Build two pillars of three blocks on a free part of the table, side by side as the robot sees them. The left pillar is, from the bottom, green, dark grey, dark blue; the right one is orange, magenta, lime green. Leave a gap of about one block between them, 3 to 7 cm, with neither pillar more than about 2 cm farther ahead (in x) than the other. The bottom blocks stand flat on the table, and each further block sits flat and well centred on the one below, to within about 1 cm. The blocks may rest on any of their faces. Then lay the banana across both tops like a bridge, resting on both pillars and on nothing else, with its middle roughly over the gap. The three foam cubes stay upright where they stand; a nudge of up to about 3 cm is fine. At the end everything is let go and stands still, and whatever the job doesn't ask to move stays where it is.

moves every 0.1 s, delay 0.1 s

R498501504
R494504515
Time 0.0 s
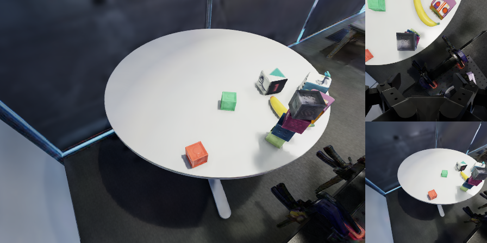C551 R586545316498600498599501486085

R487510530
R479517546
R470527558
R462537566500501499500
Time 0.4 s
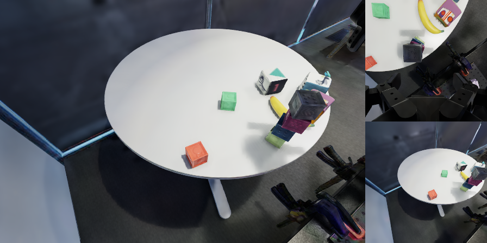C551 R581549328498600498599501486085

R455549570
R449560570
R445572566500501499500
R442580559
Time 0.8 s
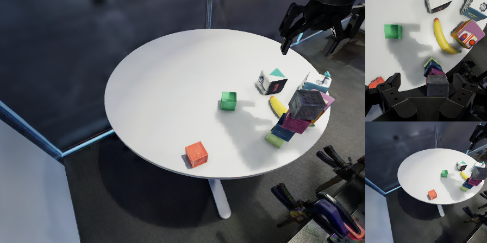C551 R564566353499600499599501485085

R443586549
R447586539500500500500
R453583528
R460573519501501499500
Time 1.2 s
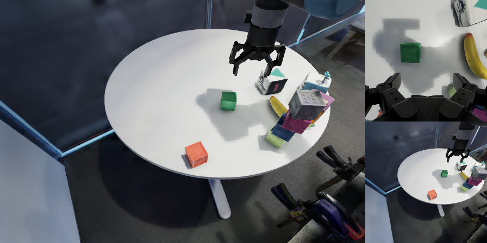C551 R545596370499600499599500484085

R470558511
R482538505
R492518501
R498507499
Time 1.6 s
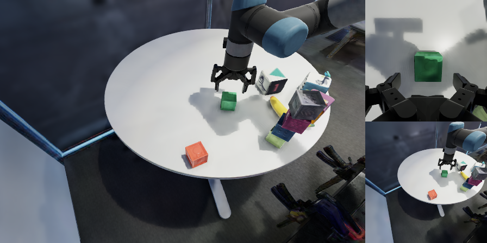C551 R535614375500600501599500483085

R500502498
R500502498
R500502498
R500502498
R500502499
R500502499
R500502499
hold
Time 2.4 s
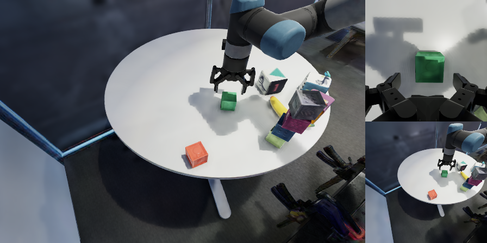C551 R534615375500600500599500483085

hold
R502506501
R504512502500501500500
R505516503
R504516502
R503515501
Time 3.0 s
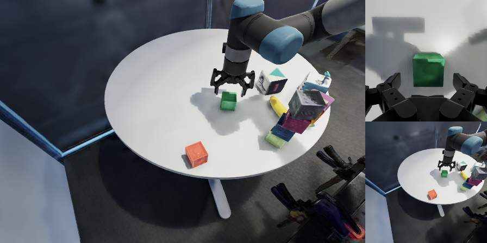C551 R535619375500600500598500482085

R502514501
R502513501
R501511501
R501510500
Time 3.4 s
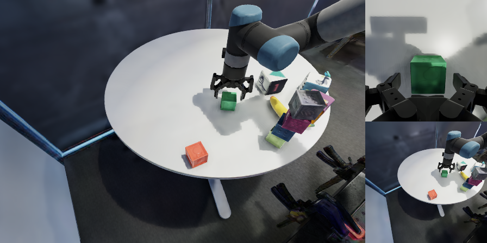C551 R535623375500600500598500482085

R501509501
R502508500
R501505500
R501502501
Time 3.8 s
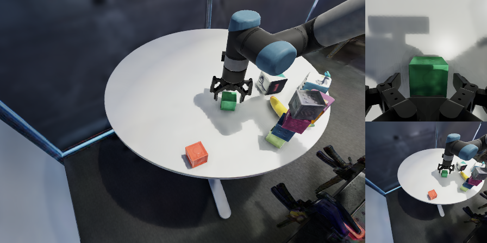C551 R535626375500600500598500482085

hold
hold
R501500501500501500460
R501500501500501500460
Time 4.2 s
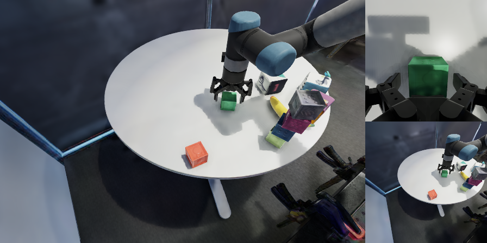C551 R535627375500600500598500482085

R501500501500501500460
R501500501500500500460
R500500501500500500460
R500500500500500500460
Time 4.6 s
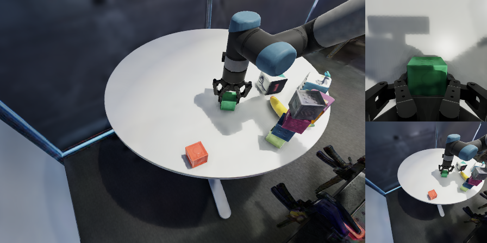C551 R535627375500600500598500482050

R500500500500500500460
R500500500500500500460
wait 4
R500494500
R500488500
R500482500
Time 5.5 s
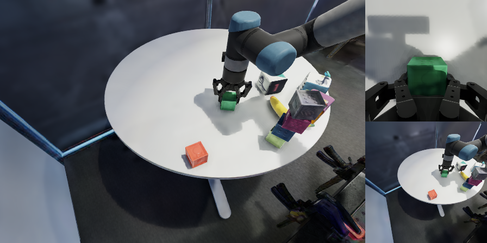C551 R535626375501600500598499482049

R500480501
R500485501
R499491502
R499495502
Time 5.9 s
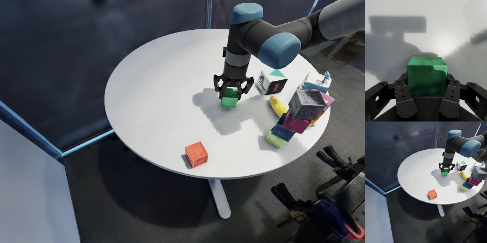C551 R536622375501600499598499482049

R499496502
R499496501
R499496501
R499497501
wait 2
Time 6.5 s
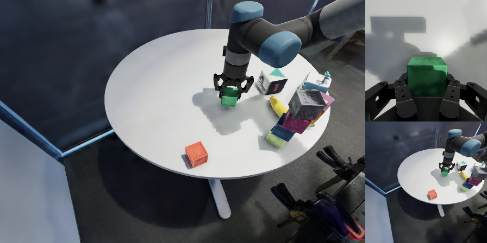C551 R536621375500600500598499482049

hold
R496499498500497501490
R484498492500489500490
R469497482500478500490
R455496473500468500490
R448498466499463500490
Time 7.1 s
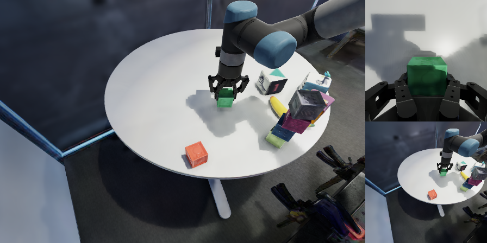C551 R529619372500600500600500498049

R447498463499461500490
R451499462499463499490
R461500467500469500490
R474502477500480500490
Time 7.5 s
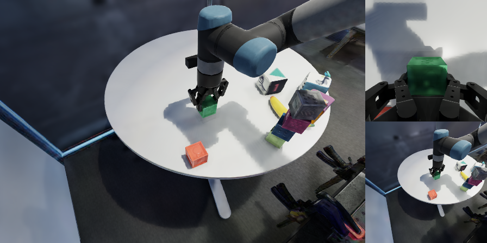C551 R511617359500600500590500543049

R488504488499491500490
R497505495
R500505498
R500505498
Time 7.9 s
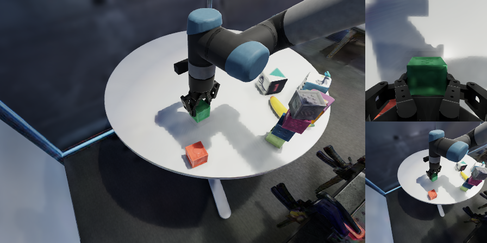C551 R506617355499600500584500554049

R500505498
R500505498
R500504499
R500502499
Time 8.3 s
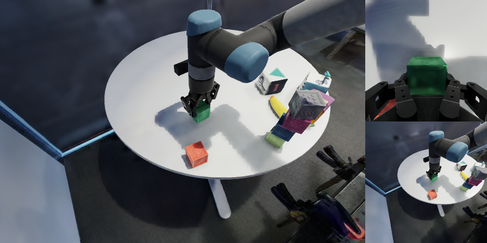C551 R506617355500600500584500554049

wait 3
R500506500
R500512500
R501517500
R501516499
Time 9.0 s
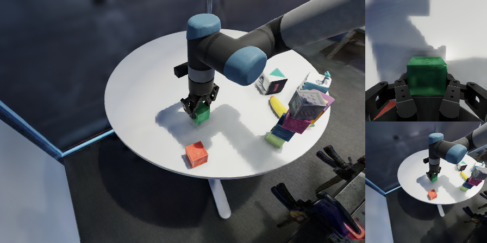C551 R506620355500600500584500554049

R501515499
R501510499
R502508499
R502505499
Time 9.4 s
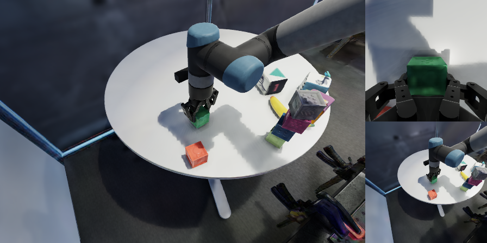C551 R506624355500600500584500554049

R501505499500500500514
R501503499500500500505
R501502499500500500505
R502501499
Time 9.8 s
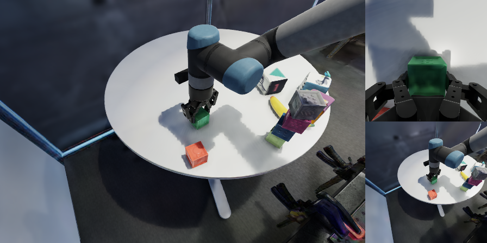C551 R506625355500600500584500554054

hold
hold
hold
hold
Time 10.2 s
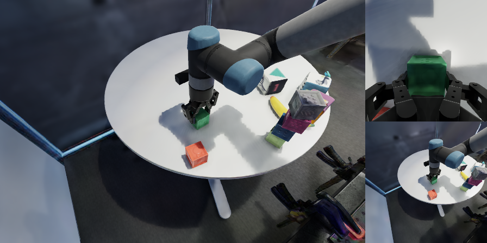C551 R506626355500600500584500554054

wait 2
R500493501500500500531
R500487501500500500531
R500482501500500500530
R499481501501500500518
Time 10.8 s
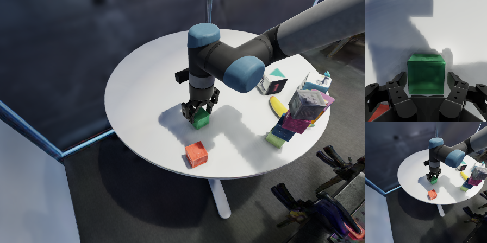C551 R506624355500600499584500554073

R499480502501500500506
R499480502
R499483502
R498489502
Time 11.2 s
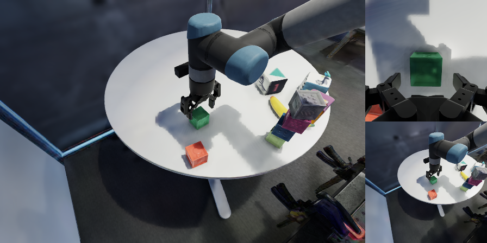C551 R507618354500600499584500554085

R498494502
R498496502
R499497501
R499497501
R499498501
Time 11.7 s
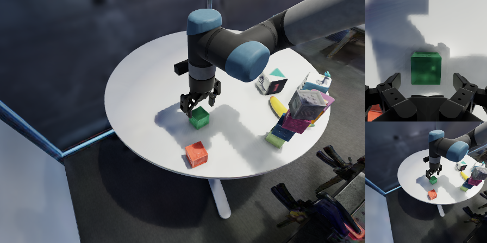C551 R506617355500600500584500554085

R499498501
hold
hold
hold
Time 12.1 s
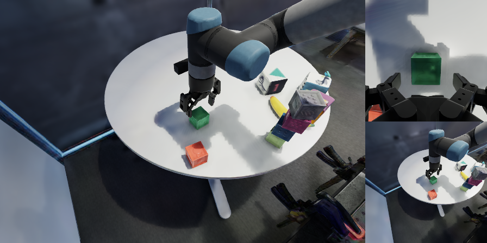C551 R506616355500600500584500554085

hold
R497500488500502500500
R491499460500506500500
R486498426500510500500
R487498405500513500500
R493499406500513500500
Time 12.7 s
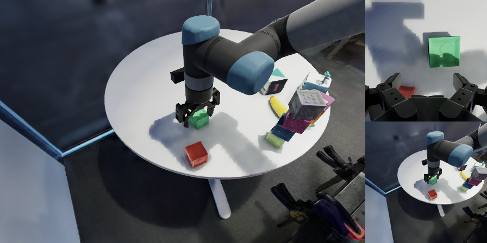C551 R503616339500600500588500547085

R498500432500510500500
R500501467500504500500
R501501491
R501501499
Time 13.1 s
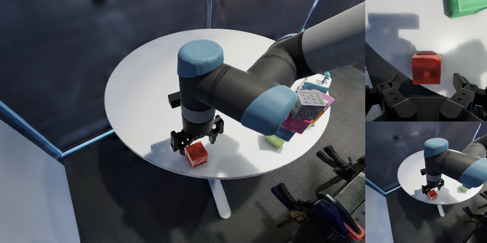C551 R502615317500600500592500538085

R501502499
R501502499
R501502499
R501502499
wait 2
R500507500
R499513501
R498515501
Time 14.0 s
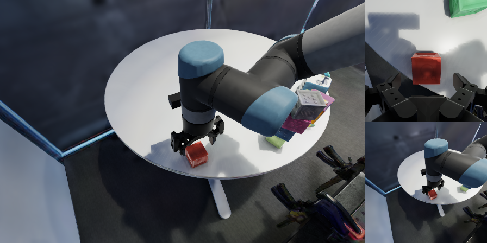C551 R502616317500600500592500538085

R499515500
R500514500
R500515500
R500514500
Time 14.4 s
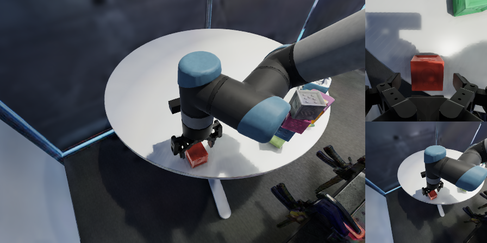C551 R501621317500600500592500538085

R501513500
R501512499
R501511499
R501509500
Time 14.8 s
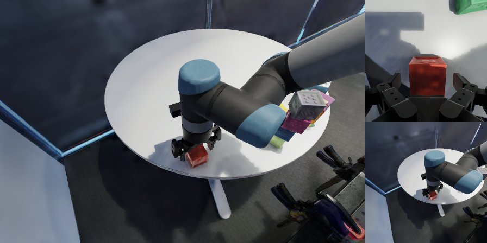C551 R501625317500600500592500538085

R501506500
R501503500
R501502500
R501502500
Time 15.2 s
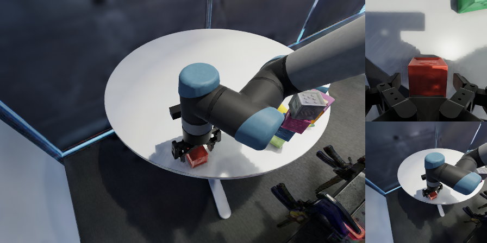C551 R501626317500600500592500538085

R501502500500500500460
R500501500500500500460
R500500500500500500460
R500500500500500500460
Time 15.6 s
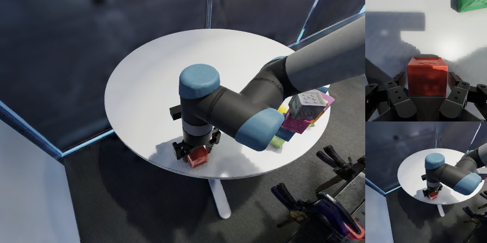C551 R501627317500600500592500538061

R500500501500500500460
R500500501500500500460
R500500500500500500460
R500500500500500500460
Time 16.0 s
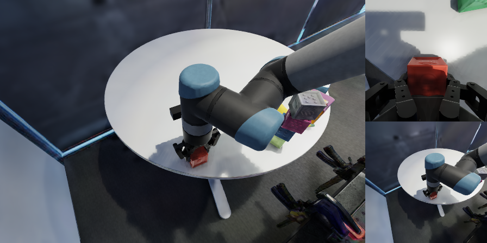C551 R501627317500600500592500538049

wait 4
R500494500
R500488500
R500482500
R499481501
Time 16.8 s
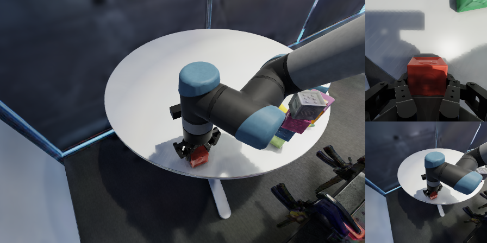C551 R502625317501600500592500538049

R498485502
R498491502
R498495502
R498496501
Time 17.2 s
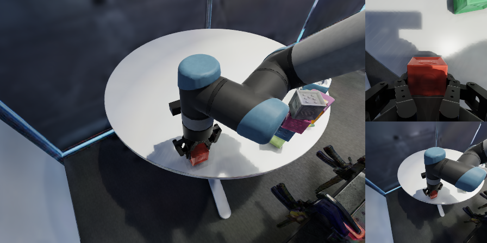C551 R502622317501600500592500538049

R498496501
R498496501
R499497501
R499498501
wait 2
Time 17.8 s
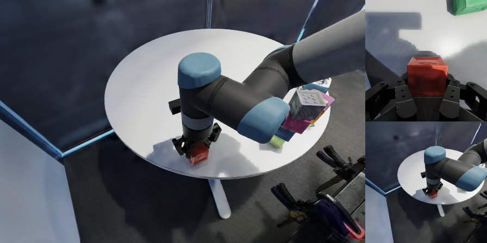C551 R501621317500600500592500538049

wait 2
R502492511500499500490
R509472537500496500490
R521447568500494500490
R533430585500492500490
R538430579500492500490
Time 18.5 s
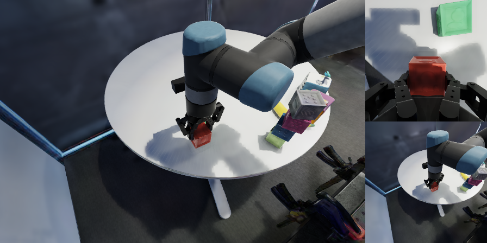C551 R506609332500600500590500543047

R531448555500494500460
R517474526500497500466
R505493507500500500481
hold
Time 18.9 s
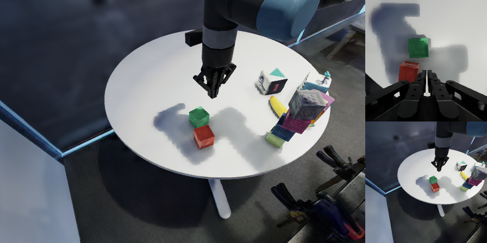C551 R515593350500600500587500549003

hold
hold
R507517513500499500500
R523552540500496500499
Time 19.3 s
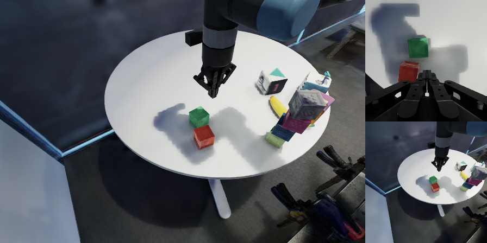C551 R515593351500600500587500548001

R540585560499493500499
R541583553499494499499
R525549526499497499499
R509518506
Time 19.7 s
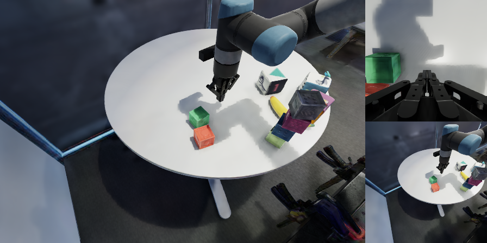C551 R526616368500600501584500554001

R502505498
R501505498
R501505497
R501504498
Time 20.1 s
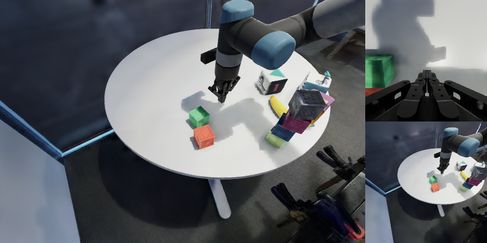C551 R527618369500600501584499554001

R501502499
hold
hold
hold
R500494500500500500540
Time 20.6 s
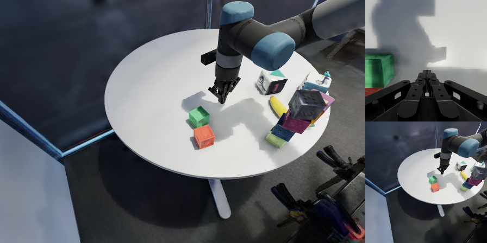C551 R527619369500600500584500554001

R500488500500500500540
R500488500500500500540
R499492501500500501540
R499496502500500501540
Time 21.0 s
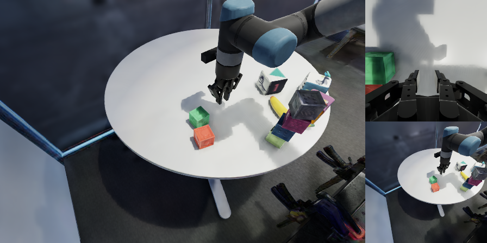C551 R528617368501600499584500554032

R499496502501500501540
R499496502501500500534
R499496501501500500522
R499497501500500500510
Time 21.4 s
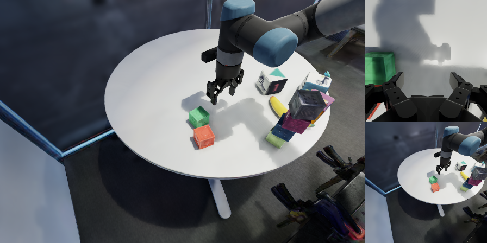C551 R528616369500600500584500554080

hold
hold
R494499493500501500500
R481499474500505500500
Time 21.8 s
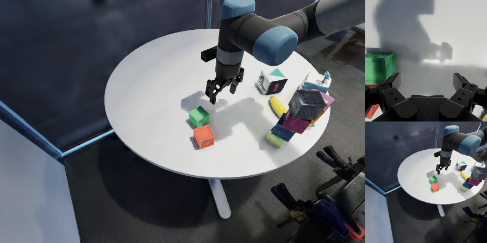C551 R527616369500600500584500554085

R466499448500510500500
R457500428500514500500
R457500421500515500500
R464500428500513500500
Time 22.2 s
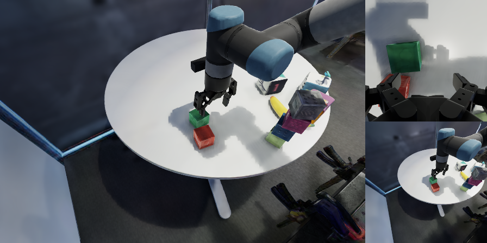C551 R516616351500600500590500543085

R477500449500509500500
R490500475500504500500
R498500493
hold
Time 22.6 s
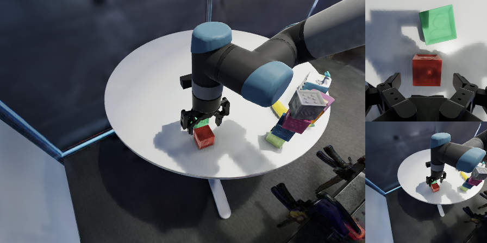C551 R508616334500600500594500534085

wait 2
R500506499
R500512499
R500517499
R501519499500501500500
R501520498
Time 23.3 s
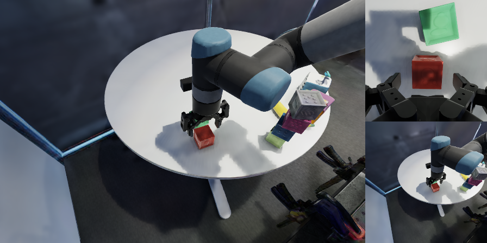C551 R508619334500600500594500534085

R501521498
R501521498
R501518498499501499500
R501512498
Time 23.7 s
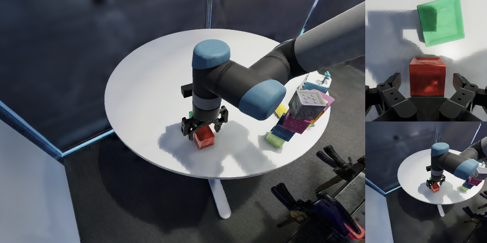C551 R508624334499600500594500533085

R501507499
R501504499
R501504499
R500502500500500500460
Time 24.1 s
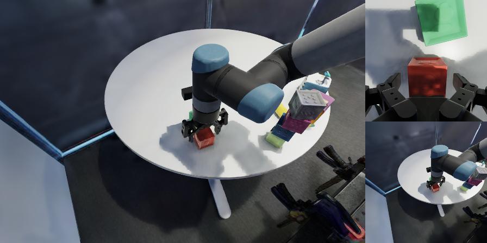C551 R508626334500600500595500532085

R500502500500500500460
R500501500500500500460
R500501500500500500460
R500500500500500500460
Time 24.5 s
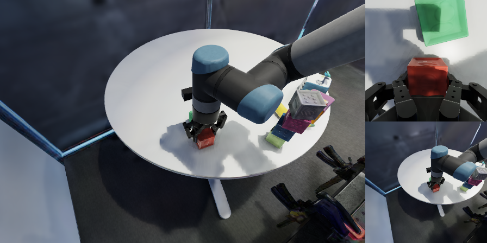C551 R508627334500600500595500532052

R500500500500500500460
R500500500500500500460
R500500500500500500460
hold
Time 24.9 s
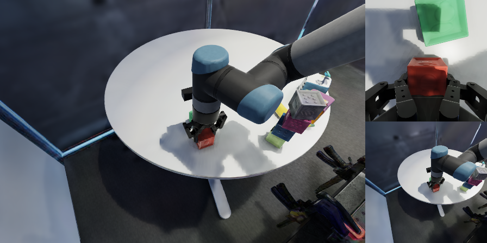C551 R508627334500600500595500532049

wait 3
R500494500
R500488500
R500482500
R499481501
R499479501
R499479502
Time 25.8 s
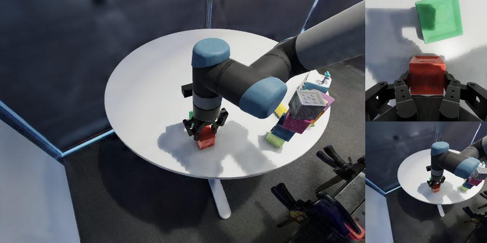C551 R509622333501600499595500532050

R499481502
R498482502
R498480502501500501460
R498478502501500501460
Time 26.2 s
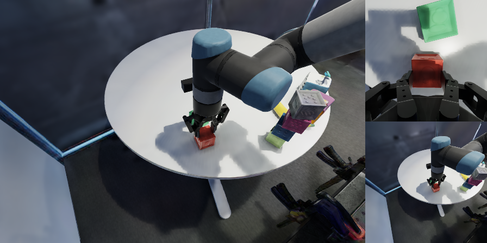C551 R509617333501600499595500532040

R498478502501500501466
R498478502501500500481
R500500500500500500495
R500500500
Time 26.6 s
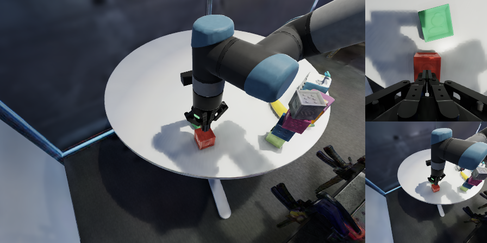C551 R509612333501600499595499532001

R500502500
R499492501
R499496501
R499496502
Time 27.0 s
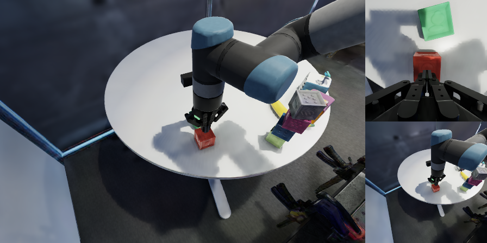C551 R509613333501600499595499532001

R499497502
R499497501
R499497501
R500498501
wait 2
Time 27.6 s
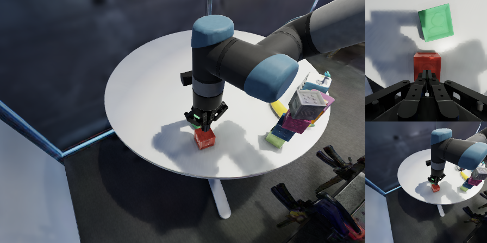C551 R509612333501600499595500532001

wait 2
R500500500500500500540
R500500500501500501540
R500500500501500501540
R500500500501500500540
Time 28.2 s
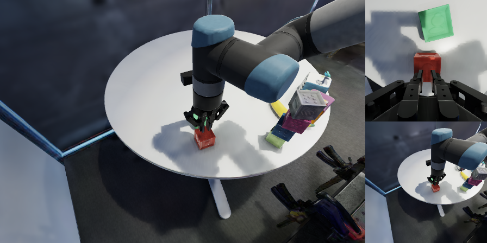C551 R509612333500600500595500532020

R500500500500500500540
R500500500500500500540
R500501499500500500534
R500500500500500500522
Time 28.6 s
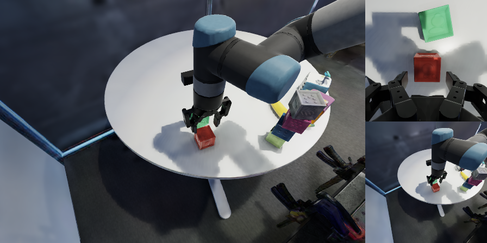C551 R509612333500600500595500532069

R500500500500500500510
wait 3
R500506500
R500512500
R500518500
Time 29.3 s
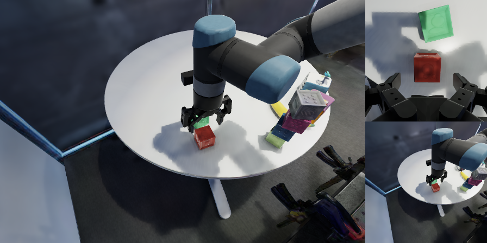C551 R509613334500600500595500532085

R501519499
R501519499
R501515499
R501514499
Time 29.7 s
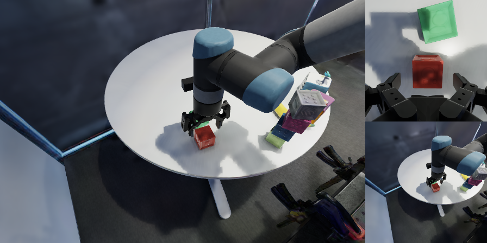C551 R508618334499600500595500532085

R501514499
R502516498
R501515499
R502513498
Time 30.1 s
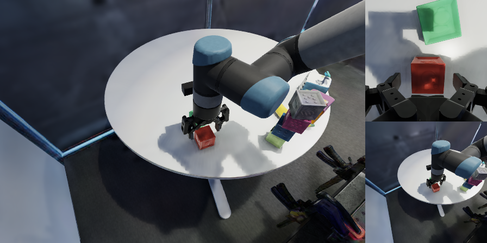C551 R508622334499600500595500532085

R501512499
R501511499
R501511499
R501510499
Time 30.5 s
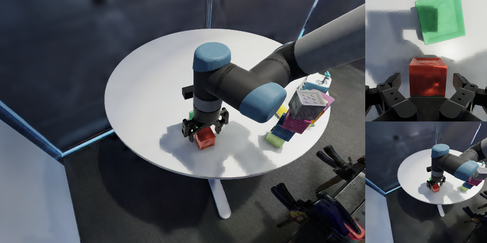C551 R508625334499600500595500532085

R501508499
R501506499
R501504499
R501504499
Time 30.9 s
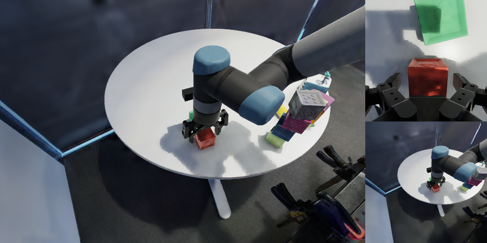C551 R508627334499600500595500532085

R501504499
R501502499500501499460
R501501500500501500460
R501501500500500500460
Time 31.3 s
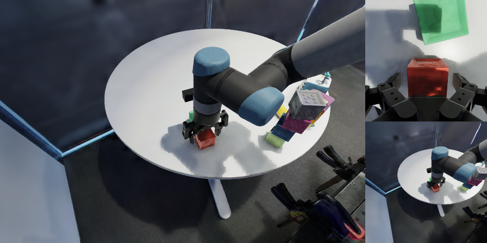C551 R509628334500600500595500532076

R500500500500500500460
R500500500500500500460
R500500500500500500460
R500500500500500500460
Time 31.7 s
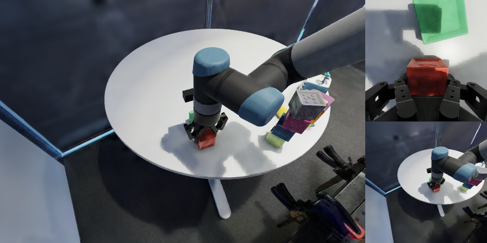C551 R509628333500600500595500532050

R500500500500500500460
hold
hold
hold
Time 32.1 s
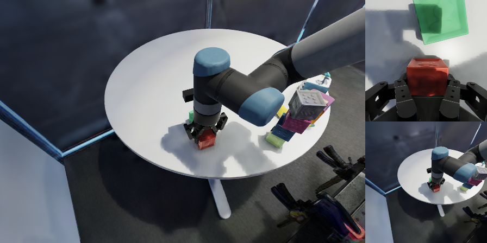C551 R509628334500600500595500532050

hold
R500494500
R500488500
R500482500
R499487501
R499491501
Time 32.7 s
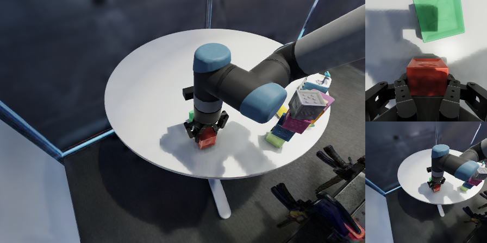C551 R509625333500600500595500532050

R498496502
R498496502
R498497502
R499497501
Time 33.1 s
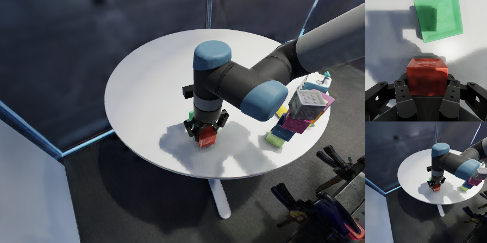C551 R509624333500600500595500532050

R499497501
R499498501
hold
hold
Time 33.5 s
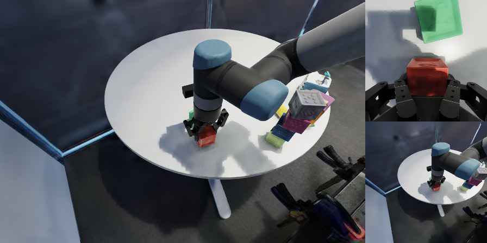C551 R509624333500600500595500532050

hold
R506499505500499500490
R522498517500496500490
R543497531500492500490
R556497538500489500490
R556497535500489500490
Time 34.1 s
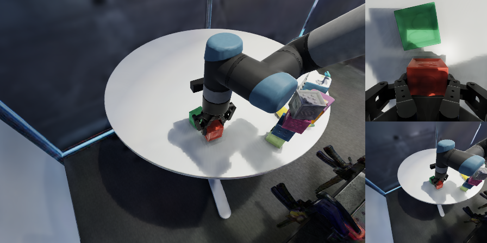C551 R518623341500600500593500538049

R542498523500492500490
R521499510500496500490
R506500502
hold
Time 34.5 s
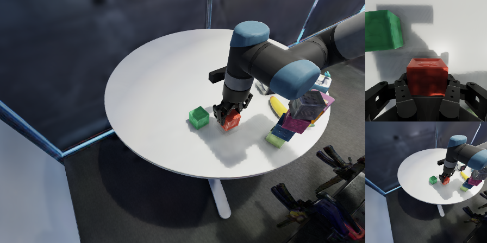C551 R531622349500600500589500546049

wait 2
R498500513499498500490
R492499542499494500490
R488499568500491500490
R490500564500491499490
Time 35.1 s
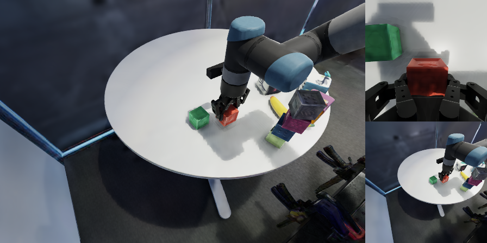C551 R529621357500600500587500549049

R496502535500495499490
R500503510
R501503500
R501503499
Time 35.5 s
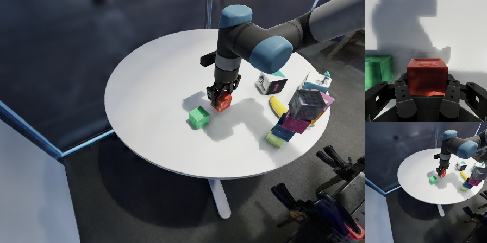C551 R527621369500600500584500555049

R501503499
R500503500
R500502500
hold
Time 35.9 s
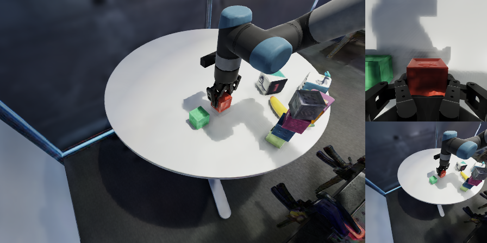C551 R527621369500600500584500555049

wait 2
R500506500
R500512499
R501517499
R501515499
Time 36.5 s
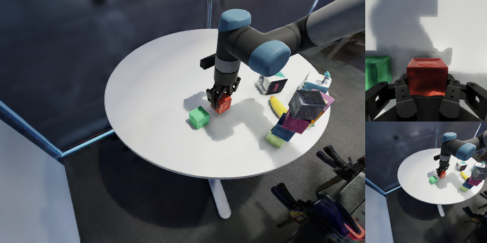C551 R527624369500600500584500555049

R501511499
R500507499
R500504499500500500514
R500503499500500500505
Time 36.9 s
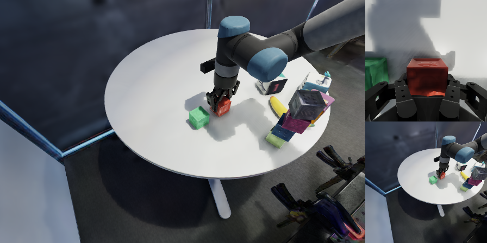C551 R527627369500600500584500555049

R500501499500500500505
hold
hold
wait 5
R500495500500500500531
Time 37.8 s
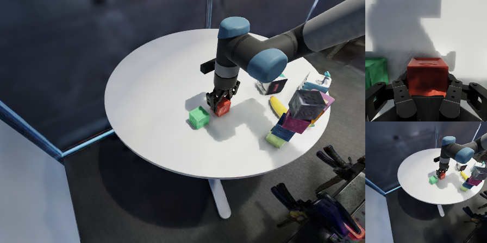C551 R527627369500600500584500555054

R500489500500500500531
R500483500500500500530
R499480501500500500518
R499478502500500501506
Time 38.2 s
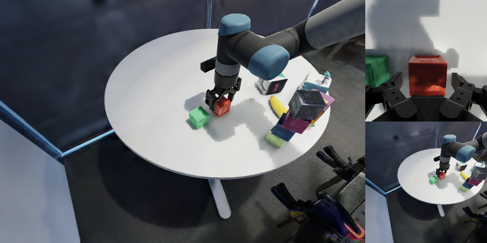C551 R527625369501600499584500555082

R499478503
R499478503
R499481503
R499486503
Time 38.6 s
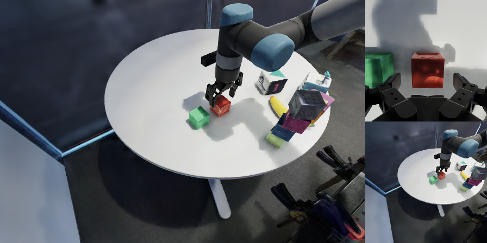C551 R528619368500600499584500555085

R499491503
R498494503
R498494503
R499496502
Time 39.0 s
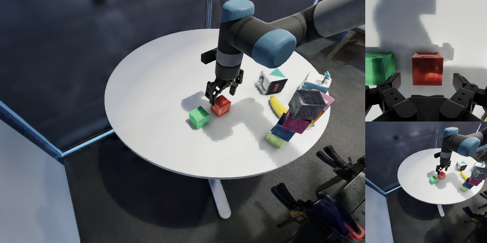C551 R527617369500600499584500555085

R500497501
hold
hold
hold
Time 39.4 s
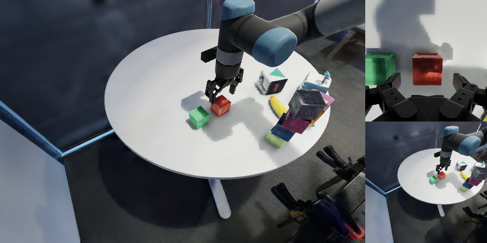C551 R527616369500600500584500555085

hold
R504494499500502500500
R514479495500506500500
R529458487500513500500
R545440476500519500500
R556430465500524499500
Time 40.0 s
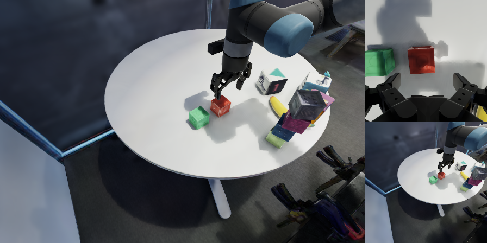C551 R533607367500600500589500546085

R563428454500527499500
R565433446500529500500
R563443440500529500500
R556456439500527500500
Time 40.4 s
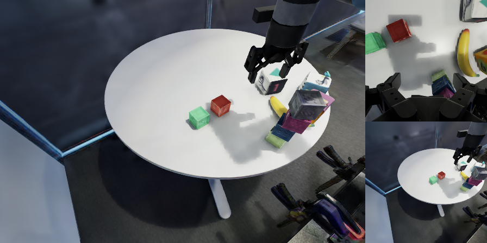C551 R555581351500600500599500515085

R547468444500523500500
R536480454500518500500
R522490470499511500500
R510498486499505499500
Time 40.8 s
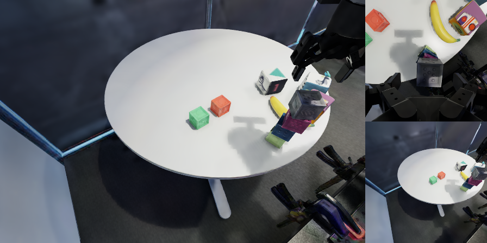C551 R571569332499600501599501488085

R503502496
R501503499
R500503498
R500503498
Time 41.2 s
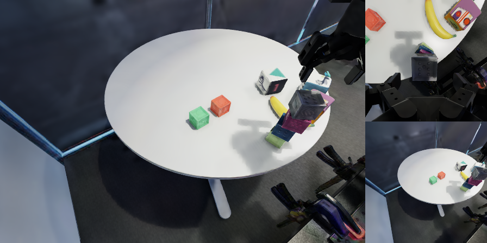C551 R573569330500600500599500485085

R500502499
hold
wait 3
R498506500
R497512499500501500500
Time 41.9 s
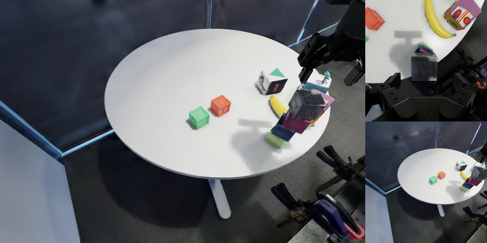C551 R573569330500600500599500485085

R495517499
R496514499
R498514500
R500514500
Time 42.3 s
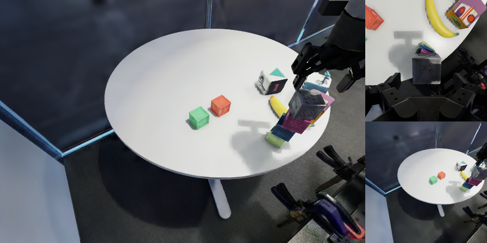C551 R571574330500600500599500484085

R500517500
R500517500
R500516500
R500514500
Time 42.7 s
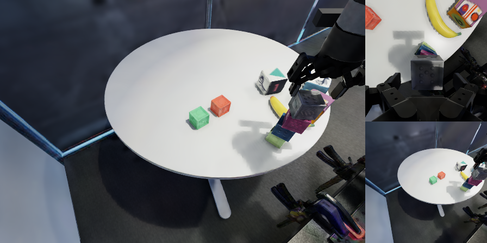C551 R571580330500600500599500484085

R500512500
R500512499
R500511499
R500510500
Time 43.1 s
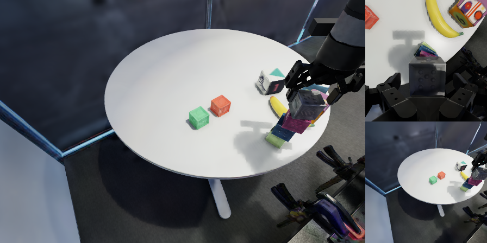C551 R571584330500600500599500484085

R500508500
R500505500
R500502500
hold
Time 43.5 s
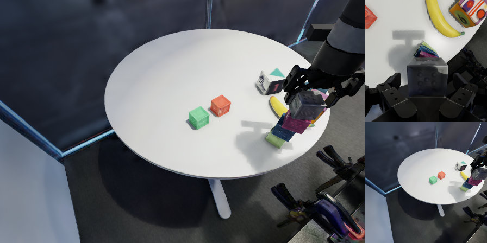C551 R571586330500600500599500484085

hold
R500500500500501500460
R500500500500501500460
R500500500500500500460
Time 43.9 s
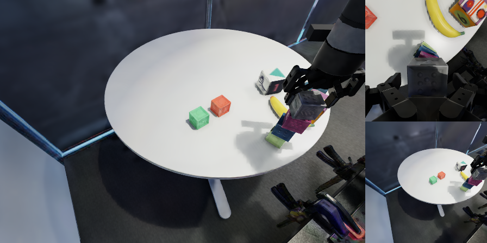C551 R571586330500600500599500483076

R500500500500499500460
R500500500500500500460
R500500500500500500460
R500500500500500500460
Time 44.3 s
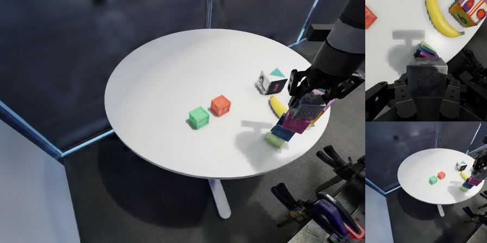C551 R571586330500600500599500484050

R500500500500500500460
hold
hold
hold
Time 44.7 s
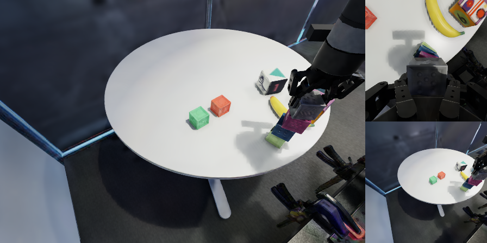C551 R571586330500600500599500483049

hold
R500494500
R500488500
R500483500
R500482501
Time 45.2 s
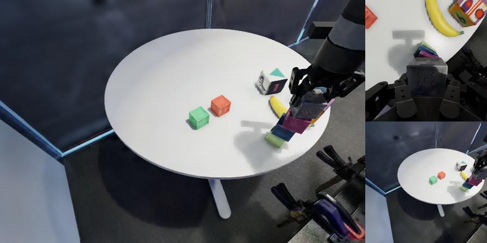C551 R571584329500600499599499483049

R500487501
R500493501
R500497501
R500497501
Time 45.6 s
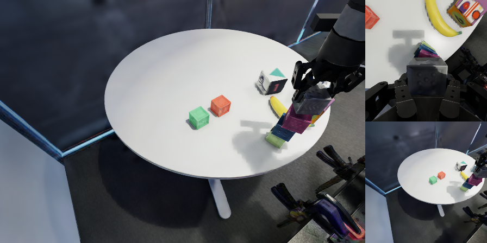C551 R571581330500600500599499483049

R500498501
R500498501
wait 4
R496499504500498500490
R485500513500494500490
R467502526500487500490
R449507537500481500490
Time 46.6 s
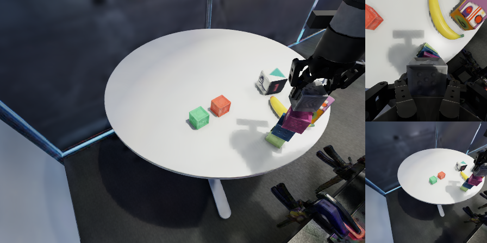C551 R568580332500600500599500488049

R432514543500476500490
R419523543500473500490
R410532539499471500490
R406541531499471500490
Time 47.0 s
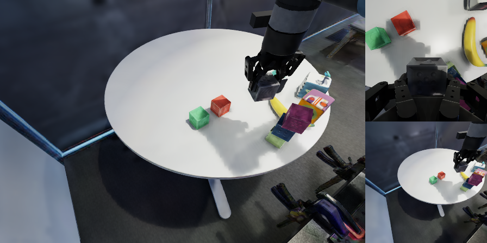C551 R544585347500600501599500517049

R409546522499473500490
R419547512500477500490
R436540505500482500490
R459529501500488500490
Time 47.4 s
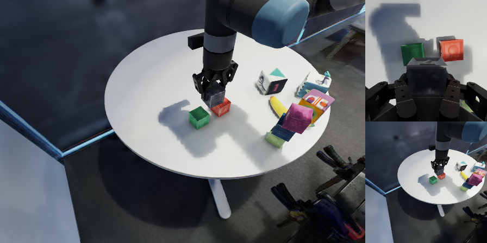C551 R513600355500600500588500547049

R481515499499494500490
R495507499
R499503498
R499503499
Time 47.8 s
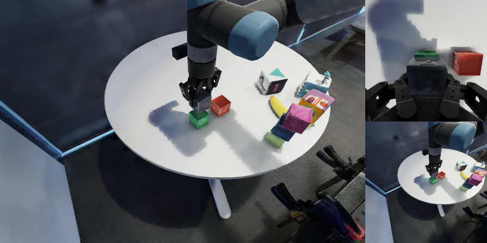C551 R506604355500600500584500554049

R499503499
R499503499
R499502499
hold
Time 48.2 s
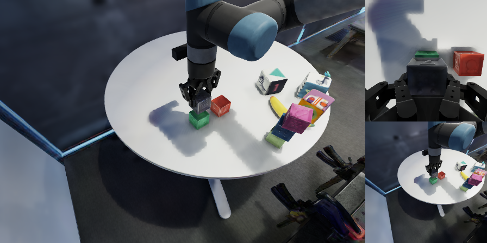C551 R506605355500600500584500554049

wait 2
R501506499
R501512499
R501517499
R501517500
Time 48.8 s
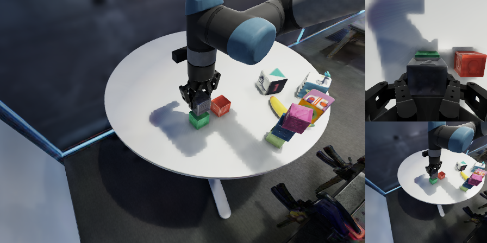C551 R505607355500600500584500554049

R501516499
R501512499
R502508499
R502504499500500499514
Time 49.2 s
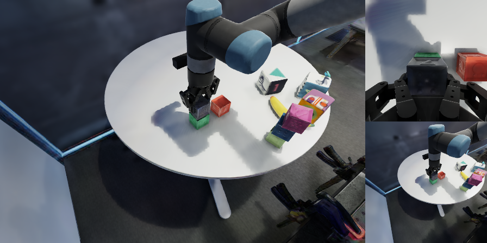C551 R505612355500600500584500554049

R502503499500500499505
R501502500500500500505
hold
hold
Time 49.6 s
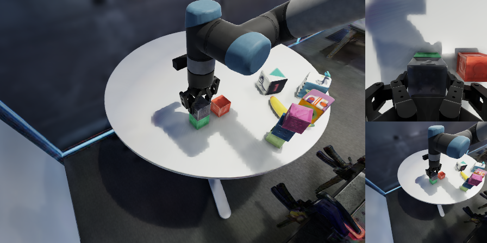C551 R505613355500600500584500554056

hold
hold
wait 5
R500494500500500500531
R500488500500500500531
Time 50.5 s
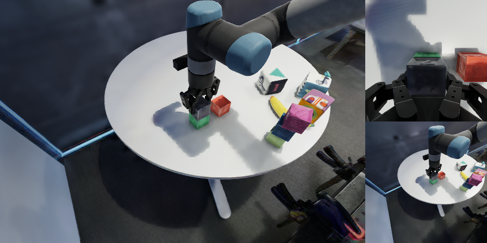C551 R506613355500600500584500554055

R500482500500500500530
R499480501501500500517
R499479501501500500505
R499478502
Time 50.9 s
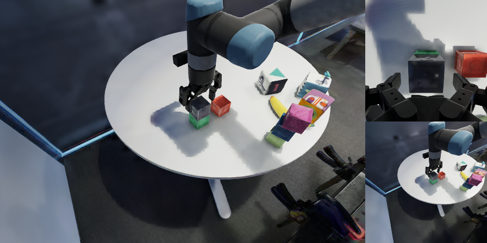C551 R506609355500600499584500554085

R498480501
R498486502
R498491501
R498494502
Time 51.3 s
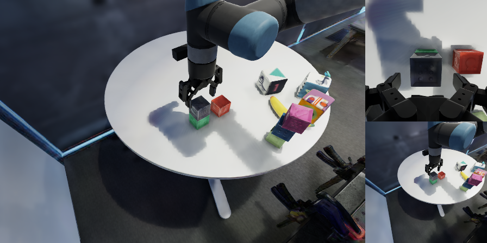C551 R506605355501600499584500554085

R498494501
R498494501
R498495501
R499496501
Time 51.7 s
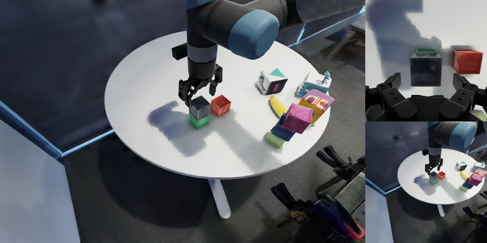C551 R506604355500600500584500554085

R499498500
hold
hold
hold
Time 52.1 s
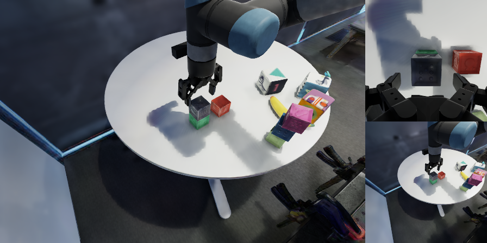C551 R506603355500600500584500554085

hold
R506497500500503500500
R522490499500509500500
R546480497500519500500
R569473492500528500500
R585471484500536500500
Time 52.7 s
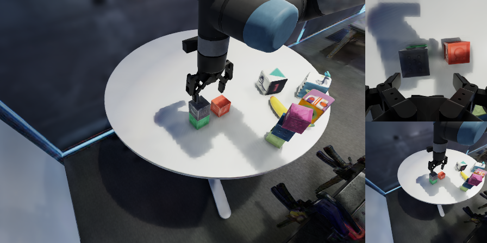C551 R516598354500600500591500541085

R594473475500540500500
R595478466500542500500
R590485460500542500500
R579493456500539500500
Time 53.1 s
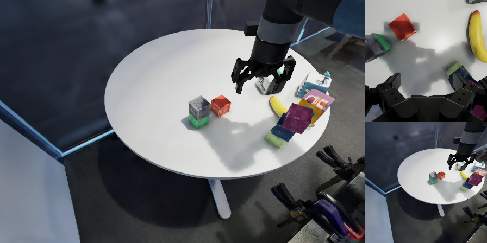C551 R548589345500600500600500493085

R565500458500534500500
R549503464500527500500
R530504477500517500500
R514503489500508500500
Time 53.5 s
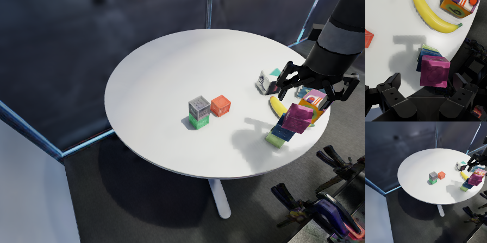C551 R570588331500600500589500455085

R504502497
R501502499
R501502499
R501502499
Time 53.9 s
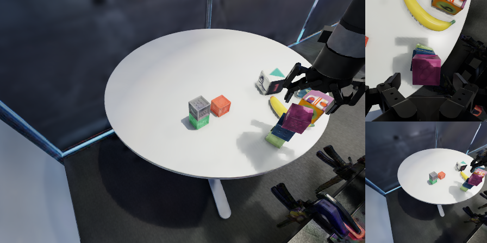C551 R572588329500600501587500451085

R501502499
R501502500
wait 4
R499506499
R498512499499499500500
R497514500
R498514500
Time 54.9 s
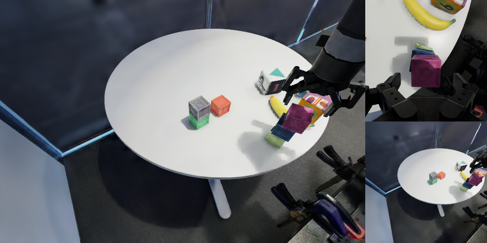C551 R572591329500600500587500452085

R498514500
R499514499
R499513499
R499511499
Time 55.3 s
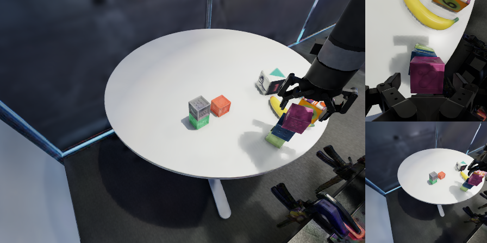C551 R572596330500600500588500452085

R499510499
R499509500
R499508499
R499505499
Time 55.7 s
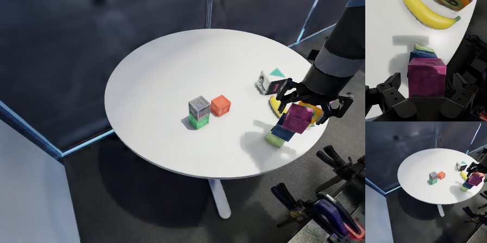C551 R572599330500600500588500452085

R499502499
hold
hold
R499500500500499500460
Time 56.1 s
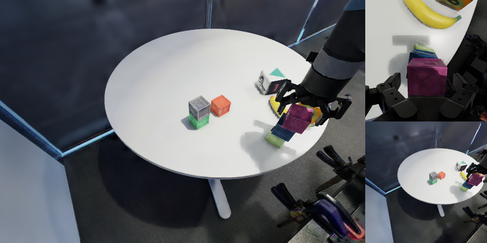C551 R572600329500600500588500452085

R499500500500500500460
R500500500500500500460
R500499500501500500460
R500499500501499500460
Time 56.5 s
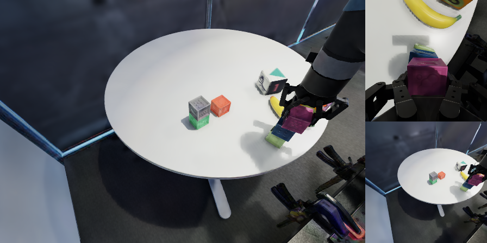C551 R572600329500600499588500452052

R500499500500500500460
R500500500500500500460
R500500501500500500460
hold
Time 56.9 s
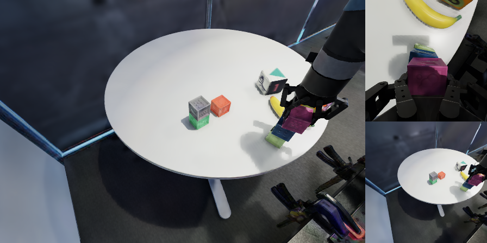C551 R571600329500600500588500452049

hold
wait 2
R500494500
R500488500
R500483500
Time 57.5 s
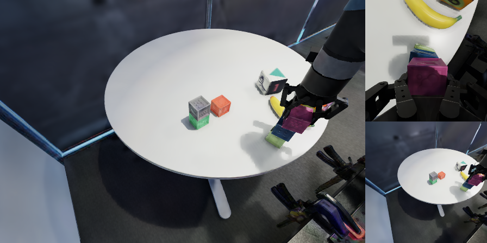C551 R572599329500600500588500452049

R500482501
R500487501
R500493501
R500498501
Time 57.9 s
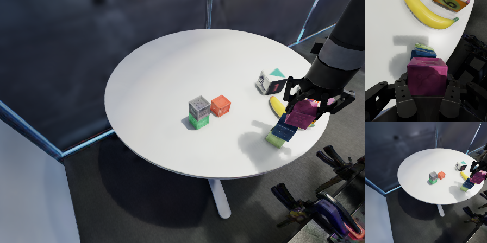C551 R572594329500600499588499452049

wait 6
R496499506500502500490
R485498520500506500490
R468498540500512500490
R451502556500518500490
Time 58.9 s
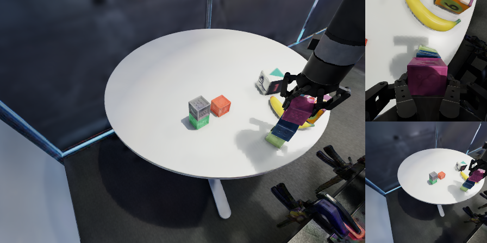C551 R569593334500600500586500448049

R438509565500522500490
R430518566499523500490
R427525561499523500490
R430530550499521500490
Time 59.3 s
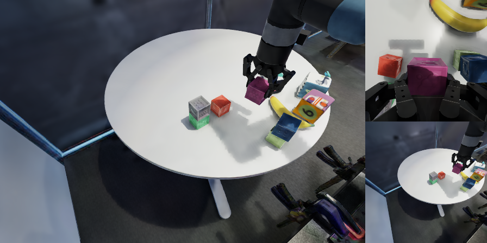C551 R547596357500600501569501428049

R441530536499517500490
R461523521499510500490
R482513508499505500490
R495506499
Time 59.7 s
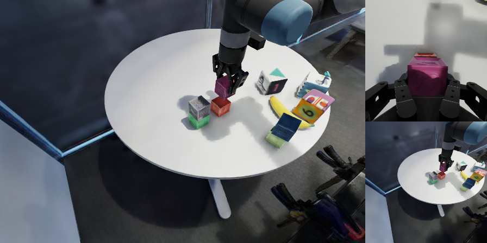C551 R528604370500600500554501416049

R499504497
R499504497
R499504497
R499504497
R499503498
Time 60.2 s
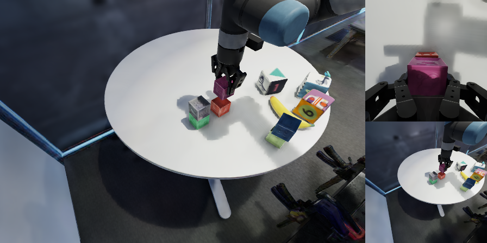C551 R527604370500600500554501416049

R500502499
hold
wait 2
R500507499
R500512499
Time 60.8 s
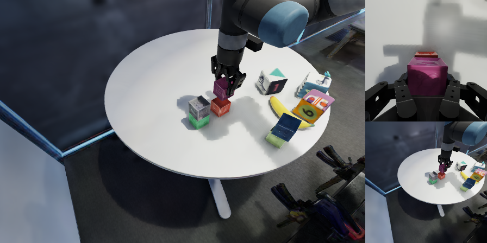C551 R527605370500600500554500416049

R500517500
R500516500
R500515500
R501509500
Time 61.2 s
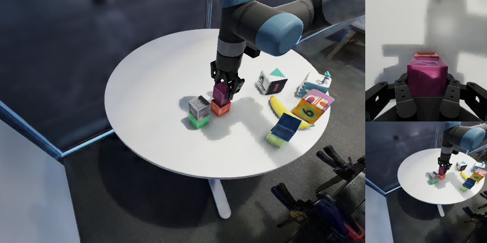C551 R527610369500600500554500416049

R501505500
R501504500
R500503500500500500514
R500502500500500500505
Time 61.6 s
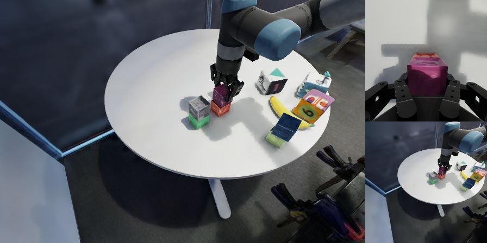C551 R527613369500600500554500416049

R500500500500500500505
hold
hold
hold
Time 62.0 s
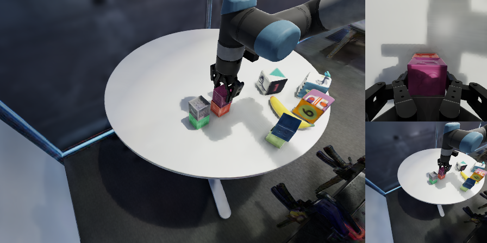C551 R527613369500600500554500416054

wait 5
R500494501500500500531
R500488500500500500531
R500482501500500500530
R500480501500500500518
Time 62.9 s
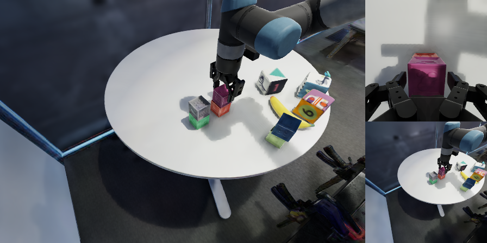C551 R527611369500600499554499416073

R500479502501500500506
R500479501
R500481502
R499486502
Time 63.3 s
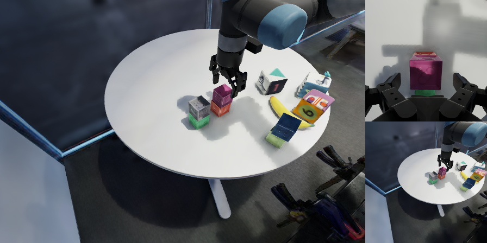C551 R528606369500600499554499416085

R499491502
R499494501
R499495501
R499495501
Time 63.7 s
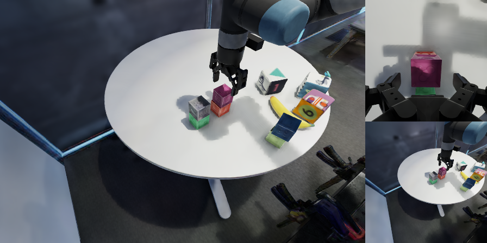C551 R528604369500600499554499416085

R500496501
R500498501
hold
hold
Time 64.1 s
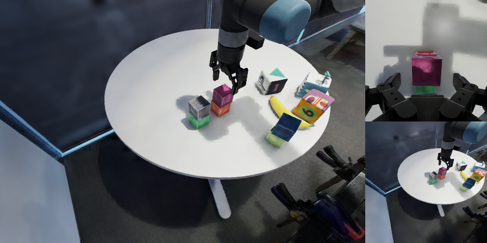C551 R527603369500600500554500416085

hold
R505499497500499500500
R520496488500495500500
R541492475500491500500
R559491461500488500500
R569493450500486500500
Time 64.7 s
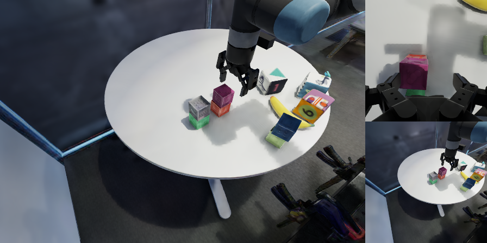C551 R536601364500600500560500420085

R572497441500484500500
R568502437500484500500
R559505438500486500500
R545507448500489500500
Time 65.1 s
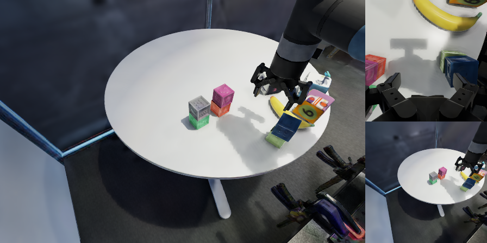C551 R561600343500600500574500432085

R529506465500493500500
R514504484500496500500
R504502496
R501502499
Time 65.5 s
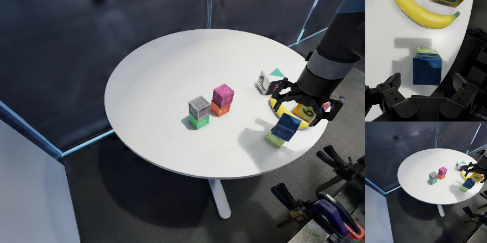C551 R570602332500600501579501439085

R501502499
R501502499
R501502499
R501502499
R501502499
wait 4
R499506500499502500500
R499512500499504500500
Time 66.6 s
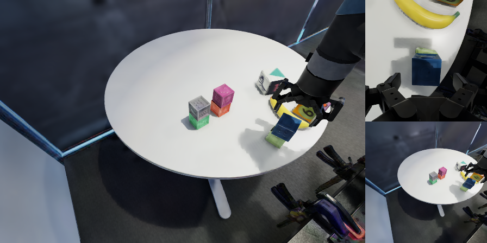C551 R570602332500600500579500439085

R499514500500505500500
R499514500
R499514500
R499515499
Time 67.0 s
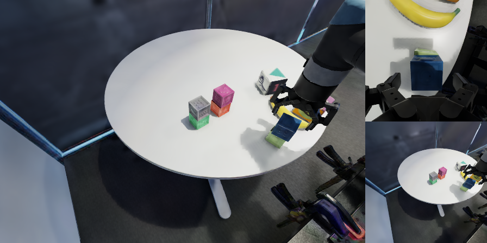C551 R570607332500600500576500436085

R499513499
R499512499
R499511499
R499509499
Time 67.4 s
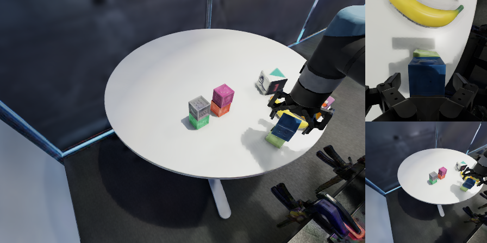C551 R570612332500600500576500436085

R499505499
R499502499
hold
hold
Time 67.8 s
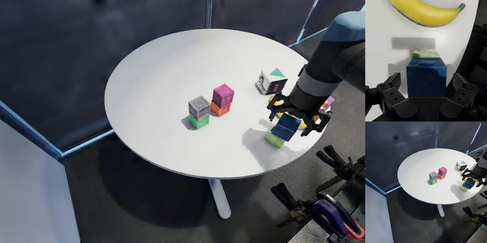C551 R570613332500600500576500436085

R499500500500500500460
R499500500500500500460
R500500500500500500460
R500499501500500500460
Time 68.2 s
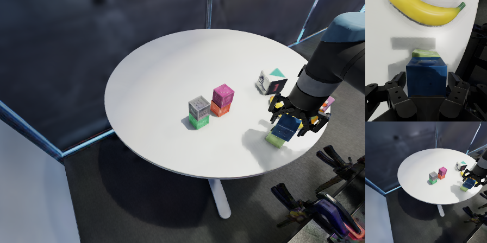C551 R570613332500600500576500436061

R500499501500500500460
R500499501500500500460
R500500500500500500460
R500500500500500500460
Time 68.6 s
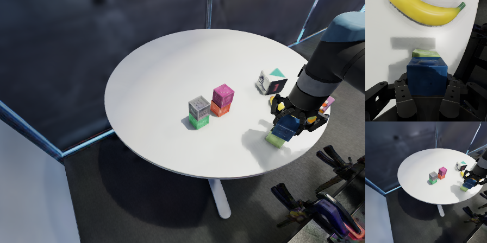C551 R570613332500600500576500436049

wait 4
R500494500
R500488500
R500482501
R500482501
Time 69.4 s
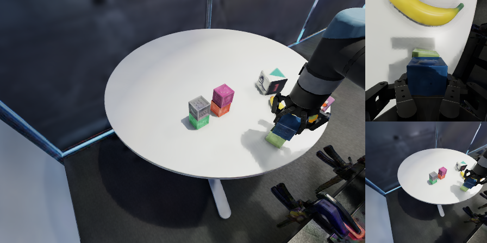C551 R570611331500600500576500436049

R500482501
R500488501
R500493502
R500498502
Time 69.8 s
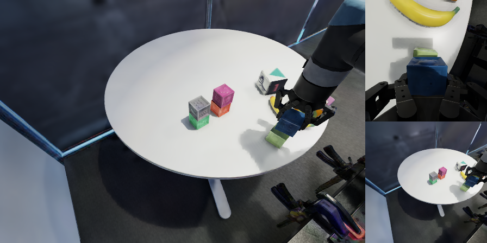C551 R570606331500600500576500436049

R500498501
hold
hold
hold
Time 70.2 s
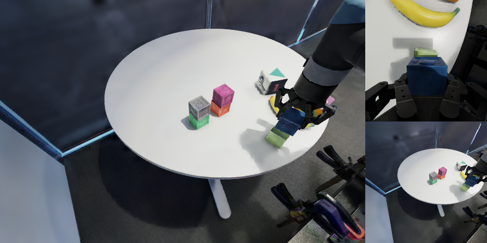C551 R570606332500600500576500436049

hold
R496499504
R484494513500502500490
R467489526500505500490
R448484535500508500490
R432482540500510500490
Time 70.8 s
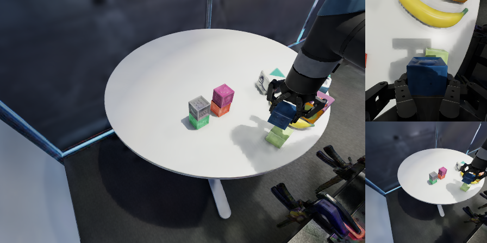C551 R563603338500600500574500433049

R419481539499511500490
R412482535499512500490
R409485527499512500490
R412488518500511500490
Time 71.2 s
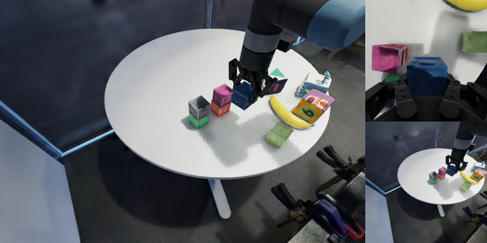C551 R535595351500600500564500423050

R421492509500510500490
R437495503500508499490
R460498500499505499490
R482502499
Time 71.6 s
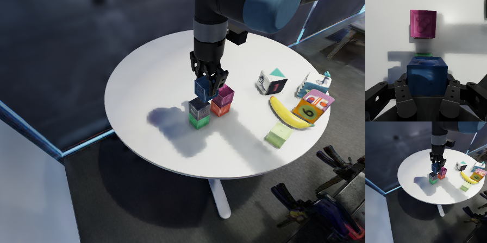C551 R508591355500600501554501416049

R495503499
R499504498
R499503498
R499504498
R499503499
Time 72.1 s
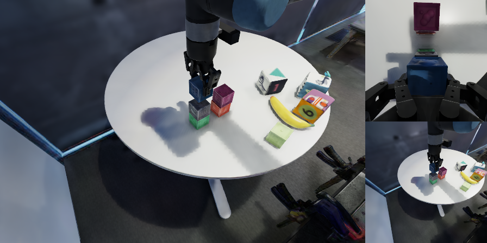C551 R506591355500600500554500416049

R499502499
hold
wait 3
R500507500
R501513500
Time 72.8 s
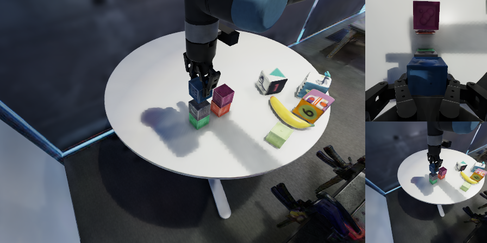C551 R505592355500600500554500416049

R501517500
R501517499
R501515499
R501512499
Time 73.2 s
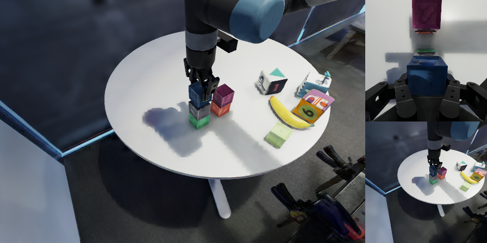C551 R505597355500600500554500416049

R501508500
R501504500500500500514
R501503499500500500505
R501501499500500500505
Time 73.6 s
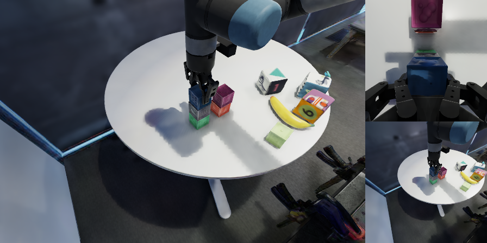C551 R505599355500600500554500416051

hold
hold
hold
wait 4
R500494500500500500531
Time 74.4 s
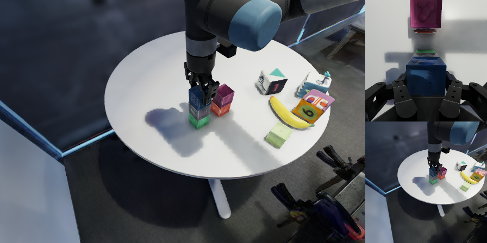C551 R505600355500600500554500416054

R500488500500500500531
R500482501500500500530
R500480501500500500518
R500480501501500501506
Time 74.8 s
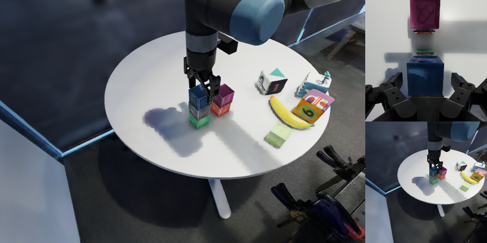C551 R506596354501600499554499416082

R500481501
R499481502
R499481502
R499480502
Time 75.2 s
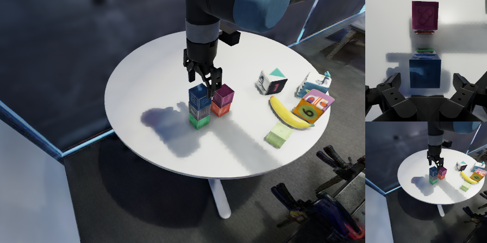C551 R506591354500600500554500416085

R500479501
R500479501
R499481501
R499487502
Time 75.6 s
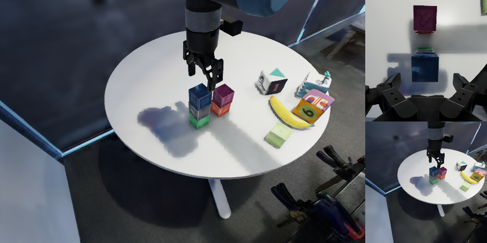C551 R506585354500600500554500416085

R499492502
R499495502
R499496501
R500497501
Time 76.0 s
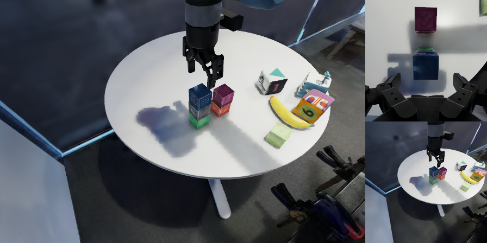C551 R506583355500600500554500416085

hold
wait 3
R504503500
R517509501500499500500
R537519502500497500500
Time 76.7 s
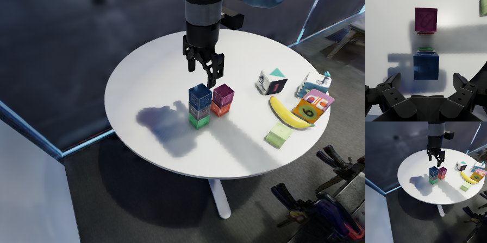C551 R506583355500600500554500416085

R556528500500495499500
R571535495499494499500
R580539487499494500500
R585541479500493500500
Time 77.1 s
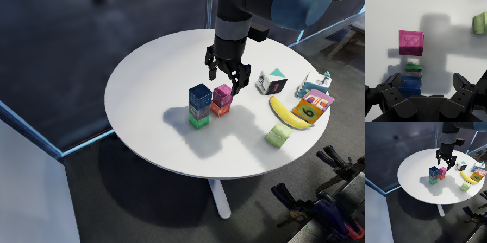C551 R526592354500600500559500419085

R584541470500493500500
R579539464500493500500
R571535461500494500500
R559529461500495500500
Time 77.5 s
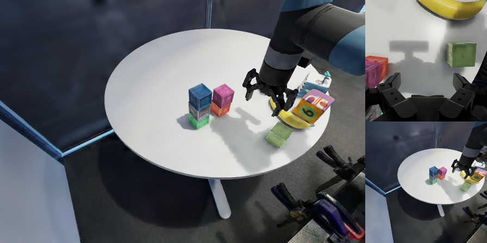C551 R556607344500600500565500424085

R543522467500496500500
R527514477
R512507489
R504502496
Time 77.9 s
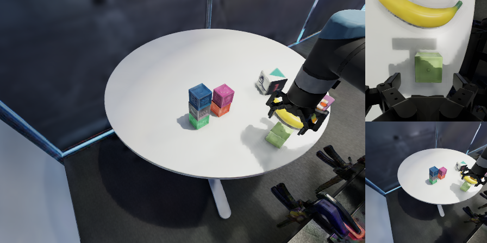C551 R570614334499600500569500427085

hold
hold
R501502499
R501502499
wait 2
R500507500
R499513500
R499518501
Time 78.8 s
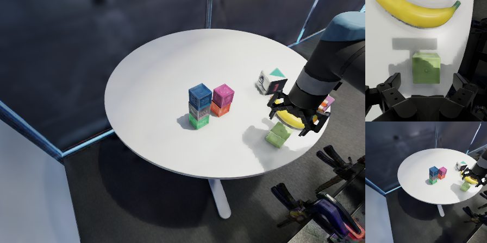C551 R571615333499600500569500427085

R499514501
R500514500
R500514499
R500518499
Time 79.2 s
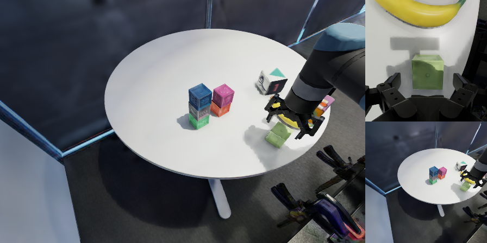C551 R570620334499600500569500427085

R500518499
R500518499
R500513499
R500507499
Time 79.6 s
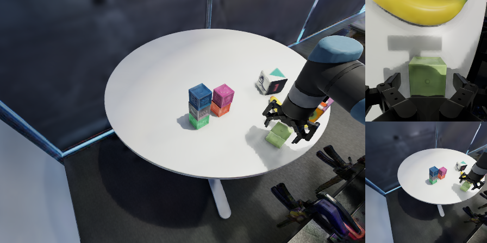C551 R570626334499600500569500427085

R500502499
hold
hold
R500501500500500499460
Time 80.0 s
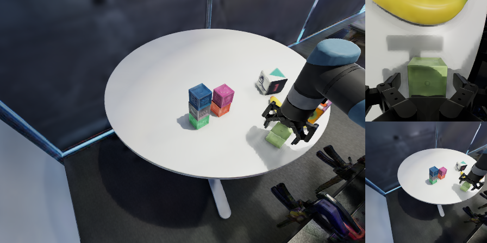C551 R570627334499600500569500427085

R500500500500500499460
R500500500500500500460
R500500500500500500460
R500500500500500500460
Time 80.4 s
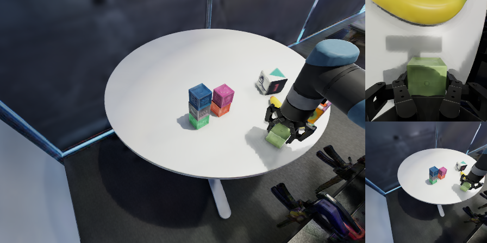C551 R570627333500600500569500427052

R500499500500500500460
R500500500500500500460
R500500500500500500460
R500500500
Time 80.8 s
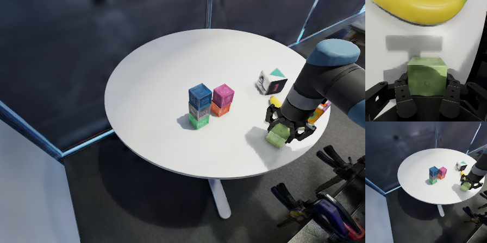C551 R570627333500600500569500427049

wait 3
R500494500
R500488500
R500483501
R499482501
R499481502
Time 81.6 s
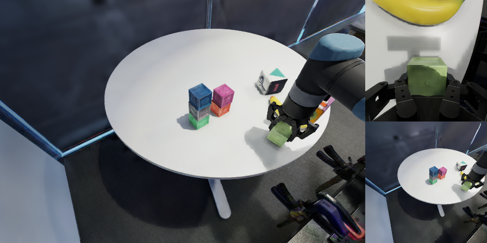C551 R571623333500600499569499427049

R499481502
R500481502
R500482502
R500482502
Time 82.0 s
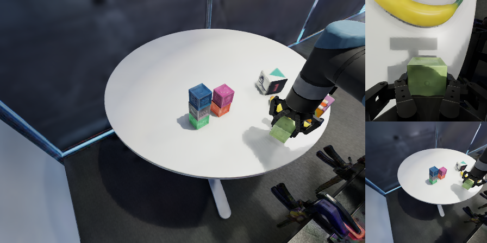C551 R571617333500600499569499427049

R499482502
R499481502
R499481502
R499481502
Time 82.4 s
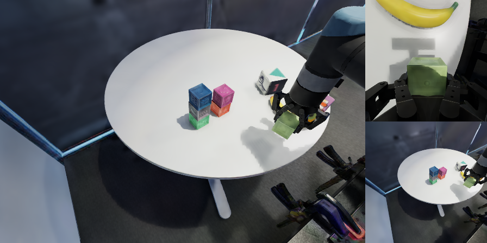C551 R571611333500600499569499427049

R500481502
R500487502
R499493502
R499498501
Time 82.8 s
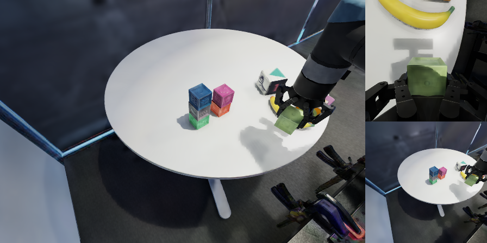C551 R571606333500600499569499427049

R499499501
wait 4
R496497506
R485492520500502500490
R468485538500505500490
R452481553500507500490
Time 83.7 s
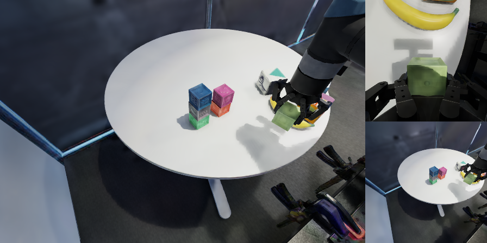C551 R567604338500600500568500426050

R439478559500509500490
R432479560500509500490
R429481554500509500490
R434485544499508500490
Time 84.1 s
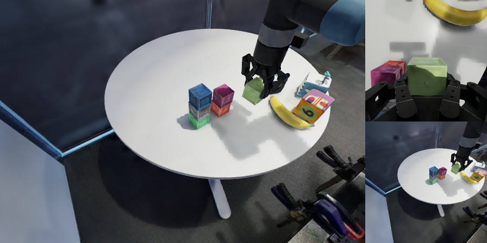C551 R546596358500600500559501419050

R445489532499507500490
R464494519499505500490
R484499508
R496501501
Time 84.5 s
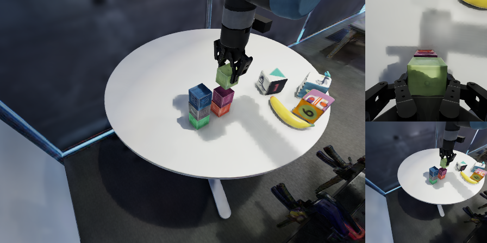C551 R528591369499600500553500415050

R500502499
hold
R500502500
R500502500
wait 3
R500507500
R500513500
R500517499
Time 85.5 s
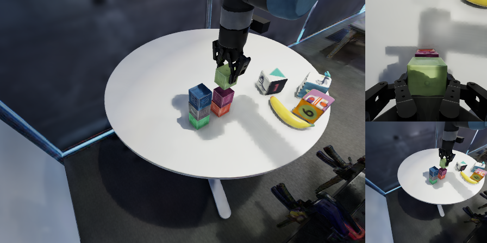C551 R527593369500600500553500415050

R501517499
R501515499
R500512499
R500508499
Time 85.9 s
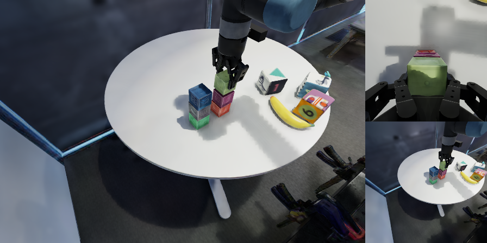C551 R527598369499600500553500415050

R500504499500500499514
R501502499500500499505
R500501500500500500505
hold
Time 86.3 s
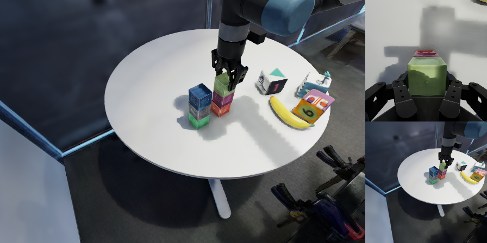C551 R527599369500600500553500415055

hold
hold
hold
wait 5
R501494500500500500516
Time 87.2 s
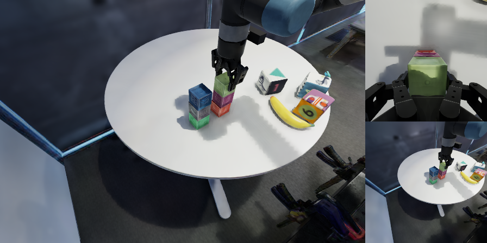C551 R527599369500600500553500415054

R501488500500500500516
R500483500500500500515
R499480501
R499479501
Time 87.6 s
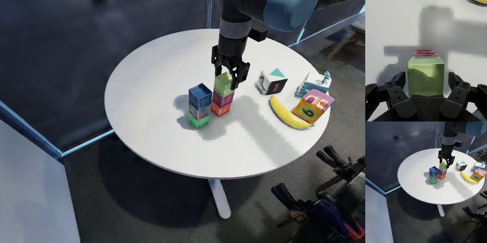C551 R528597369500600499553499415070

R499480502
R499480502
R499479502
R499477501
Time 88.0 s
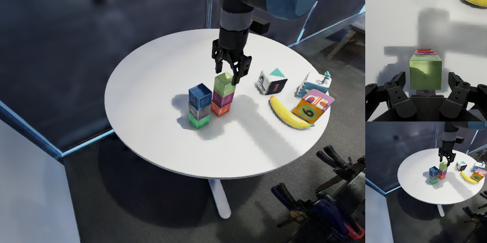C551 R528592369500600499553499415070

R499476502
R499476502
R498479502
R499479501
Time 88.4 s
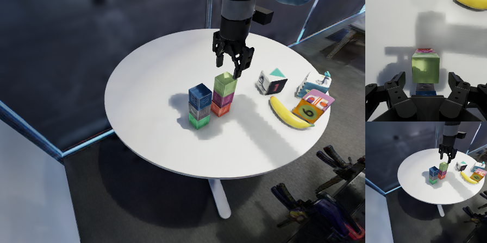C551 R528586369500600499553499415070

R499478501
R499476501
R498476502
R498476502
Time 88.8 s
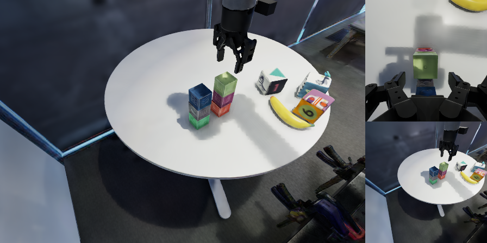C551 R528581369500600499553499415070

R499479501
R499485501
R499491501
R499493501
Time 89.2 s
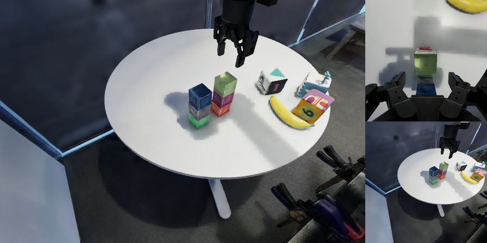C551 R528576369500600499553499415070

R499494501
R499494501
R499494501
R499496500
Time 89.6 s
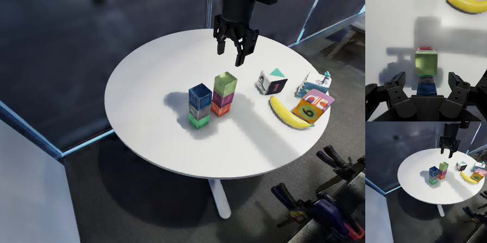C551 R528575369500600499553499415070

R500497500
hold
hold
hold
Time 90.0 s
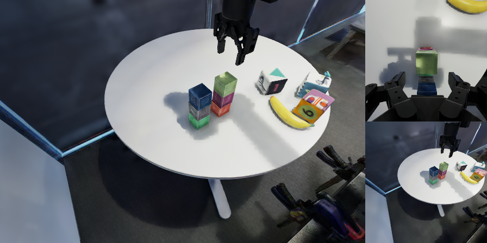C551 R528575369500600500553500415070

hold
R501501500500499500500
R505504501500496499500
R511508503501493498500
R518514505501489497500
R524519506501486496500
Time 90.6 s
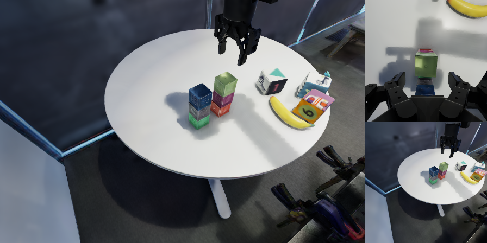C551 R530576370501600500557500418070

R530522506500482496500
R534525506500480495500
R538527506500478495500
R540528505499477494500
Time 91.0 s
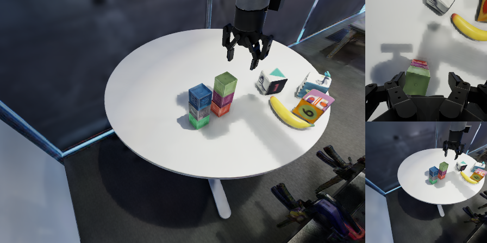C551 R540583372506600502574497433070

R543529503498475493500
R544528501498475493500
R544529499497474493500
R544527498497475493500
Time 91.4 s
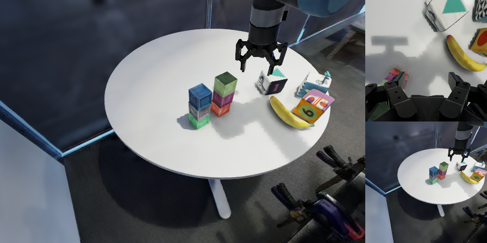C551 R555593373513599503590489459070

R542526496496475493500
R541524494496477493500
R537522493495479493500
R534518493495481494500
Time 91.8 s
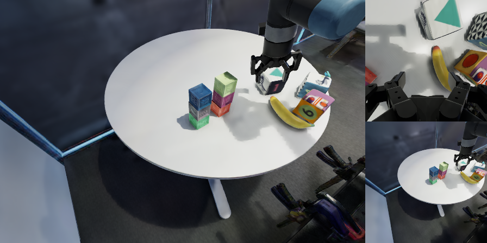C551 R569601372520598504597480488070

R529516493495483495500
R525514493496486496500
R518511495497490497500
R512507496498494498500
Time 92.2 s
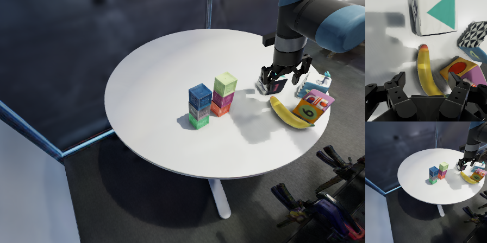C551 R579606370525597504596474509070

R506504498
R503503498
R501502499
R501502499
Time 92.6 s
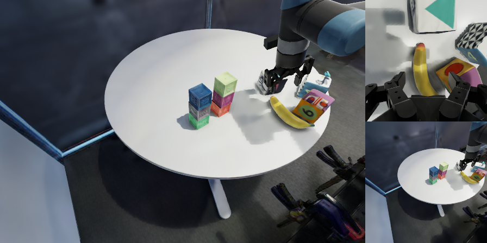C551 R581607370526596504596473513070

R501502499
R501502499
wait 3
R501506499500501500482
R502512498500501500482
R502517497500501500483
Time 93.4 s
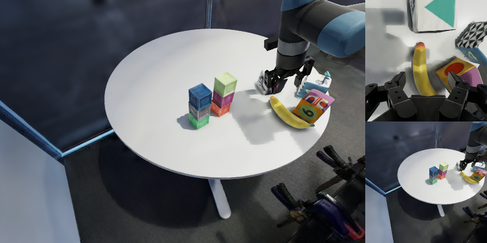C551 R581609370527596503596473513062

R502514497
R501514498
R500514499
R500517500
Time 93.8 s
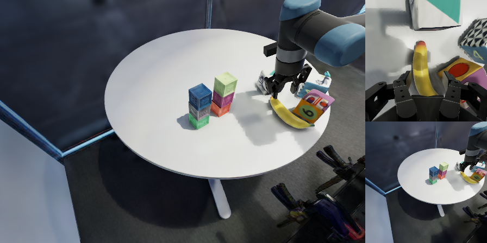C551 R582614369527596503596473512052

R500517500
R500518500
R500513499
R500513499
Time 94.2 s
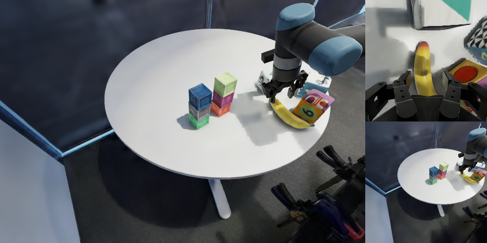C551 R582619369527596503596473512052

R500513499
R499518500
R499517500
R500518499
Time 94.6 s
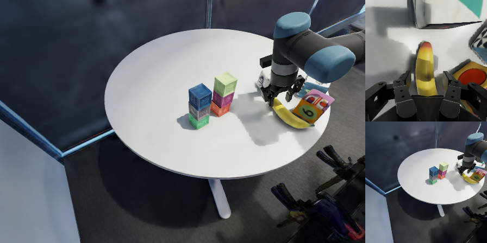C551 R582624369527596503596473512052

R500512499
R500507499
hold
hold
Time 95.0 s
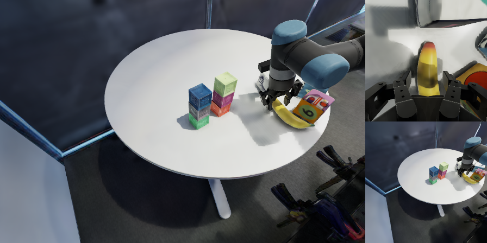C551 R582628369527596503596473512052

hold
R499499500
R499498500
R499497500500500500460
R499495501500500500460
R499493501500500500460
R499492502501500500464
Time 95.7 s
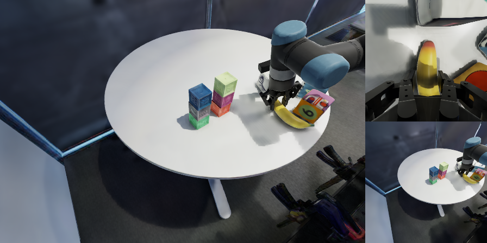C551 R582628368527596502596473512033

R499487502501500500470
R499483502501500500470
R498479502501500501470
R498479502
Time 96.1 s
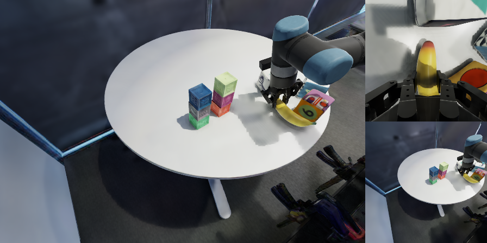C551 R582625368527596502595473512030

R498479502
R499479502
R499484503
R499483503
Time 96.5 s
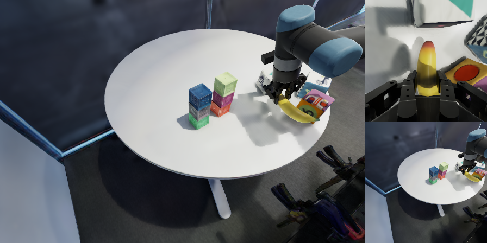C551 R582619368526596503596473512030

R499483502
R499478502
R499479502
R499478503
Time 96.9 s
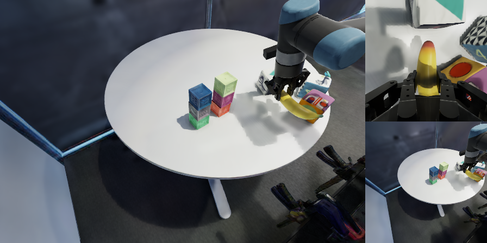C551 R582614368526596503596473512030

R499479503
R499483503
R499483502
R499482502
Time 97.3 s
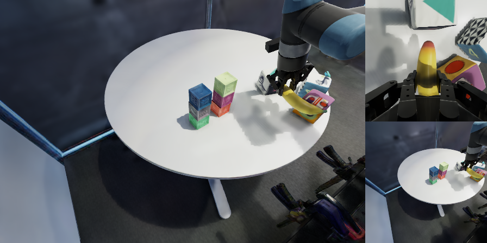C551 R582609368526596503596473512030

R499479502
R499479502
R499479502
R499478502
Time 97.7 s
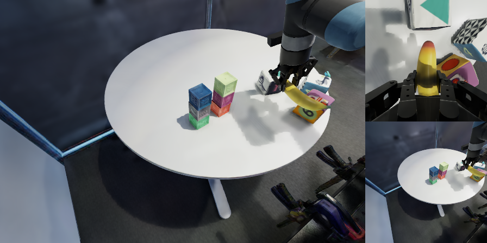C551 R582603368526596503596473512030

R499483502
R499489502
R499494502
R499495502
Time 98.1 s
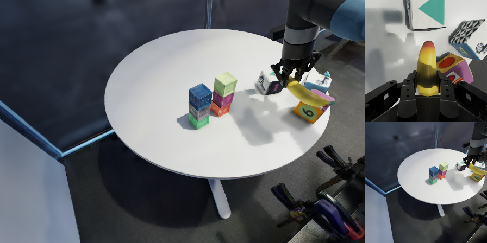C551 R582599368526596503596473512030

R499495502
R499497502
R499498501
hold
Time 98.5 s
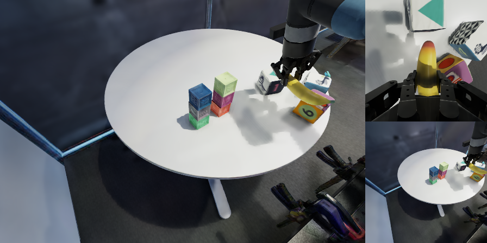C551 R582598369526596503596474512030

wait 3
R498499500500499500490
R493498501499495500490
R484495502499490501490
R475492503499483501490
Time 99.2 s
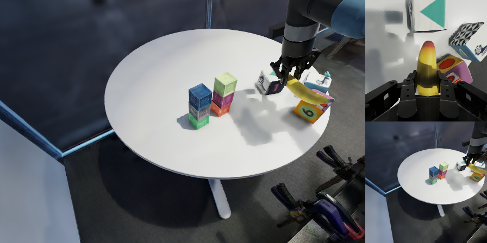C551 R580598369526597504595474515029

R468489502499478502490
R461487502498473502490
R455484501498470503490
R449482500499466502490
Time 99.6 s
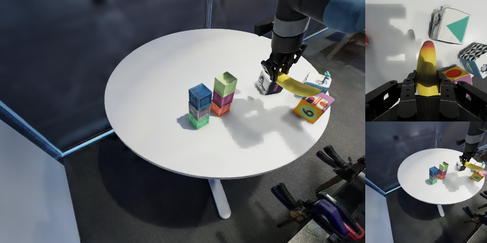C551 R569593370522597509588477541029

R446481497499464502490
R443479495500462501490
R441478492500461501490
R440478489501460501490
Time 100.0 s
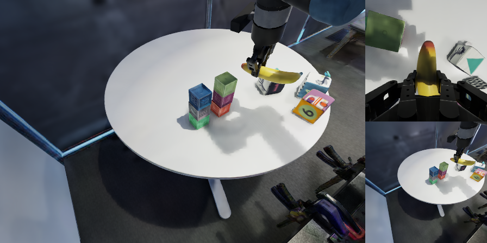C551 R549585369514598516562479576029

R441478486501460500490
R443478484501462500490
R446478483502463500490
R450480482502466500490
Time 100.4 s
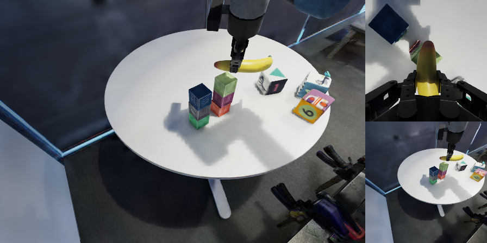C551 R529577364503597522519477595029

R455483482502469499490
R461484483502474499490
R469488486502479499490
R477492489502484500490
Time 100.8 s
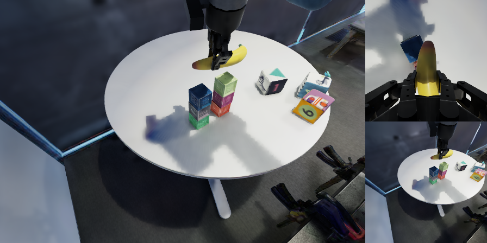C551 R513569358495597525484475595029

R485495493501490500490
R493499496500495500490
R498501499
R500502500
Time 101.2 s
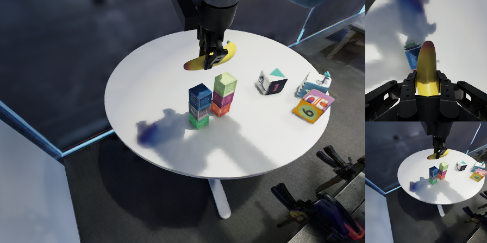C551 R508567355492596525473473592029

R500502500
R500502500
R500502500
R500502500
R500502500
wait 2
R500507500
R500513500
R500518500
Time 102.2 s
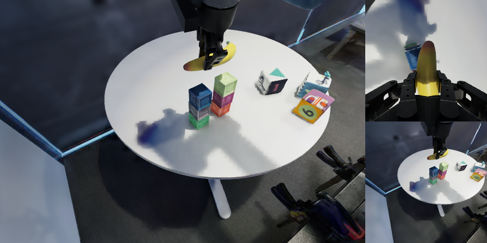C551 R508568355492596525472473592029

R500518499500501500490
R501518499
R501518499
R501515500
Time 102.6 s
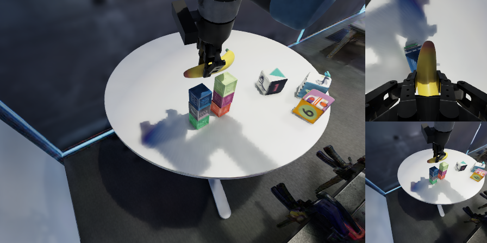C551 R508574355492596526473473592029

R501515500
R501515500
R501518499500501499490
R501517500
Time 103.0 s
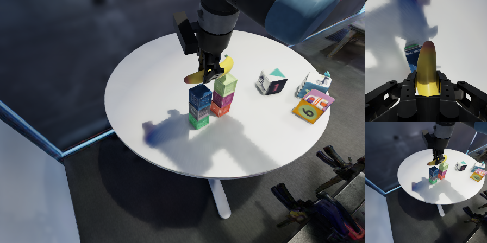C551 R508579355492596526473473592029

R501517500
R501515500
R501514499
R501511499
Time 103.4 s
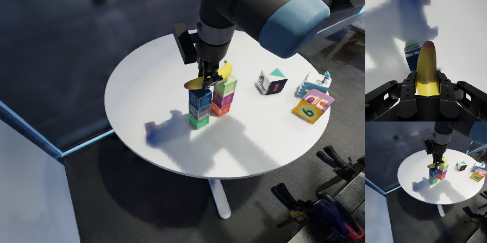C551 R508584355493596526473473593029

R501508499
R501506500
R501504499500501500514
R501503499500501500505
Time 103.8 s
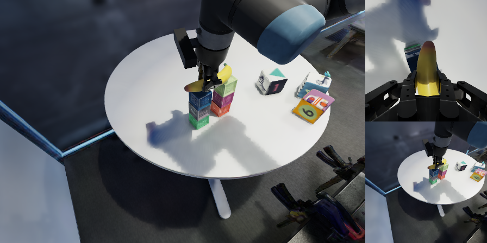C551 R508587355493596526474473593029

R501502499500501500505
hold
hold
hold
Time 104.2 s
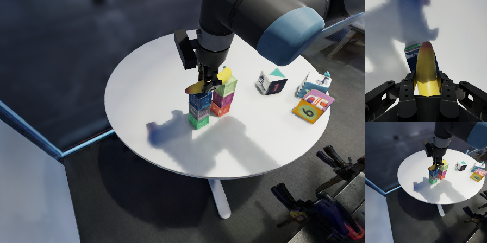C551 R508587355493596526474473593034

hold
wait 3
R500500500500500500513
R500499500500500500513
R500493500500500500540
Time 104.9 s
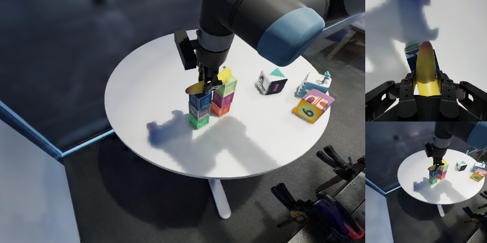C551 R508587355493596526474473593041

R500487500500500500539
R500482500500500500537
R499480501500500500525
R499480501500500500512
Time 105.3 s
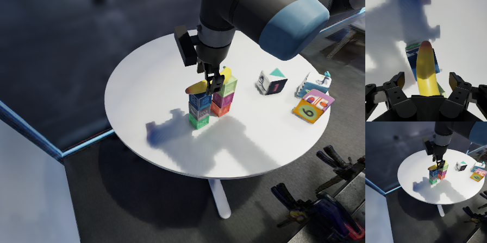C551 R509584355493597525474474593078

R499484502
R499490501
R499494501
R499494501
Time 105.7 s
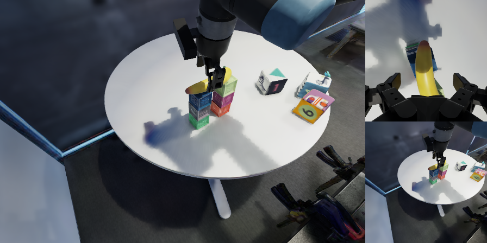C551 R509582355494597525474475593085

R499494502
R499495501
R500497501
hold
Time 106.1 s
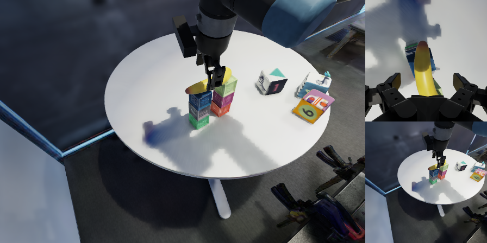C551 R508580355493597525474474593085

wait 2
R499498501
R498491502497500499500
R497480503493500498500
R497470503489500497500
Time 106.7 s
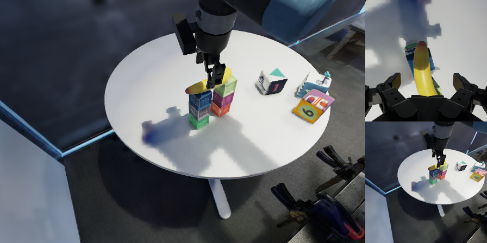C551 R508578356494597523474476594085

R499465502487500497500
R501463499486500496500
R502464497487500497500
R503469496489500497500
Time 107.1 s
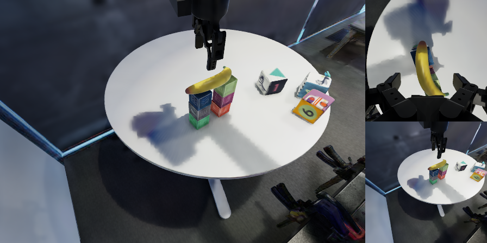C551 R508564356498600508473491596085

R502481497493500498500
R501493499496500499500
R500502500
R500504501
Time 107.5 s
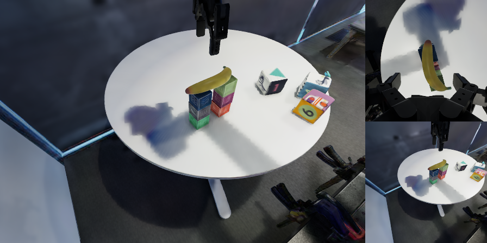C551 R509556354500600501473499596085

R500504501
R500504501
R500504500
R500503500
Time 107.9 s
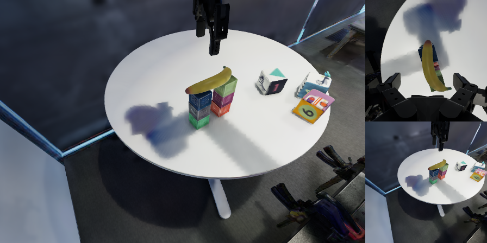C551 R509557355500600500473500596085

R500502500
R500502500
hold
hold
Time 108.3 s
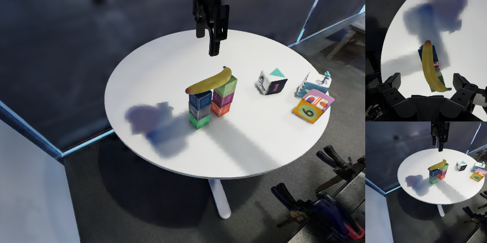C551 R509557355500600500473500596085

hold
hold
hold
hold
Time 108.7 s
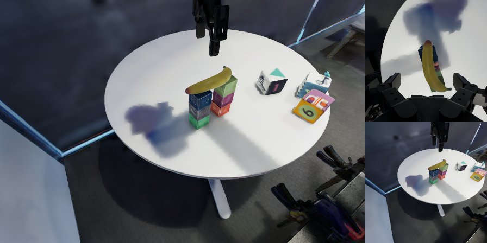C551 R509557355500600500473500596085

hold
hold
hold
hold
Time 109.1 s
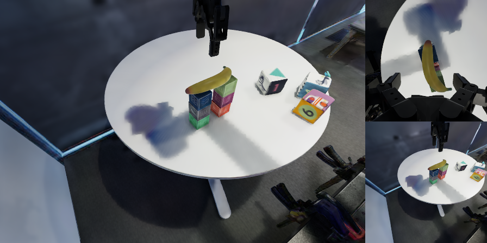C551 R509557355500600500473500596085

hold
hold
hold
hold
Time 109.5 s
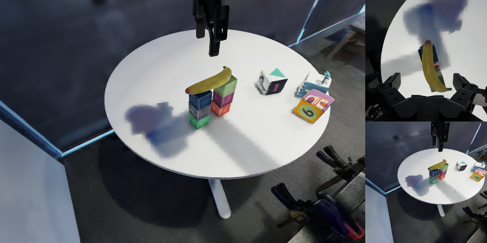C551 R509557355500600500473500596085

done
